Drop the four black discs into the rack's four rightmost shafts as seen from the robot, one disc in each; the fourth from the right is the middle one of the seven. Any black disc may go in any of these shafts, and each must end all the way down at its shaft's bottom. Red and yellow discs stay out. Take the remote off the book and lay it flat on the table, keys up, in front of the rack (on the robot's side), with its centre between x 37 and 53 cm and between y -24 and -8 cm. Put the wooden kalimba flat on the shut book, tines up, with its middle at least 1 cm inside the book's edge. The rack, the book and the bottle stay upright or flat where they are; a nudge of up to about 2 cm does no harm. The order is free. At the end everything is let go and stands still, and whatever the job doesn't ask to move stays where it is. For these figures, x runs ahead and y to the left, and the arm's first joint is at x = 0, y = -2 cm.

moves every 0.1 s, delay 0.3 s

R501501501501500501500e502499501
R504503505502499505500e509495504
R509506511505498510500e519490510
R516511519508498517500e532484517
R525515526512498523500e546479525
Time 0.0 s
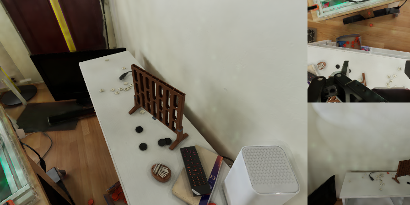C543 R406518374498597476446519582089e338452294

R536519532515499527500e559476534
R548524535517501529500e571476543
R562531534518503529500e579480551
R575540529518506526500e585485558
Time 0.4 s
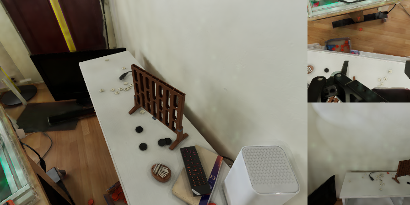C543 R410522377485597484443505582089e344449298

R589551520518510522500e588493564
R601561506516513517500e588502569
R611569489513515510500e585512572
R618574470509516503500e582521573
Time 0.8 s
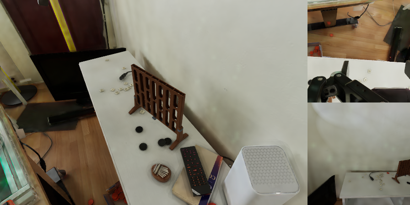C543 R426532383458591504450473583089e363444309

R587553475505511500500e559519554
R590552460502511495500e555525554
R597550445498510489500e551531556
R606548424494510483500e550538560
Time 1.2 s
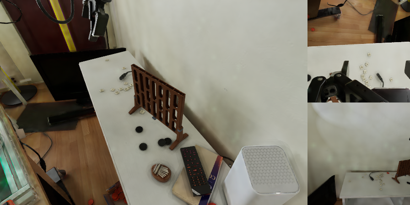C543 R455552378451584525468457584089e385446325

R580534439494506487500e538531547
R578527431490503484500e535535548
R579517427487501482500e532538548
R584506416483499478500e530542550
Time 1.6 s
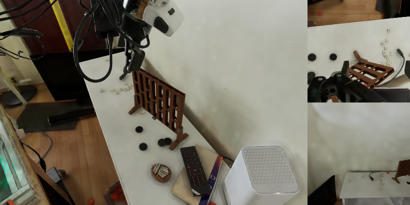C543 R480568360463588530476459588089e399453338

R581495414481497478500e528545548
R572485422480495480500e524544544
R561480437481494483500e520540539
R549480454484494486500e515534532
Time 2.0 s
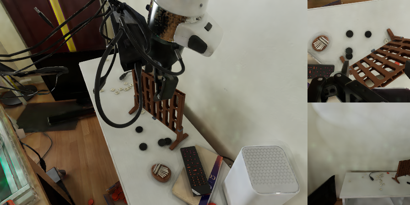C543 R501573336480596522473473593089e408461349

R535484471488495490500e510527524
R523490485492496494500e507518516
R514494493495497496500
R510496497497498498500
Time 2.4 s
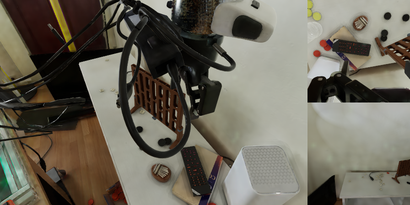C543 R517568317496600506467493594089e413470358

R508496498
R507495499
R507494499
R506495499
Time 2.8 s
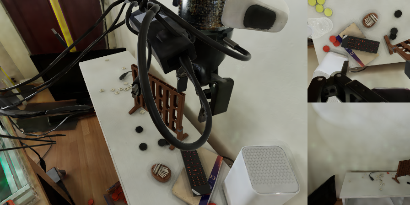C543 R520567314498600500465499594089e414474361

R504497500
hold
hold
hold
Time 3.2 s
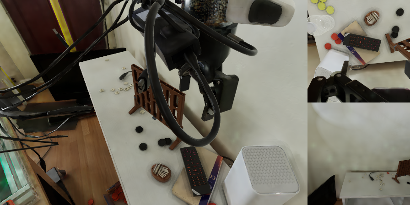C543 R521566314500600500465500594089e414474361

hold
hold
hold
hold
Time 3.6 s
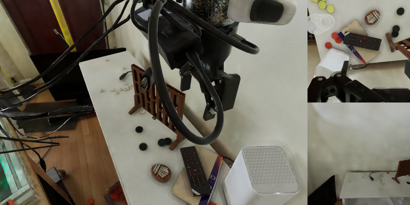C543 R522566314500600499464501593089e415475361

R499500500501523500491
R499500500501546500491
R498500500500564500494
R498501500499573501500
R499510502498561502500
R501520502498548502500
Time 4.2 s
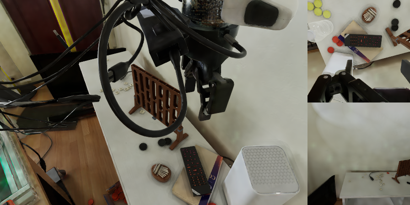C543 R522566314501600501489499599079e415476362

R502534502498535502500
R503543500498529502500
R503544499498523501500
R505547497498522501500
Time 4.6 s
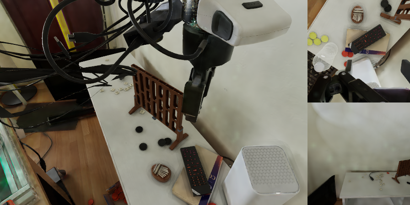C543 R523568314501600502545498589079e417481365

R508548496498522500500
R509543497498521499500
R511544497498521499500
R512545498499522499500
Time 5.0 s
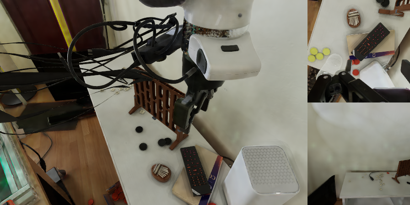C543 R523581315499600501564500577079e420488368

R512542499499520499500
R512544498499520499500
R512545498498521499500
R512542498498520499500
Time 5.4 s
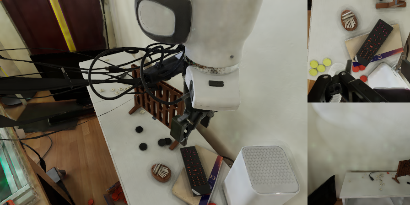C543 R525594315499600501578500563079e424496369

R512544499498520499500
R512543499498520499500
R512541499498519499500
R510529498498515499500
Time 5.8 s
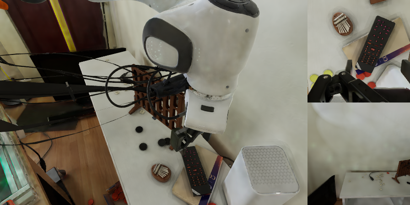C543 R526607315499600501588500548079e427503368

R510524498498515498500
R510520499499515498500
R509519500499515498500
R508517499499513498500
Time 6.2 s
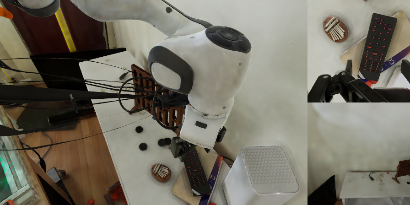C543 R528618315498600501594502534079e430510368

R508515499499512498500
R507513499499509498500
R507512499499506498500
R507511499499504498500
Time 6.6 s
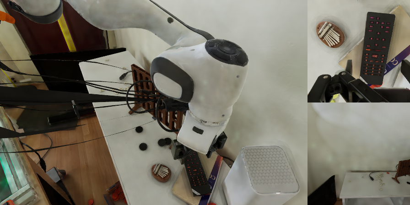C543 R529624315498600501597501523079e431514367

R507511499499504498500
R507509499500504498500
R506506499500503498500
R506503499499503498500
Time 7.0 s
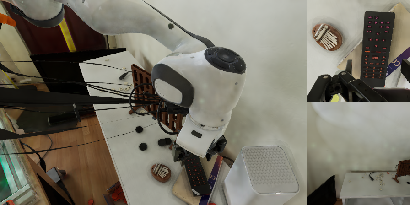C543 R529627315498600500598501519079e432516366

R505501500499503498500
R505501500499503498500
R504501500499503499500
R503501500
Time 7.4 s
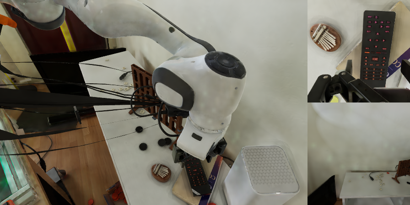C543 R530628315499600501598501519079e433517366

hold
hold
hold
R499498500
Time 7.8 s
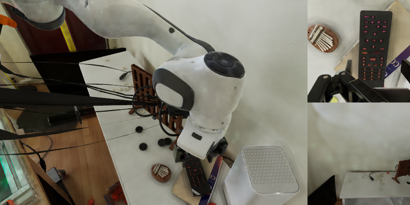C543 R531629315500600500599500517079e433517366

R498498500
R498498501
R498498501
R499498501
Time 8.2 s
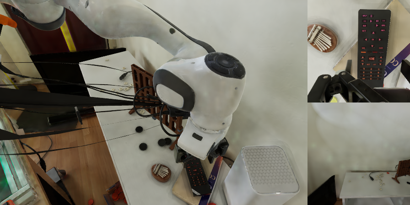C543 R531629314500600500599500516079e433517365

R499498501
hold
hold
hold
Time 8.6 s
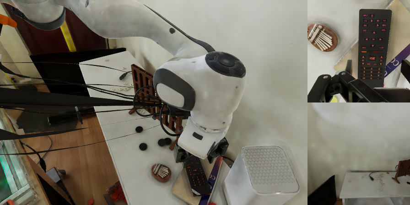C543 R531629314500600499599501516080e433517365

hold
R498501500
hold
hold
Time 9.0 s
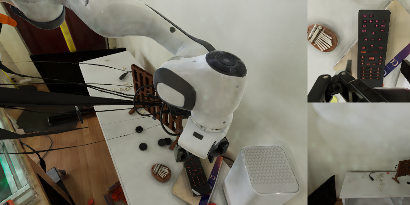C543 R531629315500600500599500516080e433517365

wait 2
R498511500500501500500
R498519500
R499525499500502499500
R502521498
R504520497
R506519497
R507519497
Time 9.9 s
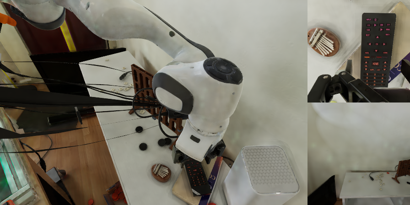C543 R530632316498600501599501516080e433517365

R508519497
R509519497
R510519498
R510518498e505514493
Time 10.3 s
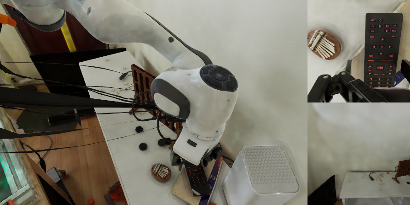C543 R528636315498600501599502515080e434519364

R510517498e505513493
R510514497
R509510496
R508507496
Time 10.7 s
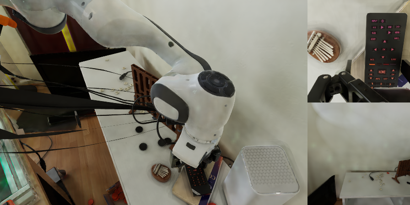C543 R529639316499600501599501515080e434520364

R507507496
R507507496
R506507497
R504506497
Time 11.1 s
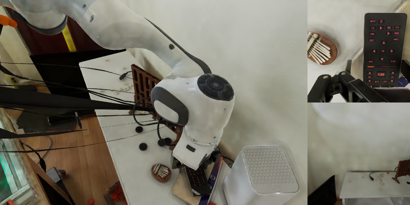C543 R529641316499600501599500515080e435521363

R503504498
R502502499
hold
R501498500
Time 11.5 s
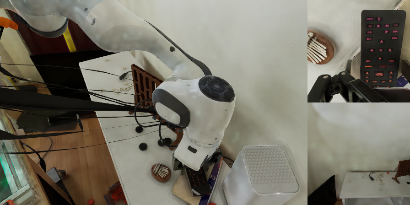C543 R530642315500600500599500515080e435522362

R500497500
R500497499
R499498499
R499498500
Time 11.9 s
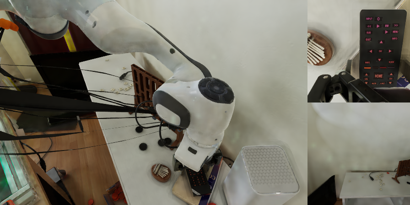C543 R531643315500600500599500514080e435523362

R498499501
R498499501
R498499501
R498500501
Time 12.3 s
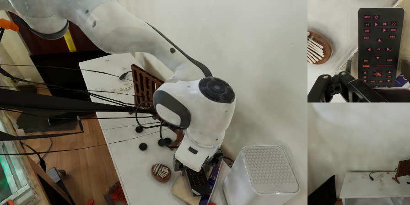C543 R531643315501600500599499514080e435523362

R498500501
R498499501
R498500501
R498500501
R498500500
R498500500
R498500499
R498500499500500501460
R498500499500500501460
R498499500500500501460
R499500499500500500460
R499500499500500500460
R499500500500500500460
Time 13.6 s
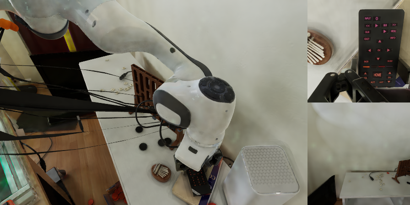C543 R531642315500600500599500514062e435523362

R499500500500500500460
R499500500500500500460
hold
hold
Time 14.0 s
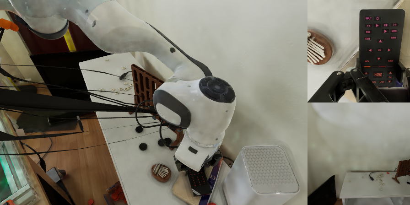C543 R531642315500600500599500514054e435523362

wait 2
R500494500
R500488500
R496478501500499500490
R493468502501498500490
R479467504501496500490
R466469506502495500490
R454473507502495500490
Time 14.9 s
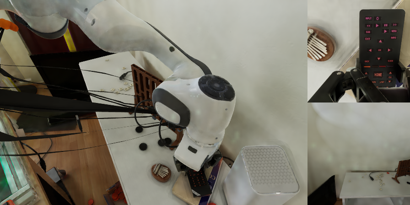C543 R530640314500600499599500515054e434522364

R462480507502497500490
R460485508502497499490
R460489507502496498490
R456491506502496498490
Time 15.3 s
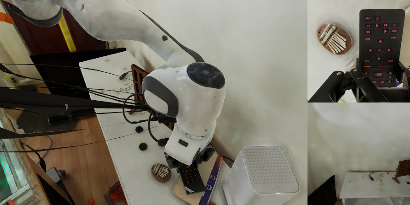C543 R522634314499600498598501520054e430516369

R466492505501497497490
R466492510501497497490
R466492515501496497490
R461492519501495497490
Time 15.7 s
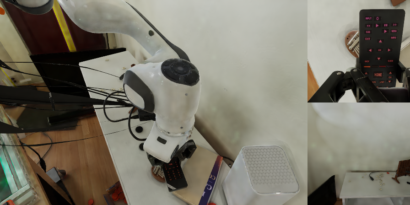C543 R509632315497600499597503524054e424510375

R470493517501496497490
R471493522501497497490
R471494527501496497490
R469495532502496497490
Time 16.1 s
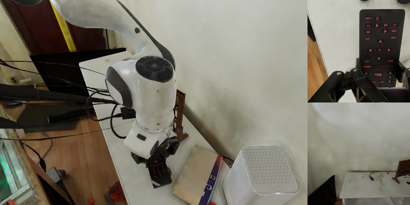C543 R498632318497600499596503528054e417506379

R476495527501497497490
R478495531501496497490
R479494535501496497490
R478495540501495497490
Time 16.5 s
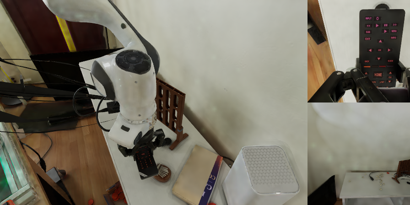C543 R488632324497600499595503532054e410502384

R484495533501497497490
R483495534501497497490
R483495536501497497490
R481495540501497497490
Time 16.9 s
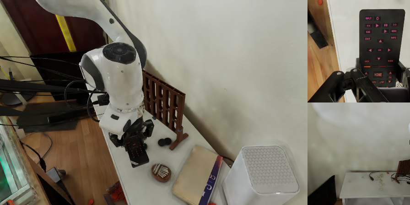C543 R480631334497600499593503537054e402498388

R486495534501498497490
R485494536501499497490
R483495538501499497490
R481495542501498497490
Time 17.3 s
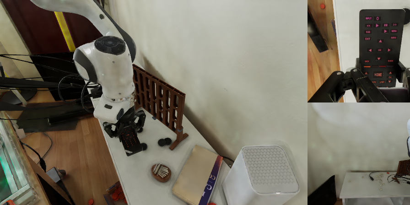C543 R474631343498600499591502542054e394495390

R486495534501499497490
R484495536500499497490
R483496537500499497490
R481497542501498497490
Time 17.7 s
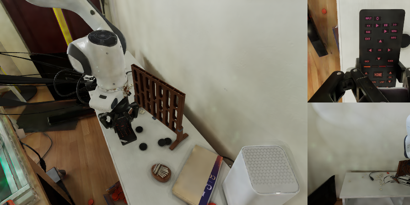C543 R468631353498600500589502546054e386492391

R486497535501499497490
R486503535501498497490
R485509535501498497490
R484514538501498497490
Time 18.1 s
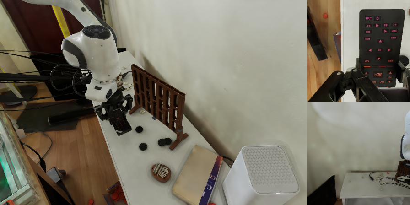C543 R462632363498600499587502550054e378491392

R490511532501499497490
R496516528500499497490
R502520522500500497490
R505523518500500497490
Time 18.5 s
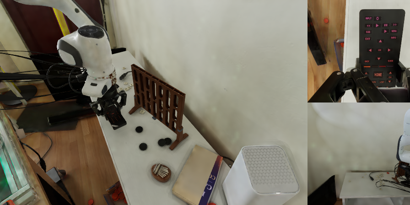C543 R455635372498600500584502554054e373491393

R509521513500501496490
R511521509500501496490
R513519507500501496490
R514518507500500497490
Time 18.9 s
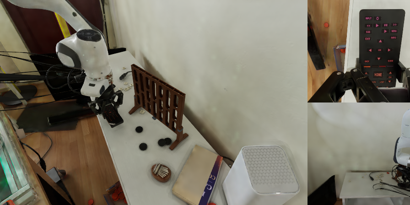C543 R451640377497600500583502555054e371493394

R514515507500500497490
R514513507500500497490
R513513507500500497490
R512511507500500497490
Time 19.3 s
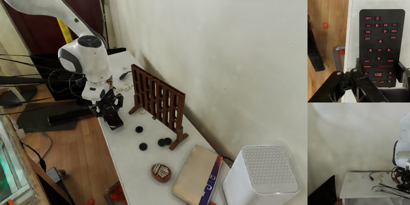C543 R450645378498600500584502555054e372497396

R512510507500500497490
R512510507501500497490
R512509507501500497490
R512508506501500497490
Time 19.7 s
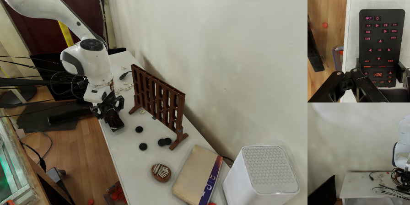C543 R451648378498600500584502555054e373499396

R512506506500500497526
R512505506500500497526
R511504506500500497526
R511504506500501497519
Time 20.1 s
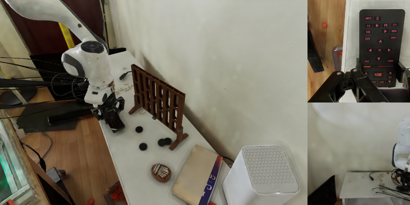C543 R451649378498600500583502555054e373501397

R509504505500501498510
R506503504
R503502502
hold
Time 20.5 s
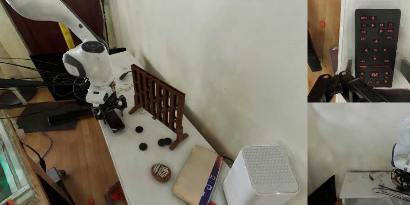C543 R452650379500600500583501555079e374501397

hold
hold
hold
hold
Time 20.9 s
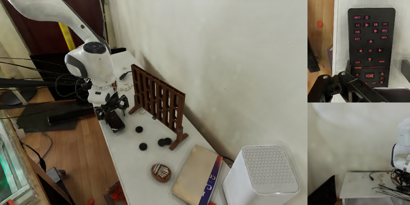C543 R454650380500600500584500555080e376501397

hold
hold
hold
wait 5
R500499498
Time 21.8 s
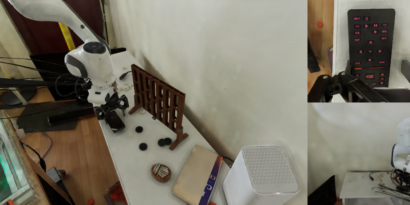C543 R454650380500600500584500554080e376501397

R500499498
R500499498
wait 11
R497492499
R495484498
R494470498
R492459500
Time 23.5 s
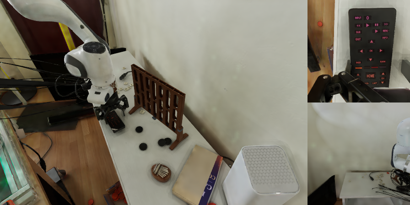C543 R454650379501600500584500554080e375501397

R492455502
R492454502504501502500
R502454490504499502500
R513453478504497503500
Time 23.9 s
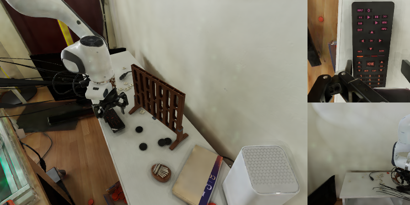C543 R455644377502600497583500555080e372497396

R520464469504495503500
R523475467504492504500
R523486469505491504500
R525493469504490504500
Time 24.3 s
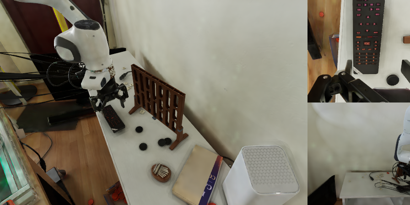C543 R458631373504600496582499557080e371488392

R527497470504489504500
R529499473504489504500
R533500474504489503500
R536501473504489502500
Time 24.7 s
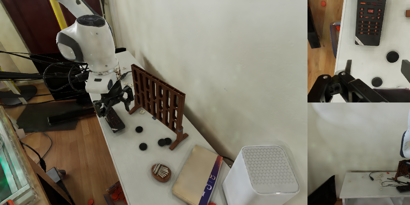C543 R465625360503600496578500562080e378485389

R537502472503488502500
R537503470503488502500
R538504469502488502500
R538504469502488502500
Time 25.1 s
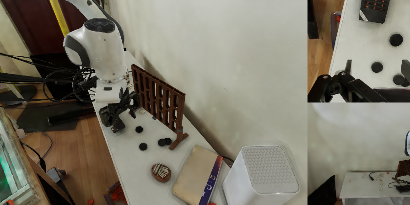C543 R473624350502600498572500569080e388486387

R538505468502488502500
R539505468502488502500
R538505468502488502500
R539507468502488502500
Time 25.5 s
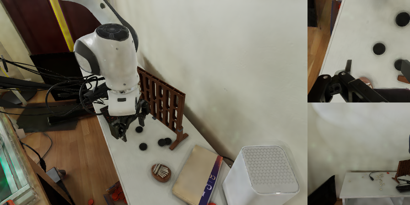C543 R482624339502600498565500576080e398488384

R538510468502488502500
R536512470502489502500
R528512479502491502500
R524516485502492502500
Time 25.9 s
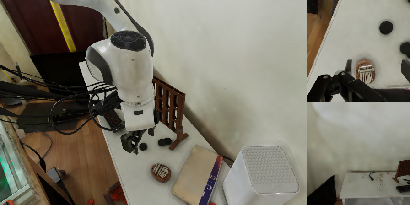C543 R492624328501600498558501582080e408492381

R520519490502493502500
R517521493502493502500
R515521494502494502500
R513519495503495502500
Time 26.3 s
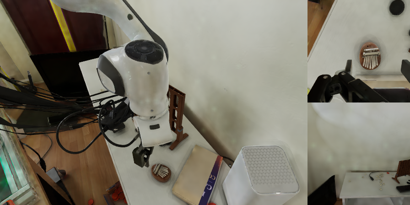C543 R499626319501600498553501585080e416496377

R511518498503496501500
R510518501503496501500
R509518503504497501500
R508519505504497501500
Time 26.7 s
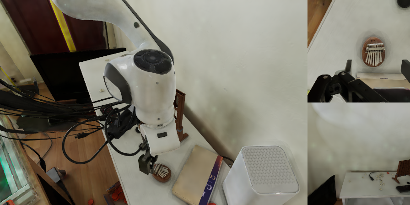C543 R501629316501600497550502587080e419500375

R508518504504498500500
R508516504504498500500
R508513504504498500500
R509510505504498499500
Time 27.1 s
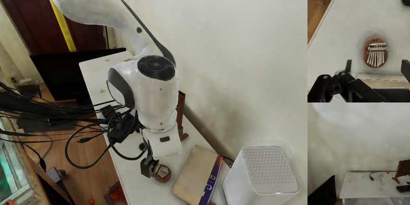C543 R502632315500600497548503588080e421502375

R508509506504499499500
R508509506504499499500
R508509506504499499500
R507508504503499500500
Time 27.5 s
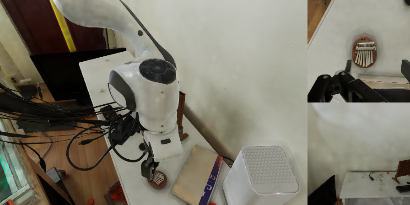C543 R502633315499600496548504588080e422503374

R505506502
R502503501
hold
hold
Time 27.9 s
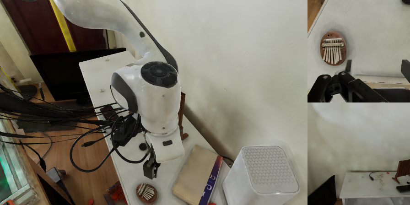C543 R503635316500600499547501588080e423504374

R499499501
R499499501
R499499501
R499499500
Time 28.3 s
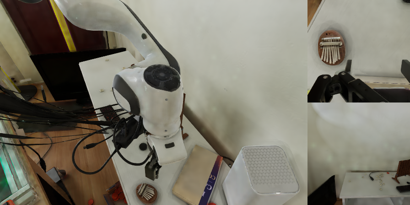C543 R504636316499600500547500588080e424505373

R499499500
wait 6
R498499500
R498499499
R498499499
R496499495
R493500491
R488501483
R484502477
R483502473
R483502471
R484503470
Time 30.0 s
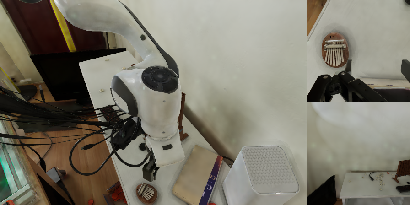C543 R502636315498600499548501588080e424505373

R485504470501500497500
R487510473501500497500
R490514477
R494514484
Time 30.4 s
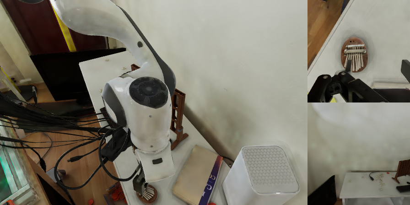C543 R496638307497600500548502588080e425505372

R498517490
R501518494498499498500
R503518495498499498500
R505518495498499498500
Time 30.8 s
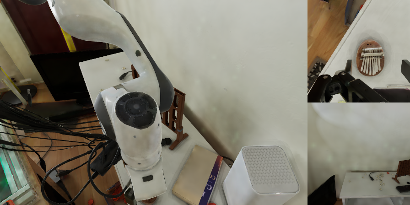C543 R492640301498600502549500587080e427506370

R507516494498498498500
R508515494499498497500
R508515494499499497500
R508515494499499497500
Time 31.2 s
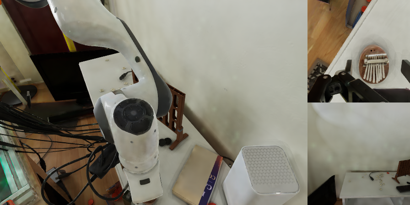C543 R490644301497600501549500587080e428508370

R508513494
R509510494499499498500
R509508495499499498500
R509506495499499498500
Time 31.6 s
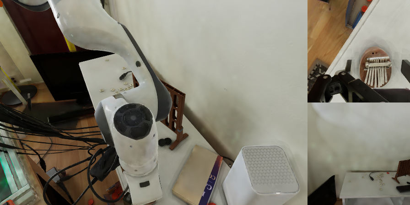C543 R490647301498600501549500587080e428509369

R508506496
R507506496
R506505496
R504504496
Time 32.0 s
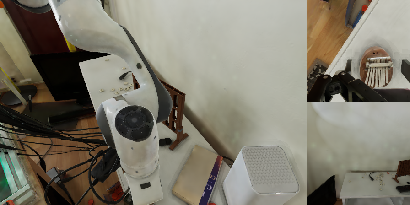C543 R490648301498600501548500588080e429510369

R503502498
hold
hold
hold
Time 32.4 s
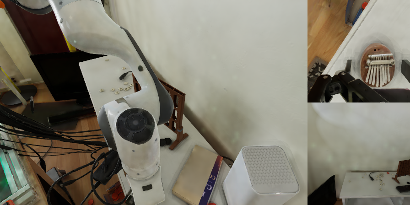C543 R492649300499600501548500588080e430511368

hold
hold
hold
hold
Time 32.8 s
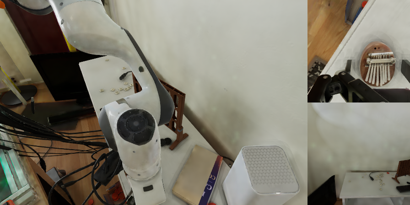C543 R492649300500600501548500588080e430511367

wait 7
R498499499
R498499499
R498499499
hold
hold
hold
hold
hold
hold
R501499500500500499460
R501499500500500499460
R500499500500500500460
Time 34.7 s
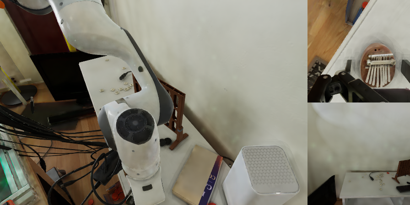C543 R492649300499600500548500588080e430511368

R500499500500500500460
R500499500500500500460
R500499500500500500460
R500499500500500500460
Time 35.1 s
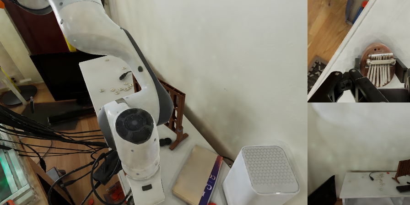C543 R492649300500600500548500588055e430511368

R500499500500500500460
hold
hold
hold
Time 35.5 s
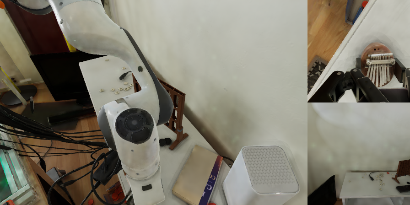C543 R492649300500600500548500588054e430511368

hold
R500494501
R500488501
R500482501500507500490
R499478502501515500490
R502470504501522501490
R505463506502526502490
R513462510503527502490
R520464512503528502490
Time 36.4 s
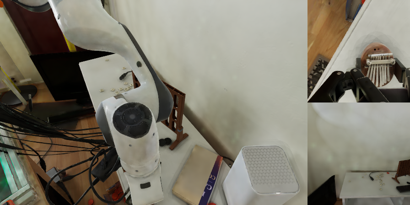C543 R493645299502600498554500584054e429509369

R527473514503528503490
R533481514503527503490
R539490514503527503490
R543497512502527503490
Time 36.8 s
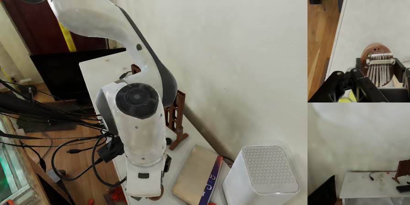C543 R498634300503600498574499567054e426504370

R545504509502527504490
R546509506501527504490
R545517504500527505490
R541522503500526505490
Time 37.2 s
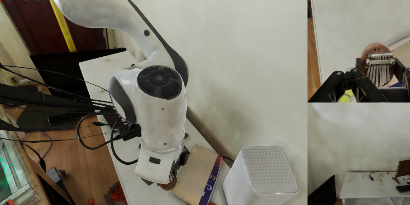C543 R509629304504600500590496544054e427503369

R530522501500519506490
R522527501500519506490
R516529501500519505490
R512527501500516505490
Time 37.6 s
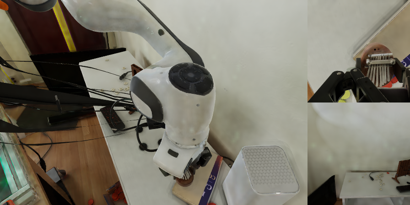C543 R521629307505600501598495519054e431508366

R508527502501511505490
R505526503501506504490
R503522503501504504490
R503521503502502504490
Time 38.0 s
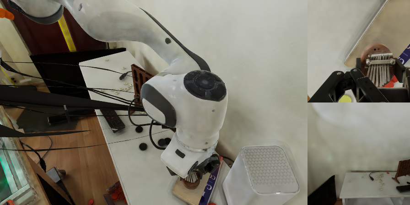C543 R526634306504600499600496503054e433514364

R503521504502502503490
R503519504502502503490
R503518503502502503490
R503518503502502502490
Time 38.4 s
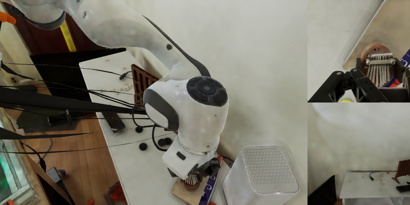C543 R526637306503600499600497500054e434517363

R503518503502502502490
R503518504502502502490
R503517504502502502490
R504517504502502502490
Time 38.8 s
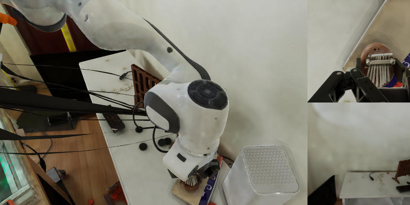C543 R526639306502600499600498500054e435519363

R504515503502502502526
R504514503502502502526
R504514503502502501526
R503513503502501501518
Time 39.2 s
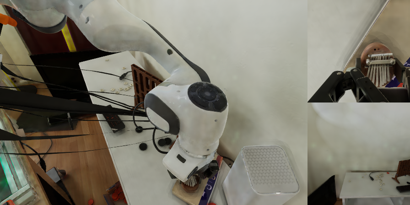C543 R526640306502600499600498500054e435519362

R503513503502501502510
R503512502
R502509501
R500505501
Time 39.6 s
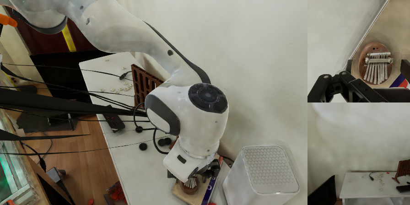C543 R526641307502600499600498499079e435520362

R499501502
R499498502
R499497502
R498497500
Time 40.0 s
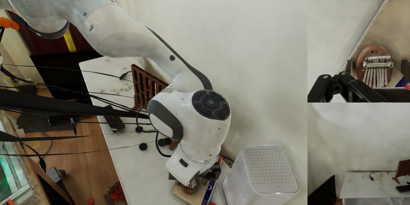C543 R527644306501600500600499498079e436522360

R498497499
R498497499
R498497499
R498497499
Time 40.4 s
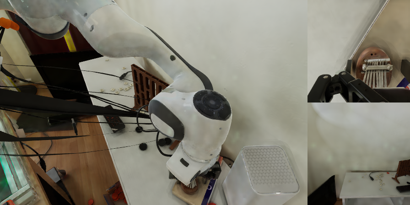C543 R528645307500600501600500499079e437523360

R498497499
R498498499
R498498500
R497499500
R497499500
R498499500
R498499501
R498499501
R498499501
hold
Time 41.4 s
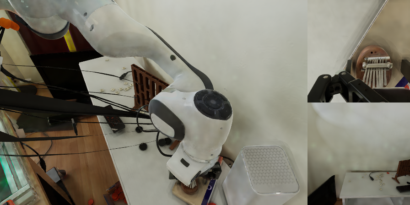C543 R527644307500600500600500499079e437522360

hold
hold
hold
hold
hold
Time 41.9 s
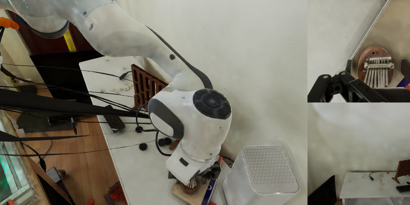C543 R527644307500600500600500499079e436522360

R501491500
R501482500
R501468500
R500459501
R497464504503493498477
R494472506505485496477
R485483511506478494480
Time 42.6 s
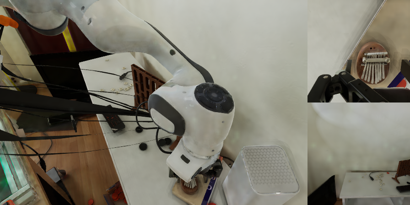C543 R527639306500600499600500499079e436519361

R479489514506475493490
R476493519506474490500
R476495522505474489500
R476496522505474487500
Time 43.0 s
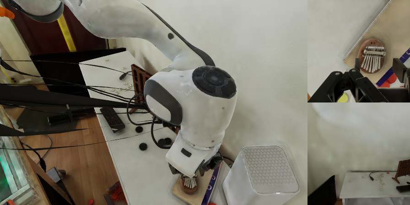C543 R525630307502600503599498513056e433512363

R476496521504474487500
R477496520504474486500
R478495518503475486500
R478495517502475485500
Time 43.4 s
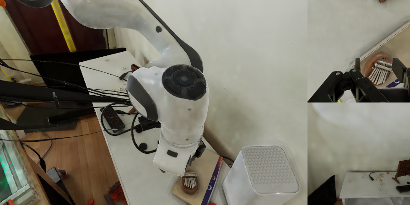C543 R517629313507599510592490539056e429505367

R479494516501475485500
R479494516501475484500
R479494515500476484500
R479494514499476483500
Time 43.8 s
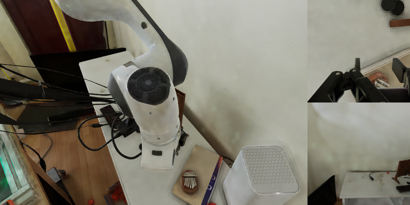C543 R509629320513598517576479561056e425498369

R479494513498477483500
R480495513498477483500
R480496512497477482500
R481497512496477482500
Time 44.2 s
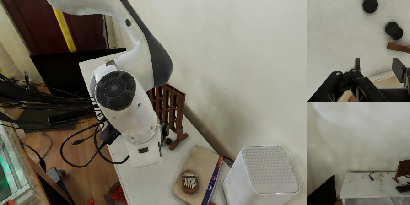C543 R501629326520595524554469578056e420493371

R481498512496477482500
R482499513496478482500
R483500513496478482500
R487502511496478481500
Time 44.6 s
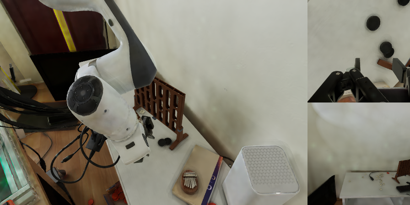C543 R494630332527592529528463589056e416489373

R489504509495478481500
R494507506495478480500
R497509503494479480500
R502512499493479479500
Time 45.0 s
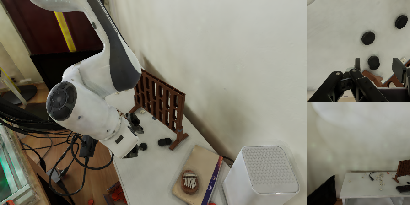C543 R487631338533588535500463593056e412488376

R505514496492481480500
R507513492492486484500
R509513490491487485500
R511512491491486484500
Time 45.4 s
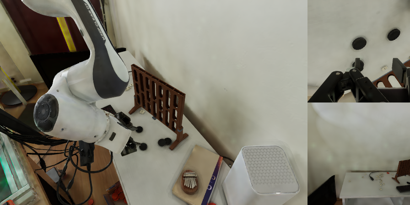C543 R483632343539582542473466590056e410490378

R511510491492488485500e503524509
R511511490491486483500e504526509
R511510489491485481500
R512509488490483478500
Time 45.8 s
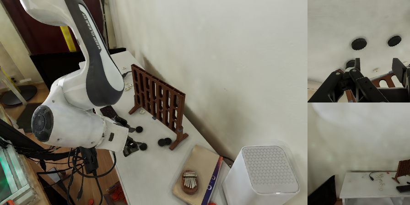C543 R483635344542578545456474586056e410495381

R511509487489483477500
R510508485491488483500
R510507485492493488500e504518503
R510505486494497492500
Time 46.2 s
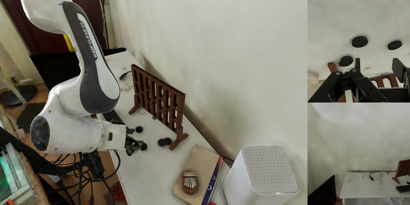C543 R483637346547573549439486578056e411500383

R512503488495499494500
R512502489496501495500
R512502489497501495500
R510502489497501496500
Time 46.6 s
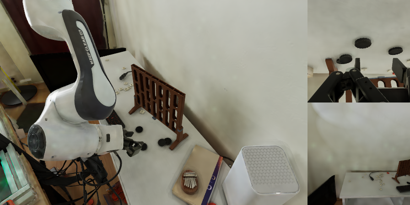C543 R483638345548572551432495573056e411504384

R508503491497501498500
R506503494
R505503497
R503502499
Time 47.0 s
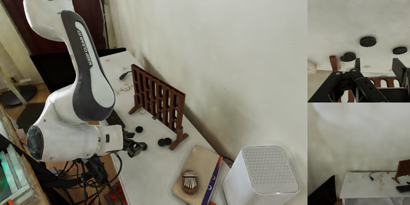C543 R484638343551571549432499573056e411504384

hold
hold
hold
hold
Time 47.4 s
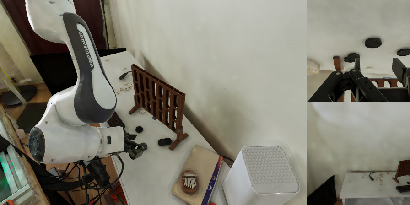C543 R486638342552571548432500573056e412506384

R498499501
R499499502
R499499502
R499499502
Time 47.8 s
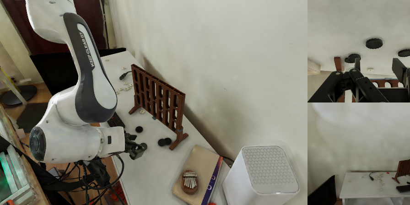C543 R486639342552571548432501573056e412506384

R499498501
R500498501
R500498501
R500498501
R500498501
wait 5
R500502500
R501505501
R502508502
R503510503e510502494
R505511503e512502492
R506512502
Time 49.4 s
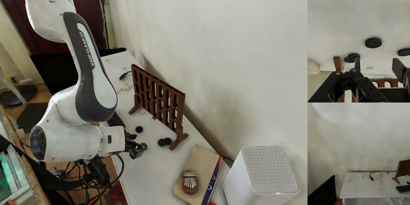C543 R486639342552571548432500573056e412505384

R508512501
R508512500
R507513499e517503487
R506514499e518503487
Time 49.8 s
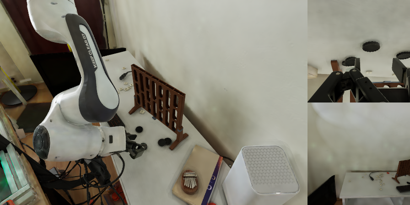C543 R486641343551572547432499574056e413505383

R506514498
R506513498
R506511498
R505512499e515503488
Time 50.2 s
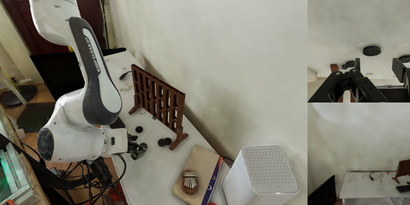C543 R486644344551572547433499574056e415506382

R504513498e516504488
R504514498
R504514498
R504511498
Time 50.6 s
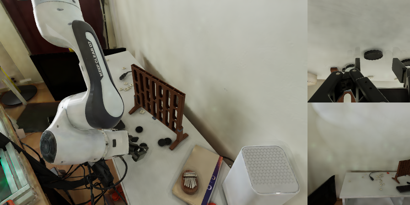C543 R487646344551572548433499574056e417506380

R504512498
R503514497e513507490
R503516497e514509490
R503517496
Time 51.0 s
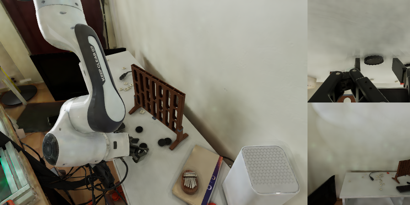C543 R487648344551571548433498574056e419507378

R500500500500500500500
R500500500
hold
hold
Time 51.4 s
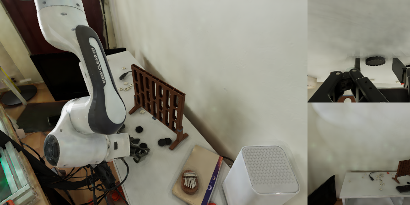C543 R488649344552571548433499574056e420506377

R497501500
R497501499e501500499
R497501499500499500460e501500500
R497501499500499500460
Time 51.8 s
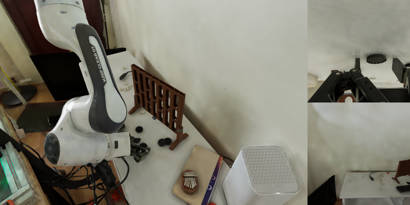C543 R489648344553571547433499575056e421505377

R497500499500499500460
R497501499500499500460
R497501499500499500467
R497501499500499500470
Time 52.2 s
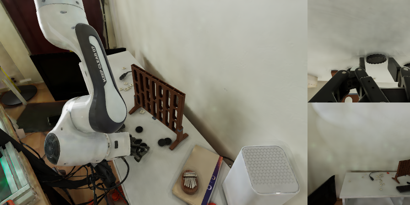C543 R489648344552571547433499575038e421505377

R497501499500499500470
R497500499500499500470
R497500499
R498501500
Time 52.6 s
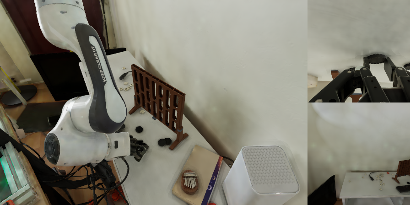C543 R488648344552571547433499575031e421505377

hold
hold
hold
hold
hold
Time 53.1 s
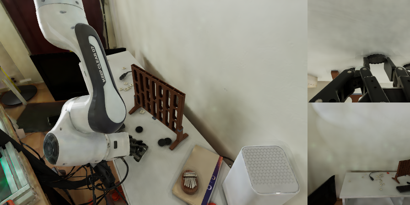C543 R488648344552571547433500574031e421505376

hold
hold
R499495500
R499489499
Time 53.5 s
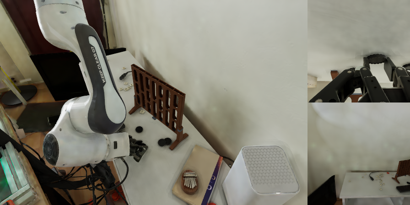C543 R488648344552571548433499574031e421505376

R499478499505506504490
R500467499509512508490
R504445500513518511490
R506427501514521512490
R507415503515523513490
R505408506515524514490
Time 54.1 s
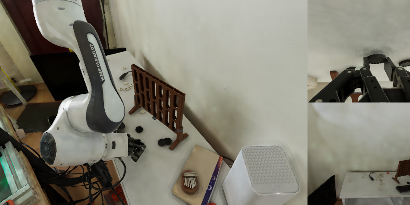C543 R486645344550571549436493577031e420501375

R501430508511519510490
R499432511511519510490
R497432511513520512490
R498425512514521514490
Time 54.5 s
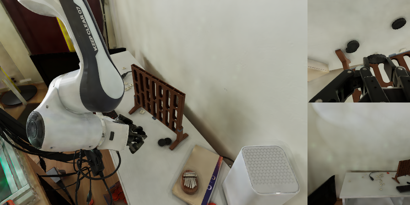C543 R489625344550571549453475585031e415483368

R501416513516523514490
R506414519517524514490
R509416525518524514490
R515433531518524514490
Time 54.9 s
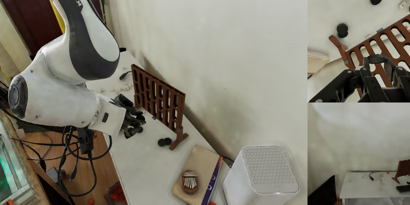C543 R490608346550572548471462588031e405465357

R521449533517522513490
R522467527514518511490
R523482523511518511490
R522492520509518512490
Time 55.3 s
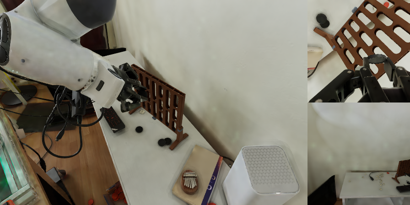C543 R493587353551571548495446584031e393451340

R522497518508517511490
R522501515508518512490
R521503511508518512490
R519503509507517511490
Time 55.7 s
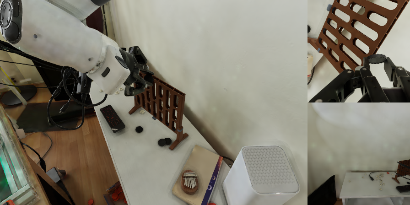C543 R498580360551569551512435575031e391449336

R515503505516528518490
R512501503524539526490
R511500501531548532490
R510499501534553535490
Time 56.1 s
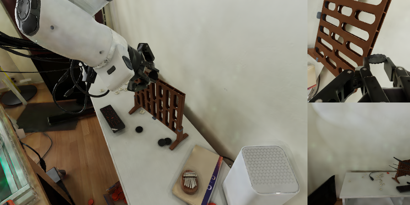C543 R501580364551570550530431566031e393451340

R509498501536555536490
R508498501536556537490
R507497502537556537490
R507496502538556537490
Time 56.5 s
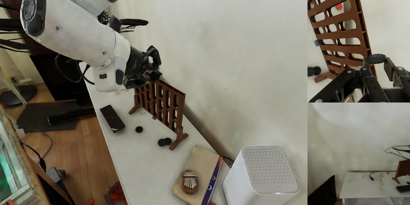C543 R502581364550570550571433522031e394451341

R508497504530545529490
R509498505522534521490
R510500506516526515490
R510502506514525514490
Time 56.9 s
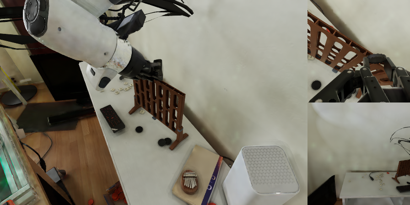C543 R503582364550571550586467461031e395452340

R510504505514525514490
R510504504510520511490
R509504502506514507490
R509503502503510504490
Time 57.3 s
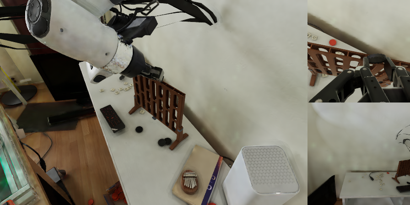C543 R503582365550571550578490438031e396452340

R509502502502508503490
R509501502502507502490
R509501503501507502490
R507502502500506501490
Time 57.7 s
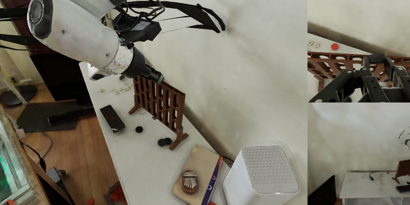C543 R503583365550571550572498431031e396452341

R505502502500504501490
R502502501
hold
hold
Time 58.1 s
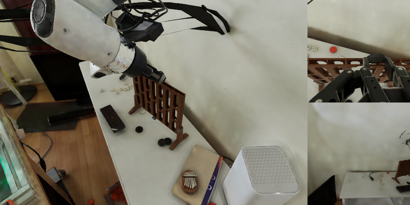C543 R505583365551571549569500427031e397453342

R499498500
R499498500
R499498500
R499498499
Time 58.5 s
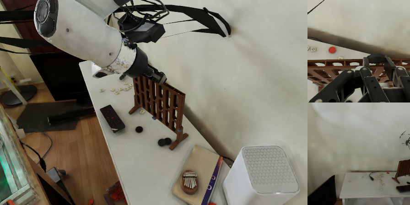C543 R506584365552571548568500426031e397453343

R499498499
R499498499
R499498500
R499498500
R499499500
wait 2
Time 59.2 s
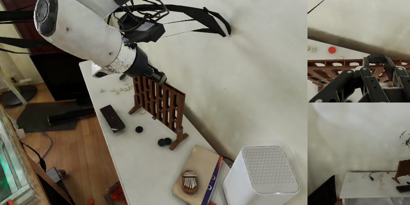C543 R506583365552571548568500426031e397453343

R498499501
R498499501
R498499501
hold
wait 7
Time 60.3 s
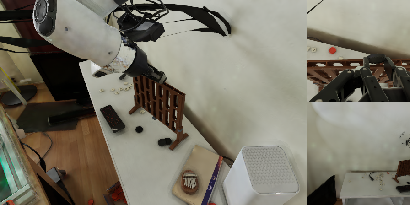C543 R506583365552571548567500426031e397453343

R500502500
R499504500
R499505500
R499506501
R500507501
R501507502
R502508502
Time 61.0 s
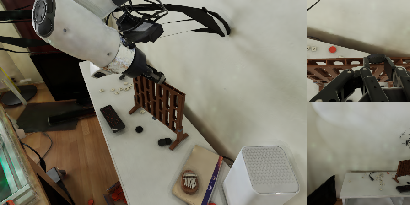C543 R505584365552571548568500426031e397453343

R503508503
R503509503
R504509503
R504510503
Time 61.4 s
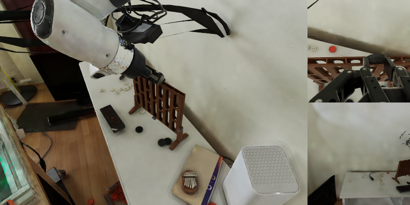C543 R504584365552571548567500426031e397453343

R504510503
R504509503
R504508503
R505507503
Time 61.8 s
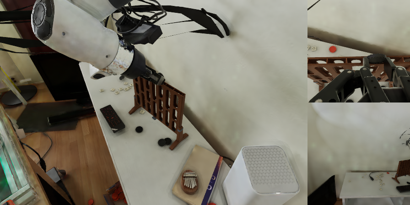C543 R504585365552571548567500426031e397453343

R505507503
R505507503
R505507502
R505505501
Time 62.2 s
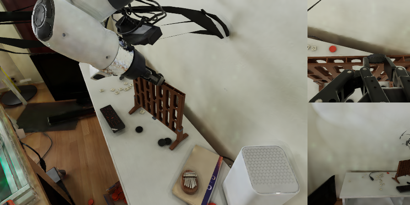C543 R504585365552571548567500426031e397453344

R505503500
R503503499
R501503498
hold
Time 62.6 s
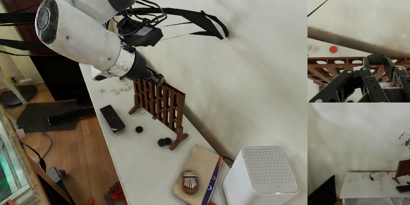C543 R505586366552571548568500427031e398454345

R501498499
R500497499
R500497499
R499498500
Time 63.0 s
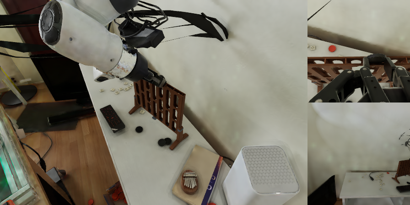C543 R505587366552571548568500427031e399455346

R499498500
R499498501
R499498501
R499498501
R499498501
R499498501
R499498501
R499498501
R499498500
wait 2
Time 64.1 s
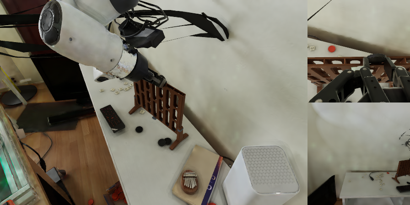C543 R506587366552571548568500427031e399455346

hold
R498501499
R498501499
R498501499499500500516
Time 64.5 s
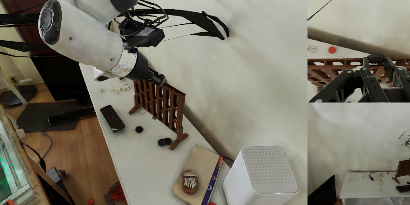C543 R506587366552571548568500427031e399455346

R498501499499500500516
R498501499499500500516
R499501499499500500508
hold
hold
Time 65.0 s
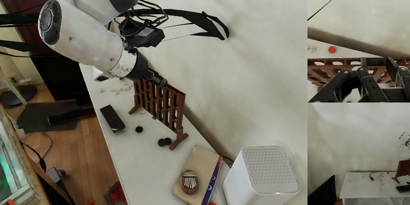C543 R506587366552571548568500426042e399455346

hold
hold
hold
hold
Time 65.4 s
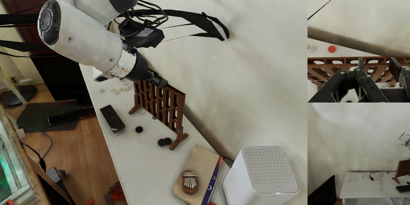C543 R506587366552571548568500426046e399455346

hold
R496493497496493496500
R493487494491487492500
R486479487488483489500
R479472481487480487500
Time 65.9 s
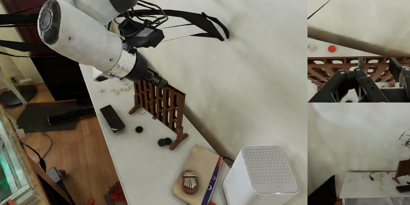C543 R505587366552571547568499427046e398455345

R481476485481471481500
R485483491475461475500
R490491496470455471500
R494497498467452469500
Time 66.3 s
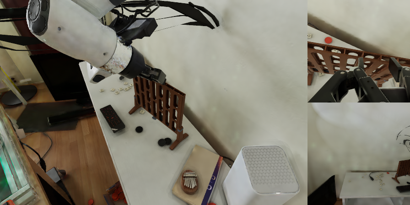C543 R503583362552572546578482440046e395452341

R496501499465451468500
R498501499464450468500
R499501499464450468500
R500501498464450467500
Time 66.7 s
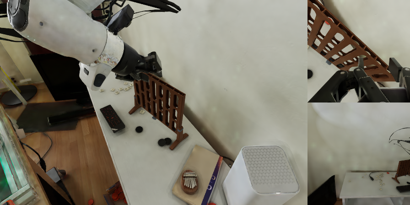C543 R500579361553571547583446487046e392449335

R501501497464450467500
R501502497464450467500
R501502497464450467500
R501502497464450467500
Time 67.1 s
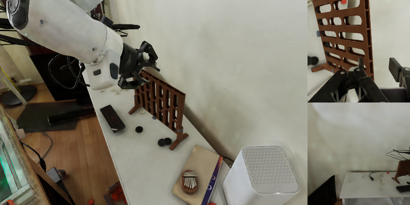C543 R500579362552571548553429547046e391449335

R494508491472456474500
R486513485479463482500
R479524486486470488500
R474532489491475491500
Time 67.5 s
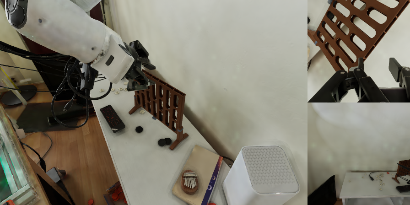C543 R499579361552571548498445584046e391449335

R472537492493478493500
R476542497494479493510
R482545502494481493510e520524550
R486547505494482493507e523529557
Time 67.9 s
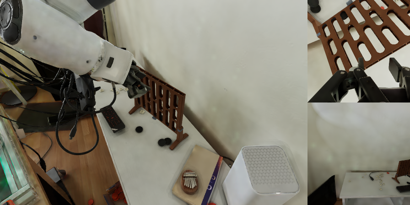C543 R492585359547572552466461585046e392449336

R491551505493482493500
R493554505493482492500
R496556504493482492500
R501558501494482492500
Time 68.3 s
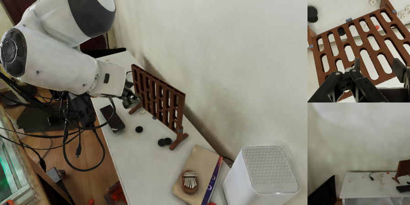C543 R484595361541571557448467579056e396453344

R506559499494482492500
R509559497495482492500
R510558496495481491500
R511555495496481491500
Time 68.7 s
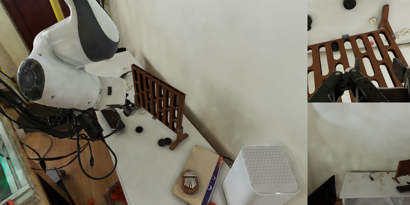C543 R479609364535572560432475569056e402462357

R511550495496483492500
R511537495498488494500
R510532496498488494500
R509527497499488494500
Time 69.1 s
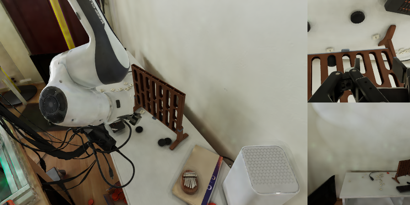C543 R479622364529572563419483557056e411475365

R508525497499488494500
R507523497500489494500
R506521496500490495500e511533512
R506520496500489495500e510534513
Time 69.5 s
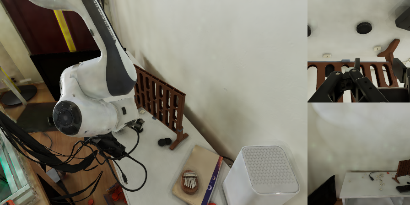C543 R480630364525572564412489547056e415483369

R506520496500487494500
R506519495499486493500
R506517494499486494500
R506514493499490496500e505531513
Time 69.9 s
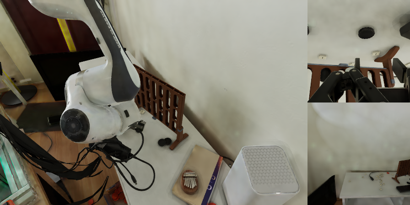C543 R480634365522571566408494538056e417489371

R505510493500493498500e503526511
R504508493500495499500
R503507494500496499500
R502506495
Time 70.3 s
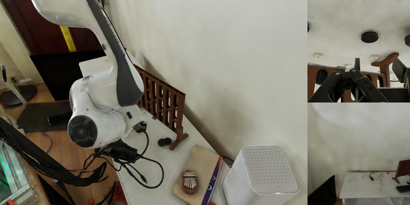C543 R480637365520571568404499529056e419493373

R503505495
R502505495
R502505497
R501503499
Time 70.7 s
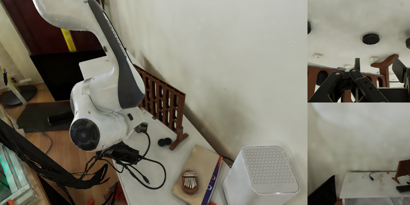C543 R481637364519570568404500527056e419496374

hold
hold
R500498501
R500498500
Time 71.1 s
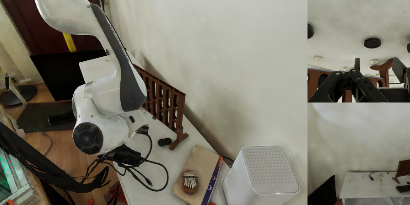C543 R481639363517571569403500525056e419499375

R500498500
R500498500
R500498500
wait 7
R500498501
R500498501
hold
hold
hold
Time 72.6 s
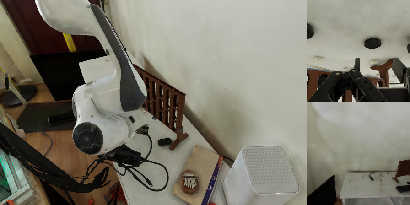C543 R481639363518571569403500525056e419499375

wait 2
R501504500
R501507501
R502509502
R502512504e496518511
R503514504e495522514
R502517503
R501519503498499501500
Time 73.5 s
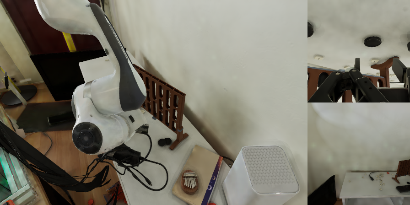C543 R481638363519570569403500526056e419499375

R502520502
R502520503e493533517
R502520503e492534518
R501521503499498501500
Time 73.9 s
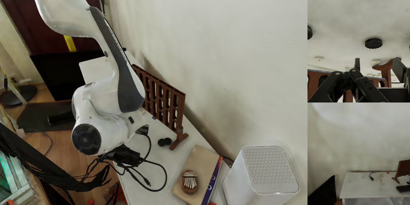C543 R482640364520570569404500527056e419501377

R501521501498497501500
R503518500498497501500
R503517499498497501500e492533514
R503517500e491534514
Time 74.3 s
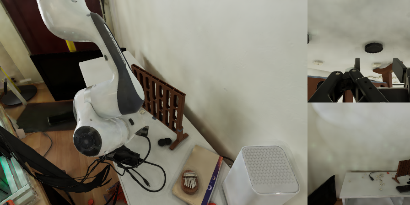C543 R481643365521569569404500528056e418505379

R502519500498498501500
R501521500498497501500
R502517500498497501500
R502517499498497501500e491532512
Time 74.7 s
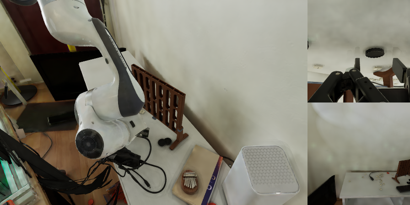C543 R482645365520569569404500528056e417509381

R503517500e490533512
R502515500498497500500
R501517500498497501500
R501517499498497501500
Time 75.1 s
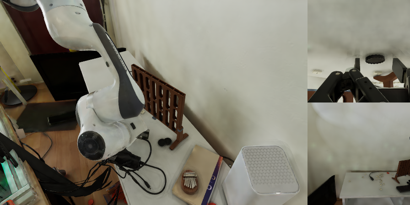C543 R482648365520570569404500528056e416513382

R500500500500500500500
hold
hold
hold
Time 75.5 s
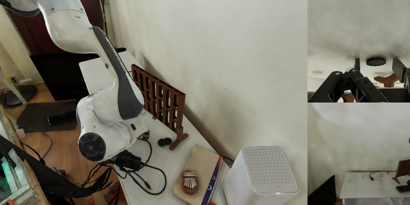C543 R482649365521569569404500529056e415516384

R498500500
R498500500e497503503
R499501499499499500460e498503502
R499502499499499500460
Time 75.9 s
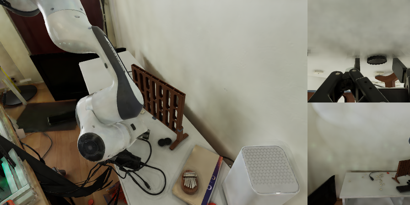C543 R482648365521569569404500530056e415516384

R500502498500499500460
R500502498500500500460
R500502498500500500467
R500502498500500500470
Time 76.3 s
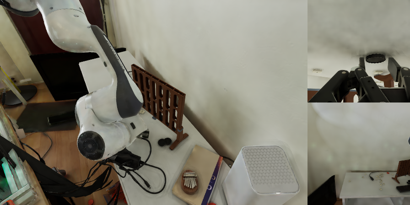C543 R482647366521569569404500529038e414516385

R500502498500500500470
R500502498500500500470
R500502499
R500502499
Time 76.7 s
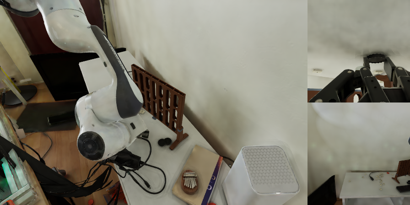C543 R482647366521569569404500529030e414516385

R500502499
R500502499
R500502499
R500502499
R500502499
R500502499
R500502499
R500502499
R500502499
R500502499
R500497498
R500491497
R499480498500507505490
R499469498501514509490e485471505
R499448501502520512490e476449504
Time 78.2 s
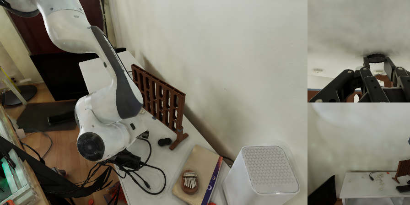C543 R482647365521569569404500529030e414516385

R497429506502523513490
R495415508503524514490
R491431510503518510490
R488430509505519510490
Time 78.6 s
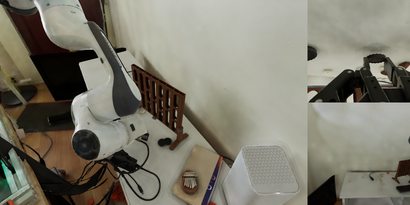C543 R484642362524570567409492541030e411513386

R487430504506521512490
R488423499506523513490
R489416498507525514490
R488415498509526514490
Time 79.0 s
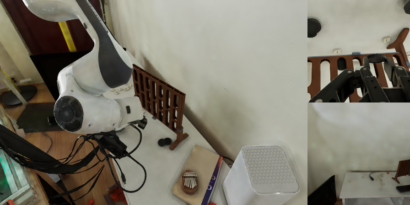C543 R485624362531572562420484558030e402497386

R491418502510526514490
R495422505511526514490
R503441515512525513490
R509459522511523513490
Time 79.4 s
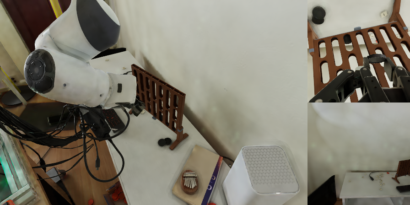C543 R487601359538574556440474575030e390480382

R507478521509518511490
R511489521507517511490
R514493520507516510490
R514496520507515508490e503489487
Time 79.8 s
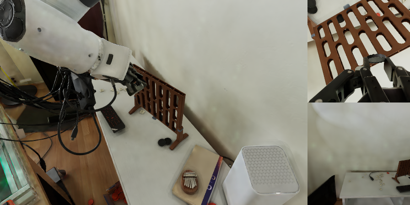C543 R491583362545572553463461585030e378467376

R513498520508517508490
R512499517508519508490
R510498515508517507490
R506497511518528515490
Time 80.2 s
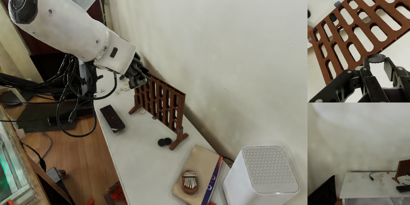C543 R495581366547573549481454587030e377467376

R504496509527540524490
R502496507535549530490
R501494507539553533490
R500493508541554534490
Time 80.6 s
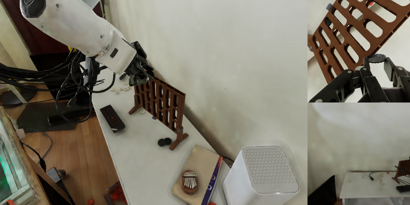C543 R498582369550574545506446584030e377467375

R500491509542555534490
R499491510543555535490
R499490510543555535490
R498490510543555535490
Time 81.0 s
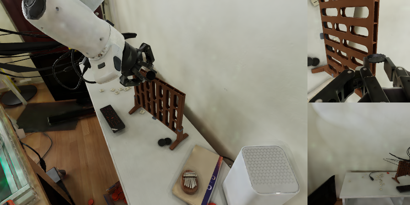C543 R498583368551575543561434543030e380462369

R498489509542555535490
R499491511533543527490
R501493512525530520490
R502495512518521514490
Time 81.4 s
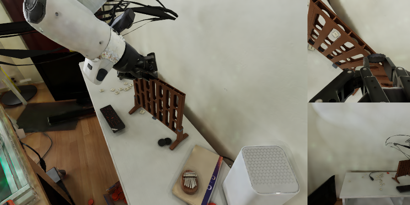C543 R499584368551574544586457474030e385457360

R502498511516519513490
R501499510516520513490
R501497509512515509490
R501495507508509505490
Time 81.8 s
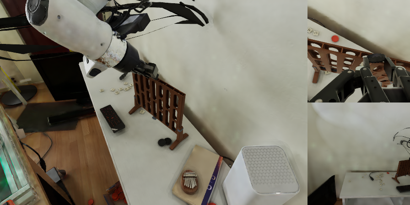C543 R499584369550574545578485439030e388455355

R501494507505505503490
R500494507503503501490
R500493507503502501490
R500493507
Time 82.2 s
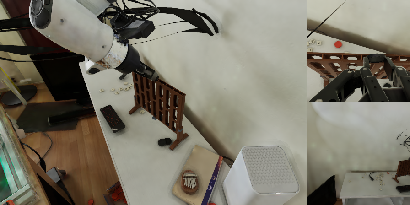C543 R499585370550574546570497428030e389455355

R500494505
R499494504
R499496502
R498497501
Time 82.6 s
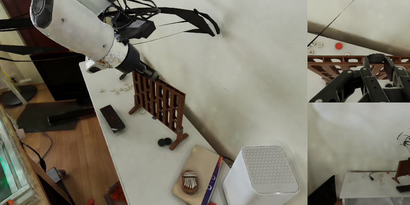C543 R500585371550573546569499427030e389455355

R498499500
R498501499
R498502499
R497503499
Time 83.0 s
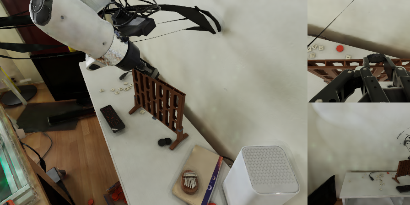C543 R500583372551573547568500426030e389454353

R497503499
R497503499
R498502499
R499502499
hold
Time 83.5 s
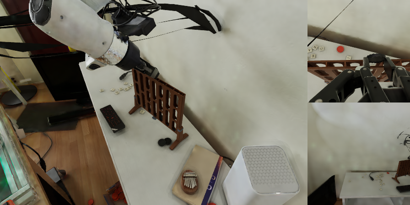C543 R500583372551572547568501426030e389454353

hold
hold
hold
R500502500
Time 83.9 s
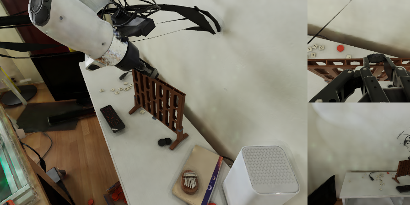C543 R500583372550573547568500427030e389454353

R499504499
R499505499
R500506500
R501506501
R501507502
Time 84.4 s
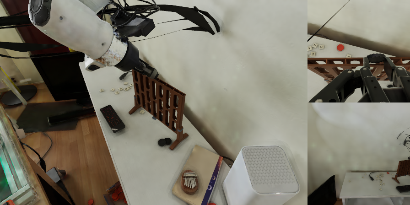C543 R499584371550573547568500427030e389454353

R502506502
R503506502
R504505502
R505506503
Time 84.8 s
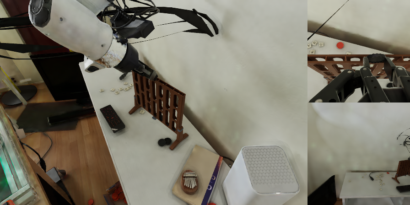C543 R498585371549574546569499427030e389455354

R505506503
R505507503
R504507503
R504507503
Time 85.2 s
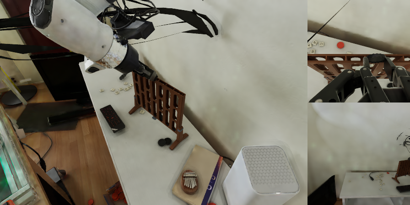C543 R499586371549574546569500428030e389455354

R504507503
R504507503
R504507502
R504507503
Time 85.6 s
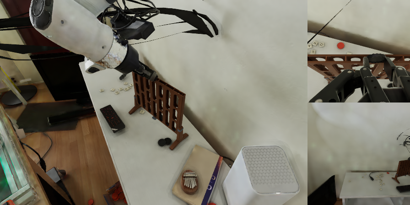C543 R499585371549573547569500427030e390455354

R504507502
R504507502
R504504502
R504500502
R504497503
R504494503
R504494503
R504494503
R504494503
R504494503
R504495502
R502496501
R501497500
R500498500
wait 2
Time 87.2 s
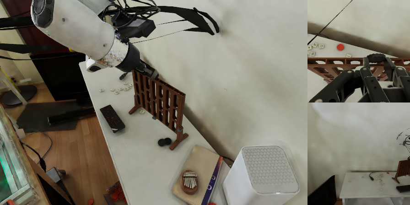C543 R500585372550573547569499428030e390455354

hold
hold
hold
R499501499
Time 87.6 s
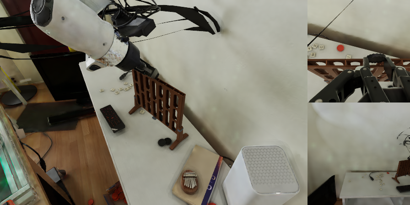C543 R500584372550573547568500427030e389455354

R499502498
R499504498
R498505498
R498507498
R498508498
R499509499
R500509499
R500510500
R500511500
R500511501
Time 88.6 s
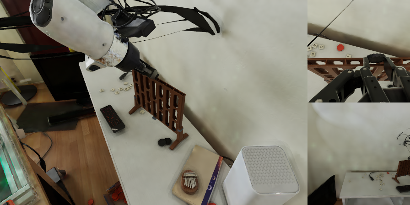C543 R500584372550573547568500427030e389455354

R500511501
R500511502
R501510502
R501509502
R501508502
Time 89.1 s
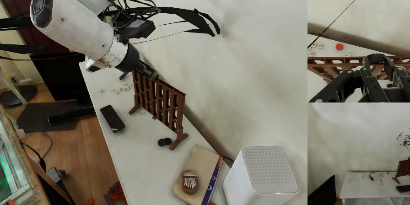C543 R499585371550573546568500426030e389455355

R501508503
R501508501
R501507500
R500507499
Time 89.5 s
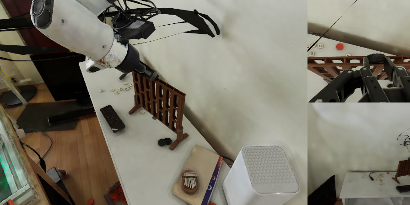C543 R499585372550573546568500426030e390456355

R501504499
R502499500
R501498499
R501498499
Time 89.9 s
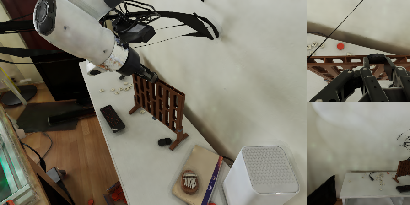C543 R499588372550573547568501427030e390457357

R501498499500500500516
R501498499500500500516
R501498500500500500516
R501498500500500500509
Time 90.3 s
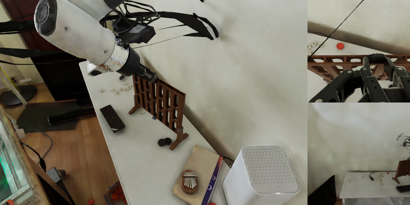C543 R499588372550573547568500427030e391457357

R501497501
R500497501
R500498501
hold
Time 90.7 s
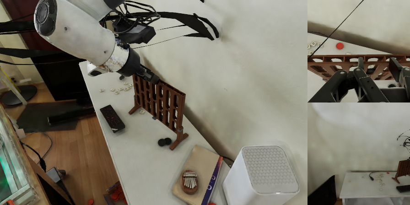C543 R500588372550573547568500427046e391457357

hold
hold
hold
R495493497495494496500
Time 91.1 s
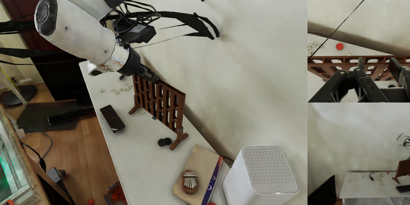C543 R500588372550573547568500427046e391457357

R492487493491488492500
R485478487488483489500
R476472482488481488500
R476478486482471483500
R477487494478461478500
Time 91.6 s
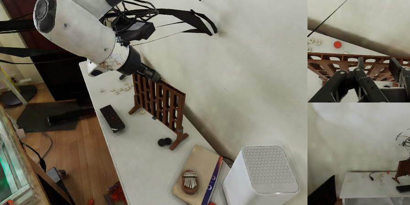C543 R500586371551573545573492432046e390456356

R482495499473455474500
R486500500470452472500
R489502502468451471500
R491503503467450471500
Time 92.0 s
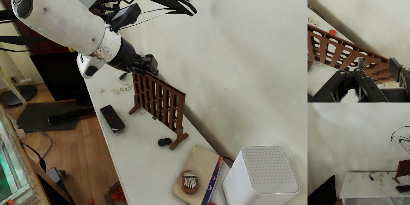C543 R497579366552573545585464460046e386451348

R494504502466450470500
R495504500466450469500
R496504499465450469500
R496503498465450468500
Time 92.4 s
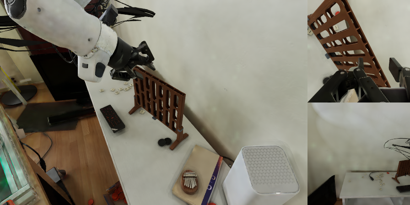C543 R495579367551572546575436518046e384451349

R491508490470459473500
R485513483476467477500
R487523476483476482500
R492530472487481484500
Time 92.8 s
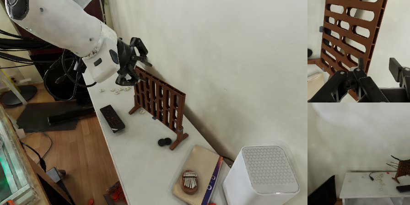C543 R495580367550572547531434568046e381454357

R498535470490485485500
R507540471490486486510
R513543474490487487510
R518545476489487487507
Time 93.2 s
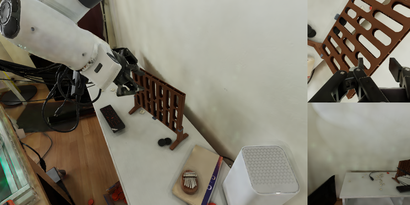C543 R491586362550572547500445583046e381459365

R522546479489487487500
R525547480488487487500
R526548480488487488500
R525550481488487488500
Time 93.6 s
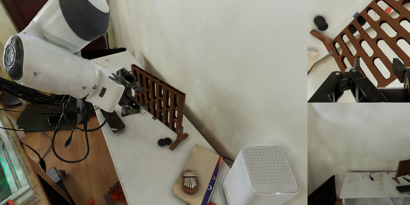C543 R492597355553570549483453586056e391468372

R524551483488487488500
R522552483488487487500
R519552485488486487500
R516549487488486487500
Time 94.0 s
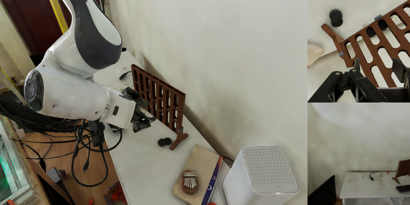C543 R497610350554569548467464588056e401482379

R513544489489487488500
R510531491492491491500e515535503
R509526493492491491500e513527501
R509520494493491490500
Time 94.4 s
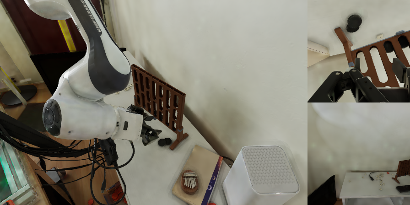C543 R501623347556568548453478585056e408497383

R509517495493492489500
R507516494494493490500
R505515494494494492500e511513495
R505514494494492491500e512511495
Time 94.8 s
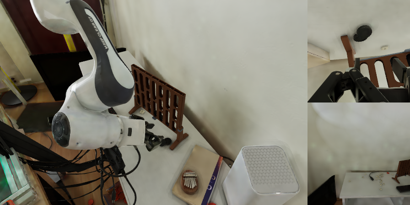C543 R502631347556568548444488582056e411505384

R506513494493492490500
R507512493492491489500
R505511493492492489500e511510495
R504510494494494492500e509508495
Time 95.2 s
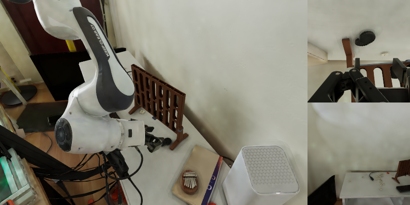C543 R502635347557567548438497578056e413507384

R504507494497496494500
R505504494499499496500
R505502494499499496500
R504502495499500497500
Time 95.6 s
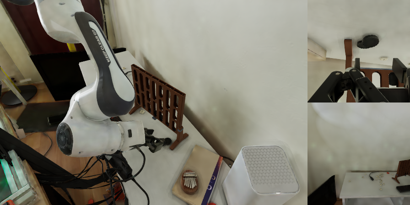C543 R502637347558566548432506573056e414509383

R503502495500500497500
R503502495
R502502496
R501502497
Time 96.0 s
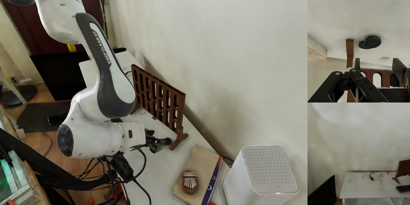C543 R503637346558565548432508573056e415509382

hold
hold
hold
hold
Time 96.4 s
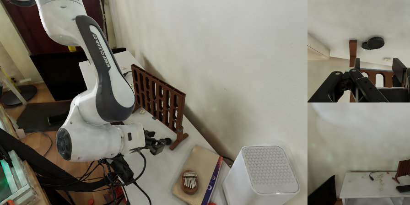C543 R504638345560564548432509573056e416509382

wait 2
R501502501
R502505502
R503507503499500500500
R503509503e509496491
R503510501e512494489
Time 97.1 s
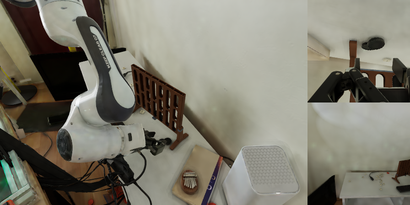C543 R504638345560564548432509573056e416510381

R504510499
R506509497498501499500
R506508498
R505509498497502499500e511493489
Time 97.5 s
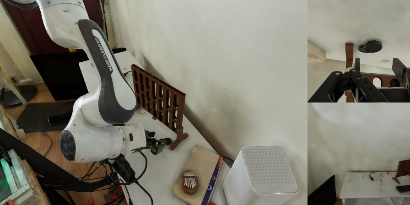C543 R504641347559564549431509572056e417511381

R504509498497502500500e510493489
R503510498
R504508498
R504505497
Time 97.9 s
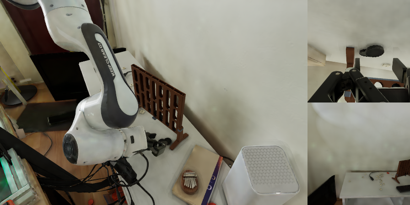C543 R505643347560563549431510571056e420511379

R503506497
R503508497
R502511496e509499491
R502512496e509500491
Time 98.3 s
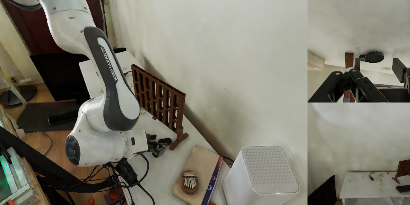C543 R505646347560563549431510572056e422512378

R502510495
R503509495
R500500500500500500500
R500500500
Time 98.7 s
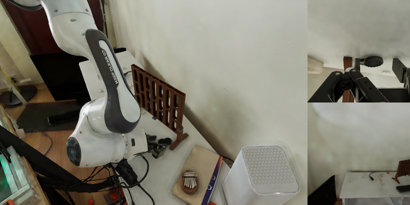C543 R505647347560563549431510572056e423512376

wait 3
R499499500e501497498
R499499500500500500460e501497498
R499499500500500500460
R499500500500500500460
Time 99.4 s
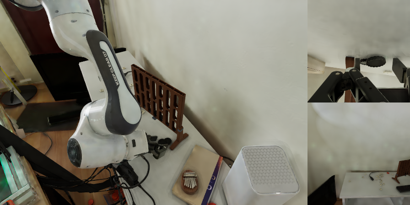C543 R506647347561562549431510572056e423512376

R499500499500500501460
R499500499499500501466
R499500499499500501470
R499500499499500501470
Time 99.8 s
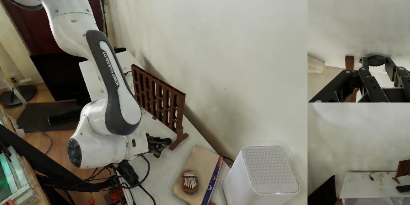C543 R506647347561562549431510572032e424512375

R499500499499500501470
hold
hold
hold
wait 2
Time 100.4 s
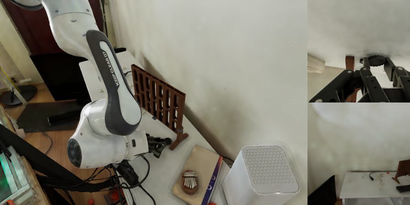C543 R506647347561562549431510572030e424512375

hold
hold
hold
R498495499
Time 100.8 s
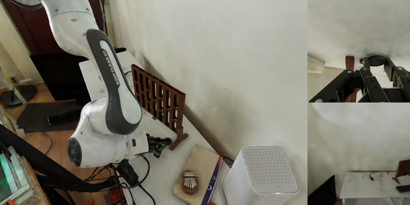C543 R506647347561563549431510572030e424511375

R498489499
R496478497505505505490
R496467496510511509490
R494447495515515513490
R493430495517518514490e488424477
R491418495518519515490e480413471
R488412497519520515490
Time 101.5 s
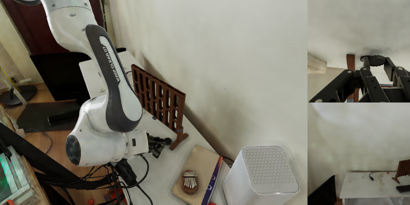C543 R505644346559565549434504575030e423507374

R485410500519521515490
R482412503519521515490
R479414508520520516490
R478415512520520516490
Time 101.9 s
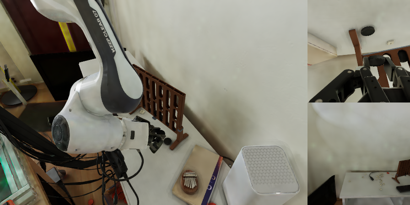C543 R505625343557567548449484584030e420487367

R482417519520520516490
R487418525521520516490
R498434534521520516490
R506450539521519515490
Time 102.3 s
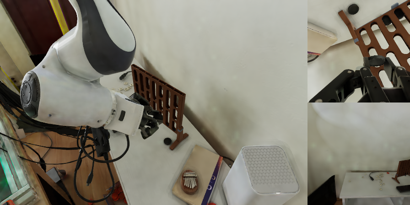C543 R503601341556569546470465589030e408465355

R507469534517515512490
R512485531514514512490
R514495529513514512490
R514500527511513512490
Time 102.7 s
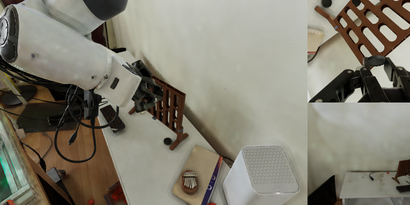C543 R504582347555569547493448585030e396452341

R514504523511514514490
R514506519511514514490
R512507516510513513490
R509508512519526521490
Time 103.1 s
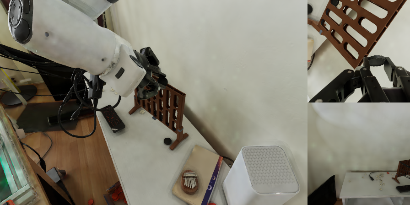C543 R507578354554569549509438578030e395451340

R505507509528538529490
R503507508536548535490
R502505508539552538490
R502504508541554539490
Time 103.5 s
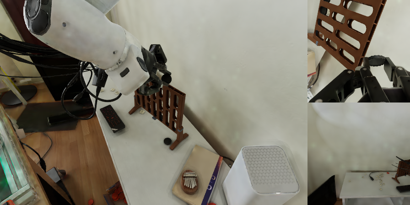C543 R510578356553570548532431565030e396453342

R501503509542556539490
R500502509543556540490
R499501510544557540490
R500503512535545531490
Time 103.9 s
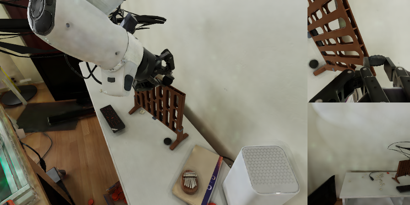C543 R511579356552571547577437510030e397453342

R501504513527533523490
R502506514520523517490
R503508513518521515490
R503509513518522515490
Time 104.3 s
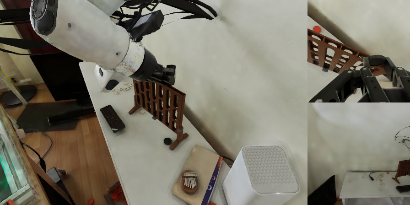C543 R511580356552572547583472451030e398453341

R503509512514516511490
R503509511510511507490
R503508510507507505490
R503508511505505503490
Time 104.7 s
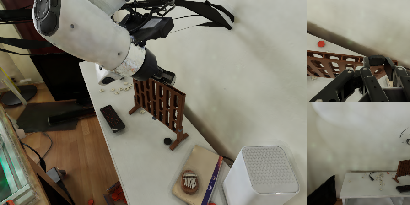C543 R511581357552571547573492433030e399453341

R502507511505504503490
R502507511504503502490
R502507510504502502490
R502505507503501501490
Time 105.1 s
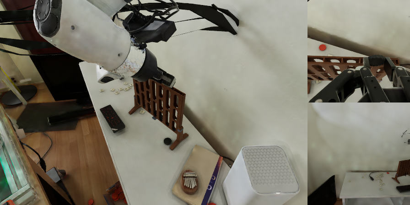C543 R512581357552571547570496429030e399454341

R501503505
R501500502
hold
R500497500
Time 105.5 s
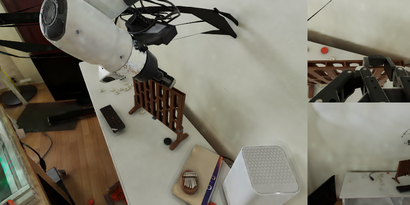C543 R512583359552571548568500427030e400455343

R499497500
R499498499
R499498499
R499498499
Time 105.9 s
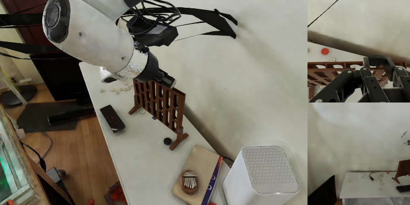C543 R512583360552571548568500427030e401455344

R499498499
R498498500
R498498500
R498499501
R498499501
R498499501
R498499500
R498499500
R498500500
R497501500
R497501499
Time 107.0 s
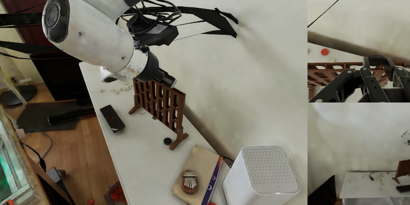C543 R513583360552570549568500427030e401455344

R498501499
hold
hold
hold
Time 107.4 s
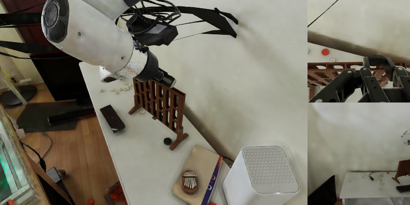C543 R512583360552570549568501427030e400455344

hold
R499502500
R498505500
R499506500
R500507500
R501507501
R502508501
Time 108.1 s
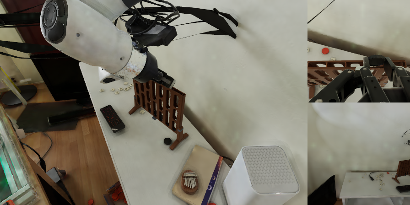C543 R512583359552570549569500427030e400455344

R503508501
R503508501
R504508501
R504509501
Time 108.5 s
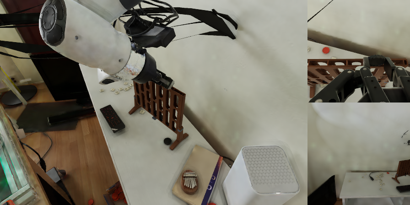C543 R511584360552570549569500427030e400455344

R504509501
R505509501
R505509501
R505508500
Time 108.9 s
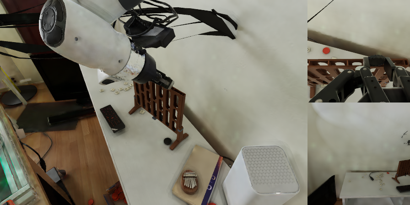C543 R511584360552570549569500427030e400455344

R505508500
R505507500
R505507500
R506505501
R504504500
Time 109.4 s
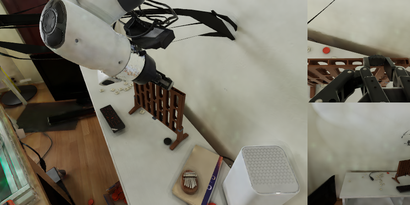C543 R511585360552570549569501427030e401455344

R503504499
R501504499
R500504499
R501502499
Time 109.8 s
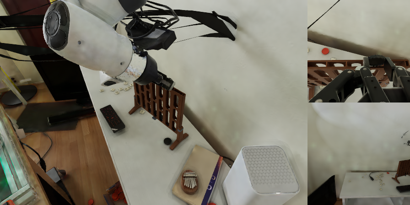C543 R512585360552570549569500427030e401456345

R502498500
R501497500
R501497500
R500497501
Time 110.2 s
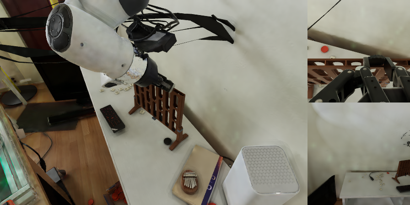C543 R512587360551571549569500427030e402457346

R500497501
R500497501
R499497501
R499498501
R499498501
R499498501
R499498500
R499498500
R499498500
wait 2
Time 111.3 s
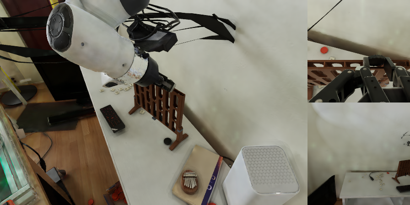C543 R512586360552570549568500427030e402457346

R498500499
R498501499
R498501499499500501516
R498501499499500501516
R498501499499500501516
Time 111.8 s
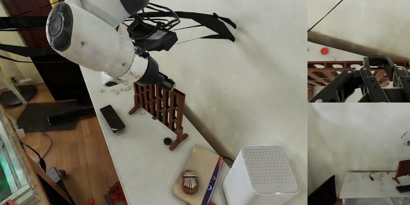C543 R513586360552570549568500427030e402457346

R498501499499500500509
R498501500
R498501500
hold
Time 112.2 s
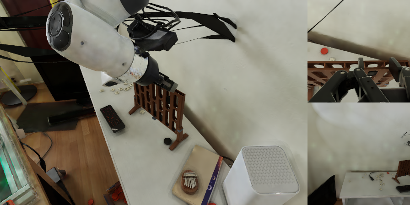C543 R513586360552570549568500427046e402457346

hold
hold
hold
hold
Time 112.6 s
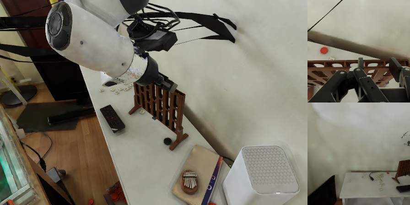C543 R512586360552571548568500427046e402457346

R496494497495494496500
R493488493491488492500
R486479487488483489500
R480471481487480487500
R483475484482472481500
R487482490477464475500
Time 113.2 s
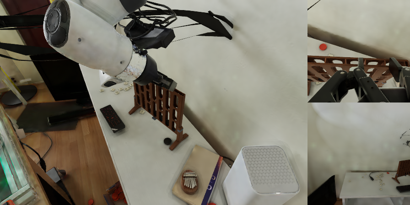C543 R511585359552571547572493431046e401455344

R492490496472458471500
R495497498469456470500
R498500499467455469500
R500501499467454469500
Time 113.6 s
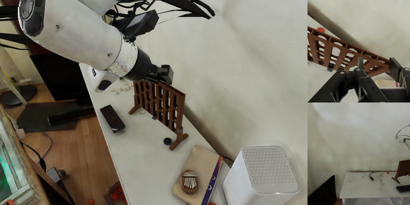C543 R507579355552571548584466458046e396451338

R501500498466454469500
R502500498466454469500
R503501497466454468500
R503501497466454468500
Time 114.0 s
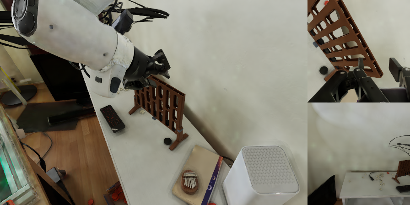C543 R506578355552570548575435513046e395450337

R497507490472461474500
R490513484477468479500
R489526480483476484500
R491536480486480486500
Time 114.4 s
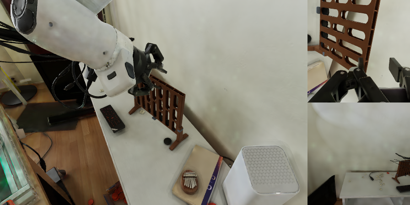C543 R506578355552570548536431563046e394450337

R496542481489483488500
R504548483489485488463
R511552485488486489463
R515554487488486489466
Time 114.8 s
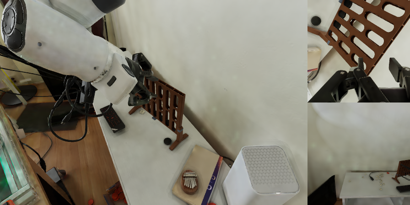C543 R500584352551571549507440580046e396451339

R519556490488486489476
R524557492488486489486e542559554
R526557492488486489495e540562550
R525559493488486489500
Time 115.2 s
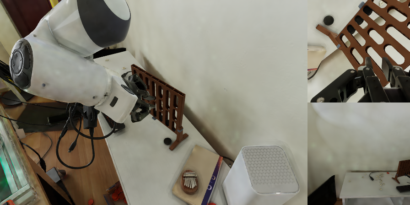C543 R498597349551571549490448585019e403458348

R525560494488485488500
R524560495488485488500
R523558495488484488500
R522553495488485488500
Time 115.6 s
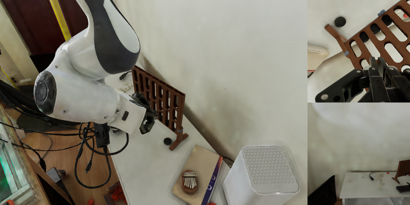C543 R501610348551571549474459587009e411471360

R520547496489486489500
R518535496492490492500
R516530497493490492500
R516525497494490491500
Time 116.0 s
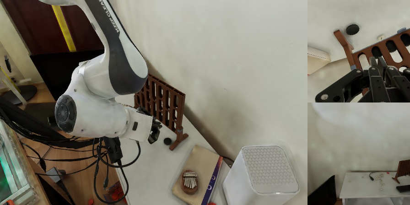C543 R504624348551572548458472586009e418484367

R515523497494489490500
R514522497494490491500
R513521497495492493500
R512520497495491492500
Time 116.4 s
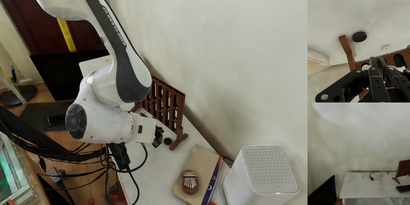C543 R505631348550572547448481584009e420492371

R512519498494490491500
R511519497493488490500
R510518498493489491500
R510515498495492493500
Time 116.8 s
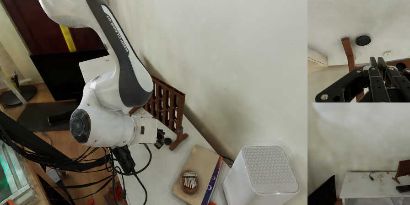C543 R506635349550572547441489580009e421496372

R509512498497494495500
R509509499498496496500
R509507498499497496500
R509506498499498497500
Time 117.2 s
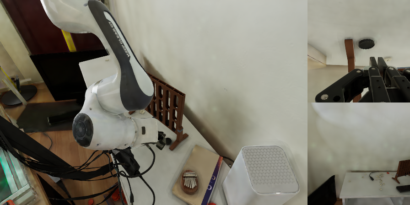C543 R507638348551572547434497575009e422500373

R508506497500498497500
R507506497
R505505496
R504503496
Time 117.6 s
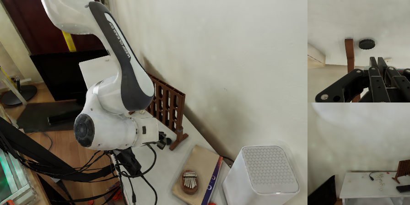C543 R507638349551572548433498574009e422501374

R503500498
R502498499
R501497500
R500497500
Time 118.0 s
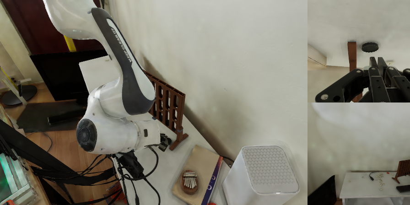C543 R509640348551571548432500573009e422504375

R499498500
R499498501
R499498501
R499498502
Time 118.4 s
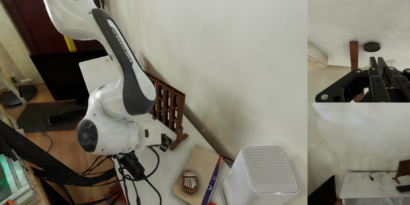C543 R509640348551571548432500573009e422505375

R499498502
R499498502
R499498501
R498499501
R498500500
R497500500
R497501500
R497501500
R499502502
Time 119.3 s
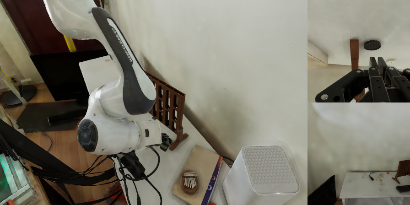C543 R510640348552571548432500573009e422504374

R502503503
R505505505
R506505504
R508506505
R510507504
R512508504
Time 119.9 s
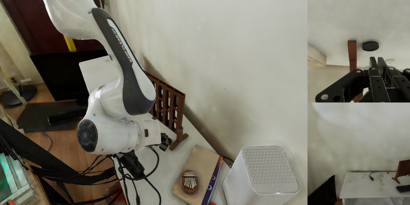C543 R509640349551571549432499573009e423504374

R511508503
R512510502
R512512502497501500500
R512513502497502501500
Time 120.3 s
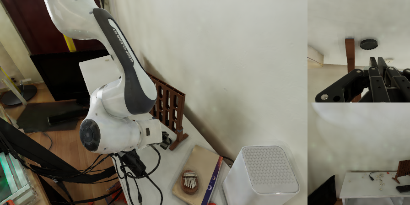C543 R510640351551570550431499573009e423504374

R511514501497502501500
R511515501497501501500
R512516501497501501500
R512518500497501501500
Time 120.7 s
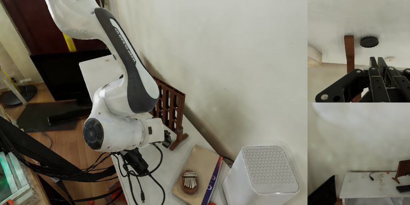C543 R512640352551569550431498573009e423504374

R511517500497501501500
R511518499497502500500
R511519499497502500500
R511520500497502500500
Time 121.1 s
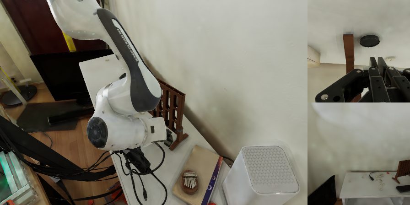C543 R513641354551569551431498572009e423505374

R510519499497501501500
R509520498497501501500
R508521497497501501500
R507519497497502501500
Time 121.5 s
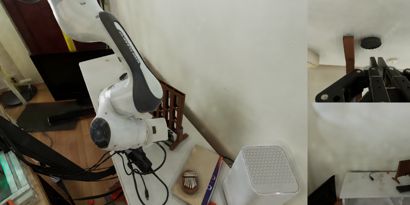C543 R514643355551569550431498573009e424507374

R507520497497502500500
R507520497497502500500
R506518497497501500500
R506519496497501500500
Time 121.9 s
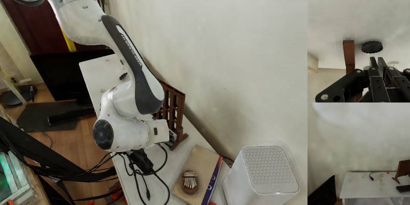C543 R515645355551570550431498572009e425509374

R506520496497501500500
R506522496497501500500
R506523496497501500500
R506521496497501500500
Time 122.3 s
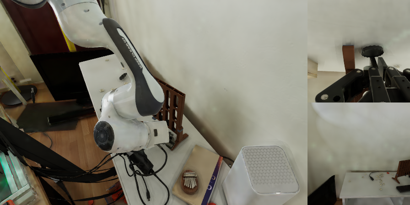C543 R515647355551570550431498573009e425511374

R500500500500500500500
R500500500
hold
hold
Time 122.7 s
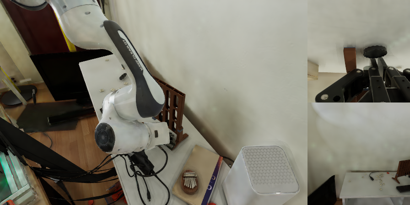C543 R516648355552569550432498573009e425512373

R497501497
R494502494
R489502490
R485501486
R482501483e502495497
R480501481e502495496
R481501482
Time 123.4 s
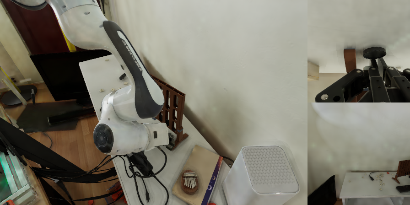C543 R515648354552569550432497573009e426511373

R482501484
R486501489
R489501493
R493496496
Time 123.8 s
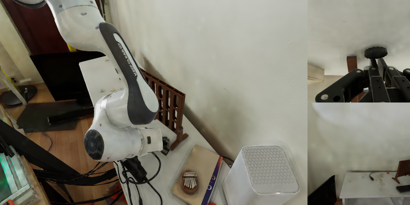C543 R510648349552569550433497574009e426510372

R495491498
R494489496499498499540
R492489494499498499540
R490490492499498499540
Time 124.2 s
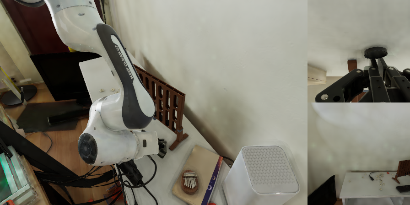C543 R508648347552569550433497574009e426509372

R489491491499498500534
R489492492499497500525
R490493492499497500516
R491493492499497500507
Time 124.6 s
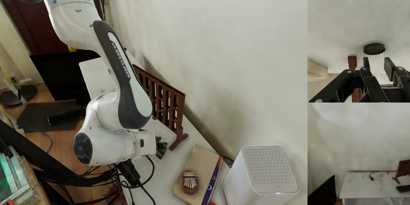C543 R506645346553569550434497575035e426507371

R492494493
R494495495498498499500
R496496497498498499500
R498496499498498499500
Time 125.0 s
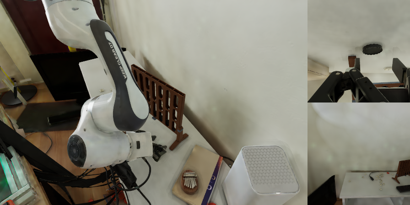C543 R504644344553569550433496575056e426505371

R499497499
R499497499
R498498499
R498499499
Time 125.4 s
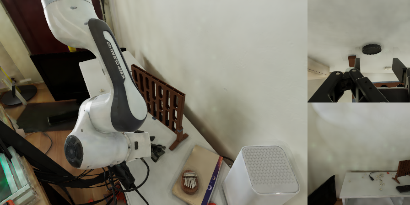C543 R503644343553569550433497575056e426505371

hold
hold
hold
hold
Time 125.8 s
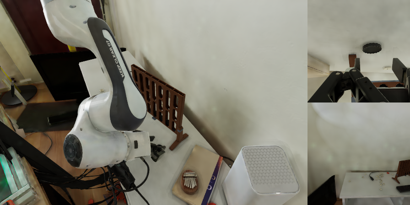C543 R503643343553569550433498574056e425504371

hold
R501503497499499501500
R502505495
R503506494498499501500
R504509494
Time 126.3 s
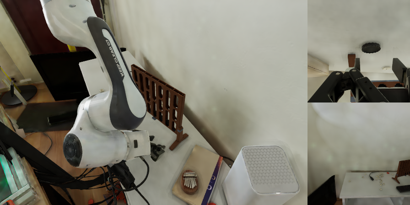C543 R502643343552569550432498573056e425504372

R504512494
R504514494
R505515495
R506516496
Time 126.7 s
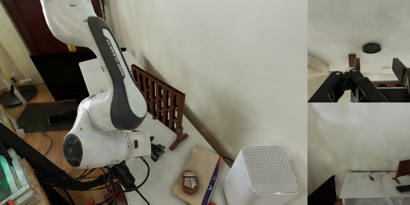C543 R502643342551570550431499573056e425504372

R507517498
R507518498
R507516499
R507517499
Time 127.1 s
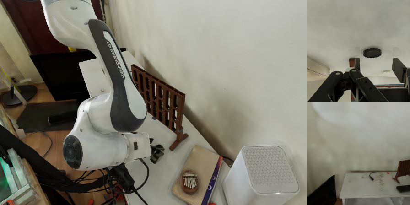C543 R502644341551571549431499572056e425506372

R508518500
R508516500
R508517500
R508518500
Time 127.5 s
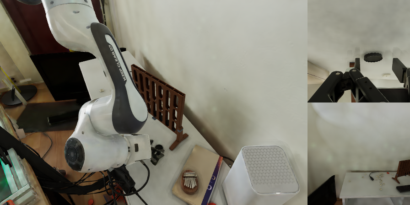C543 R501646341550571549430499572056e426508372

R508519500
R508520499
R508519499
R500500500500500500500
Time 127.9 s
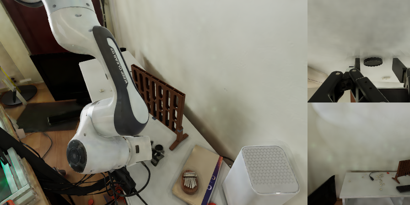C543 R501648341549572550430499571056e426509372

R500500500
hold
hold
R500499500
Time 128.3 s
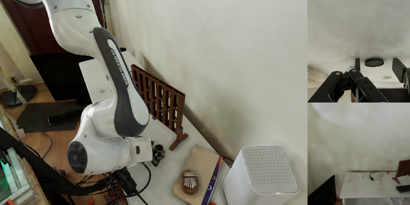C543 R502649341550571550430499571056e427510372

R500498500
R500498500500500500460
R500498500500501500460
R500498501500501500460
R499499501500501500460
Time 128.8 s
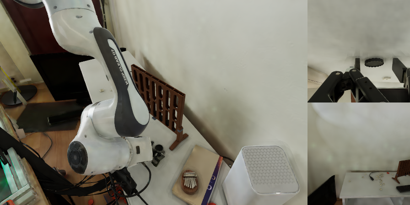C543 R502648341549571550430499571054e427510372

R499500501500500500467
R499500501500500500470
R500500501500500500470
R500500501500500500470
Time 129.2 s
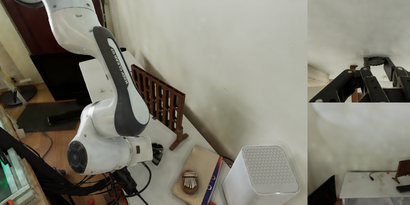C543 R502648341550571550430499571030e427509371

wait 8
R499495499
R499490498
R499479498504507504490
R500469498508513508490
R501451497511518512490
R502436497513521513490
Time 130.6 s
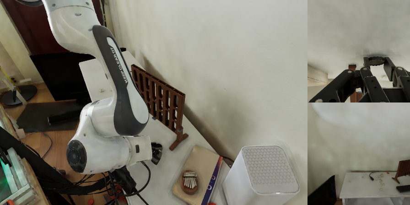C543 R501647342549571550430498571030e426507371

R503425497514522514490
R502420499515523514490
R501419501515524514490
R501419503515524514490
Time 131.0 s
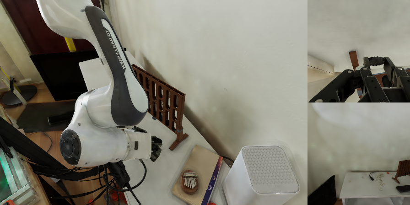C543 R502636341549571550442484580030e424496369

R501420505516524514490
R503421506516523514490
R506422507516523514490
R509422508517523514490
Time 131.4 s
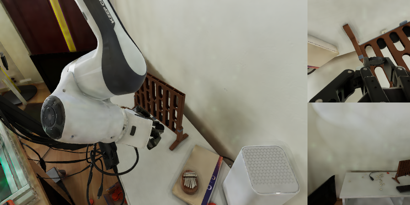C543 R503614341550572549464466587030e416477362

R515431514517523514490
R520440518517524514490e469470471
R522458521516523513490
R524473520514520512490
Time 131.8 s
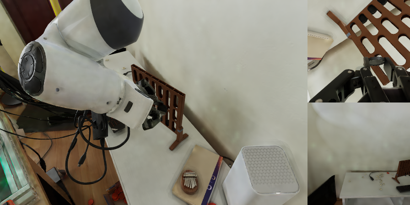C543 R506592342550572548488451586030e405461352

R523485517511517511490
R522493513510517511490
R521498510509517511490
R520500508507516510490
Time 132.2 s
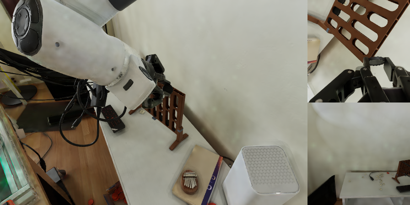C543 R510580348551570550511437577030e398454344

R517502505515527518490
R516502502524538526490
R514502500531547532490
R513501499535552535490
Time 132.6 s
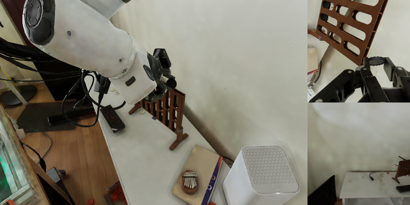C543 R513578351551570550529431566030e398454345

R512500499537554536490
R512499500538555536490
R511497501538555536490
R511496501539555536490
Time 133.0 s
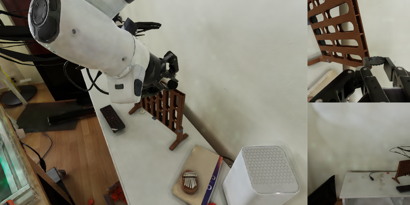C543 R513579351551571549571433522030e399455345

R512497503531544528490
R513499504523532520490
R513502505517524515490
R513504505515522513490
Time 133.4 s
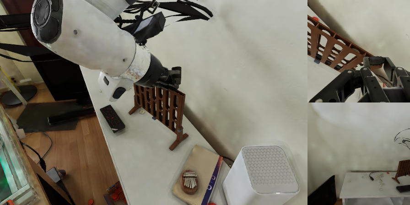C543 R514580351551571548585467459030e400455344

R513505505515523514490
R513504503511518510490
R514504502507513506490
R513503501504508503490
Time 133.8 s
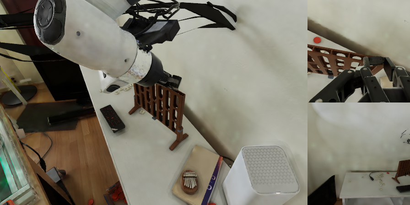C543 R514581352551571549576490436030e401455343

R513503501502506502490
R513503501502506501490
R513503501501505501490
R511504501501504501490
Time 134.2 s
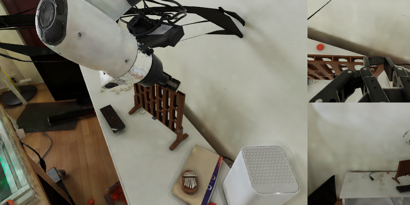C543 R514581352551571549571498430030e401455343

R508504500
R505503500
R502501500
hold
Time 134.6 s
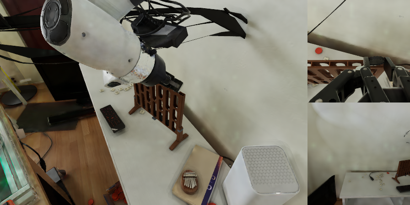C543 R517581353552571548568500427030e402456345

R499498500
R499497500
R499497500
R499497501
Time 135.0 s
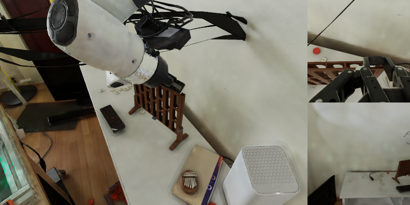C543 R518582353552571547567500426030e403457347

R498497501
R498498501
R498498501
R498498501
R498498501
R498498501
R498499501
R497500500
R497501500
R497502500
R497501500
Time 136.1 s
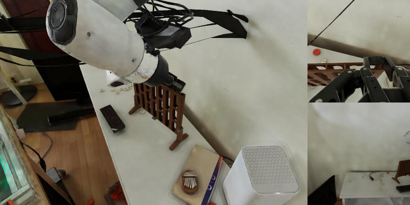C543 R518581353552571548567500426030e403457346

R498501500
hold
hold
hold
hold
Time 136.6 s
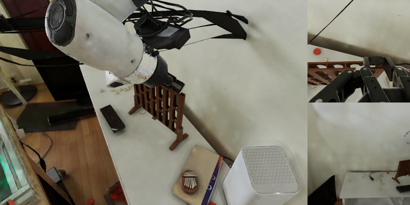C543 R518582353552571548567500426030e403457346

hold
R499503500
R498506500
R498505500
R500506499
R501507499
R502507499
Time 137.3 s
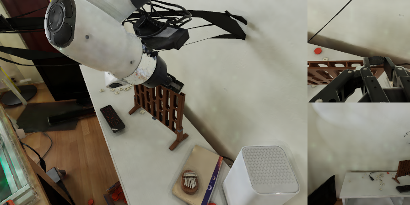C543 R517582353552571548568500427030e403457346

R503508499
R503509500
R504509500
R504510500
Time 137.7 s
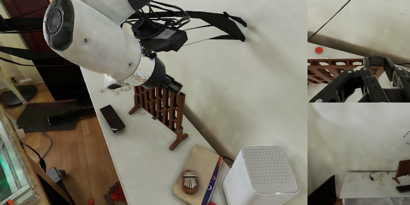C543 R516583353552570549568501427030e403457346

R505511500
R505511500
R505511499
R506510499
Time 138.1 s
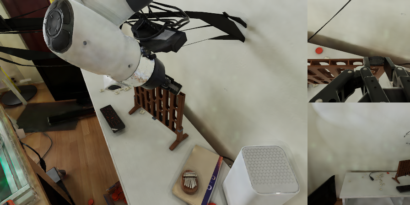C543 R516583353552570549568501427030e403457346

R506509499
R506509499
R506509499
R506509499
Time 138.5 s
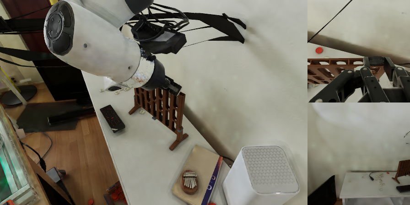C543 R516584353552570549568501427030e403457346

R505509499
R504509499
R503509499
R502509499
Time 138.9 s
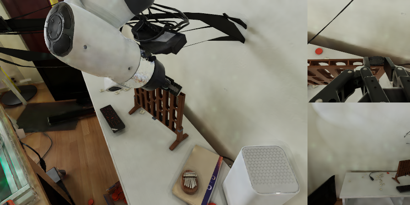C543 R516584353552569549568501427030e404458347

R502508499
R503503499
R503498500
R502495501
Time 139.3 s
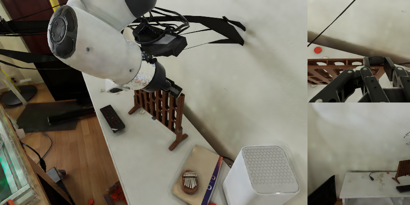C543 R517586353552570548568501427030e404459348

R501495501
R501495501
R500496500
R500496500
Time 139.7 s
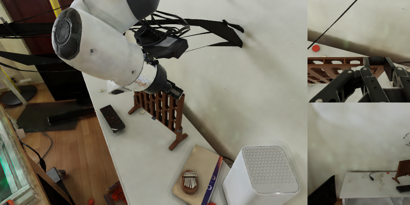C543 R517587353552571548568500427030e405460349

R499497500
R499497500
R499497500
R499497500
R499498500
R498499500
R498500500
R498500500
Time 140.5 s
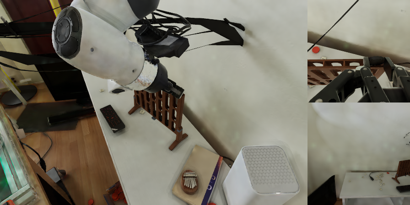C543 R518586353552571548568500426030e405460349

R498500500
R498500500499500500516
R498501500499500500516
R498501499499500500516
R498501499499500500509
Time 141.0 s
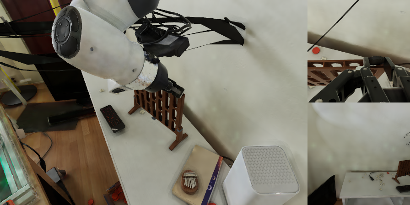C543 R518586353552570548568500426030e405460349

R498501499
R498501500
hold
hold
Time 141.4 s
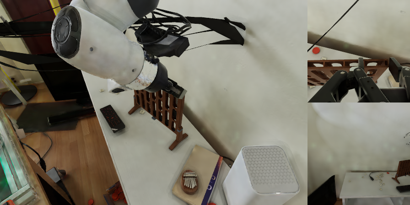C543 R518586353552570548567500426046e405459348

hold
hold
hold
R494494493
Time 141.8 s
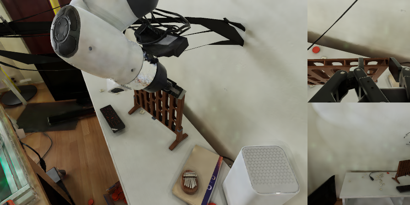C543 R517586353552571548567500426046e405459348

R487488487
R478483478
R470479473
R466478472
R464479473
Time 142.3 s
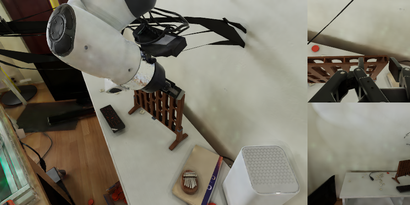C543 R516586351553571546567499426046e404458347

R466481476503498500500
R470484480502498500500
R475486484
R480488488
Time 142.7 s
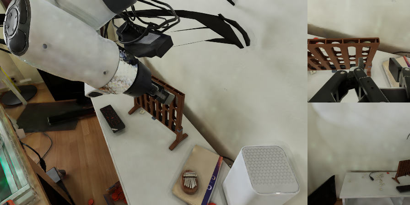C543 R508581342553572545566499425046e398452337

R484490491
R488492492
R491493492
R493494492
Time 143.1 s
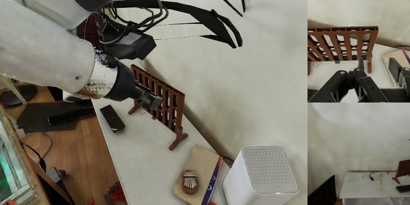C543 R500578337552572546566500425046e392448327

R494494491
R494494491
R495494491
R498494493
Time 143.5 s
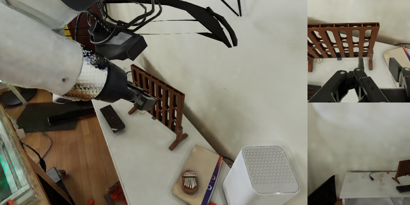C543 R497578335552571547567500426046e389446321

R500495495
R502496495
R502497495
R502497495
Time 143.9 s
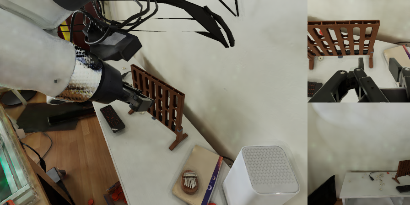C543 R495577334552571547567500426046e387446318

R503497495
R503497497
R502498499
R502498500
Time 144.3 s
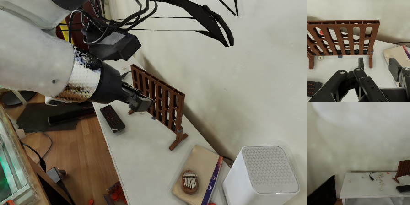C543 R495577333552571547567500426046e386446317

R502499501
hold
hold
hold
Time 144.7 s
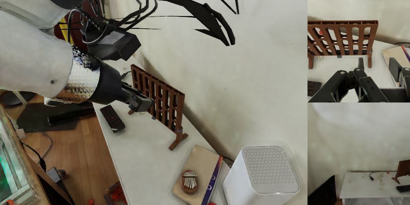C543 R495576332552571547568500426046e386446316

hold
hold
hold
hold
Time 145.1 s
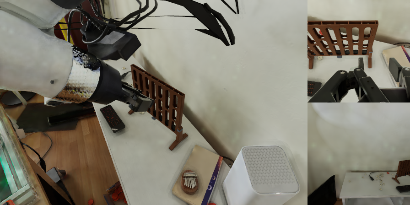C543 R495576333552571547568500426046e386446316

hold
hold
hold
hold
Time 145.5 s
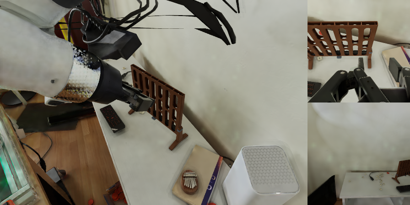C543 R495576332552571547568499426046e386446316

hold
hold
hold
hold
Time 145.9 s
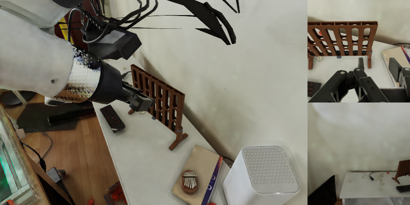C543 R495576332552571547568500426046e386446316

done
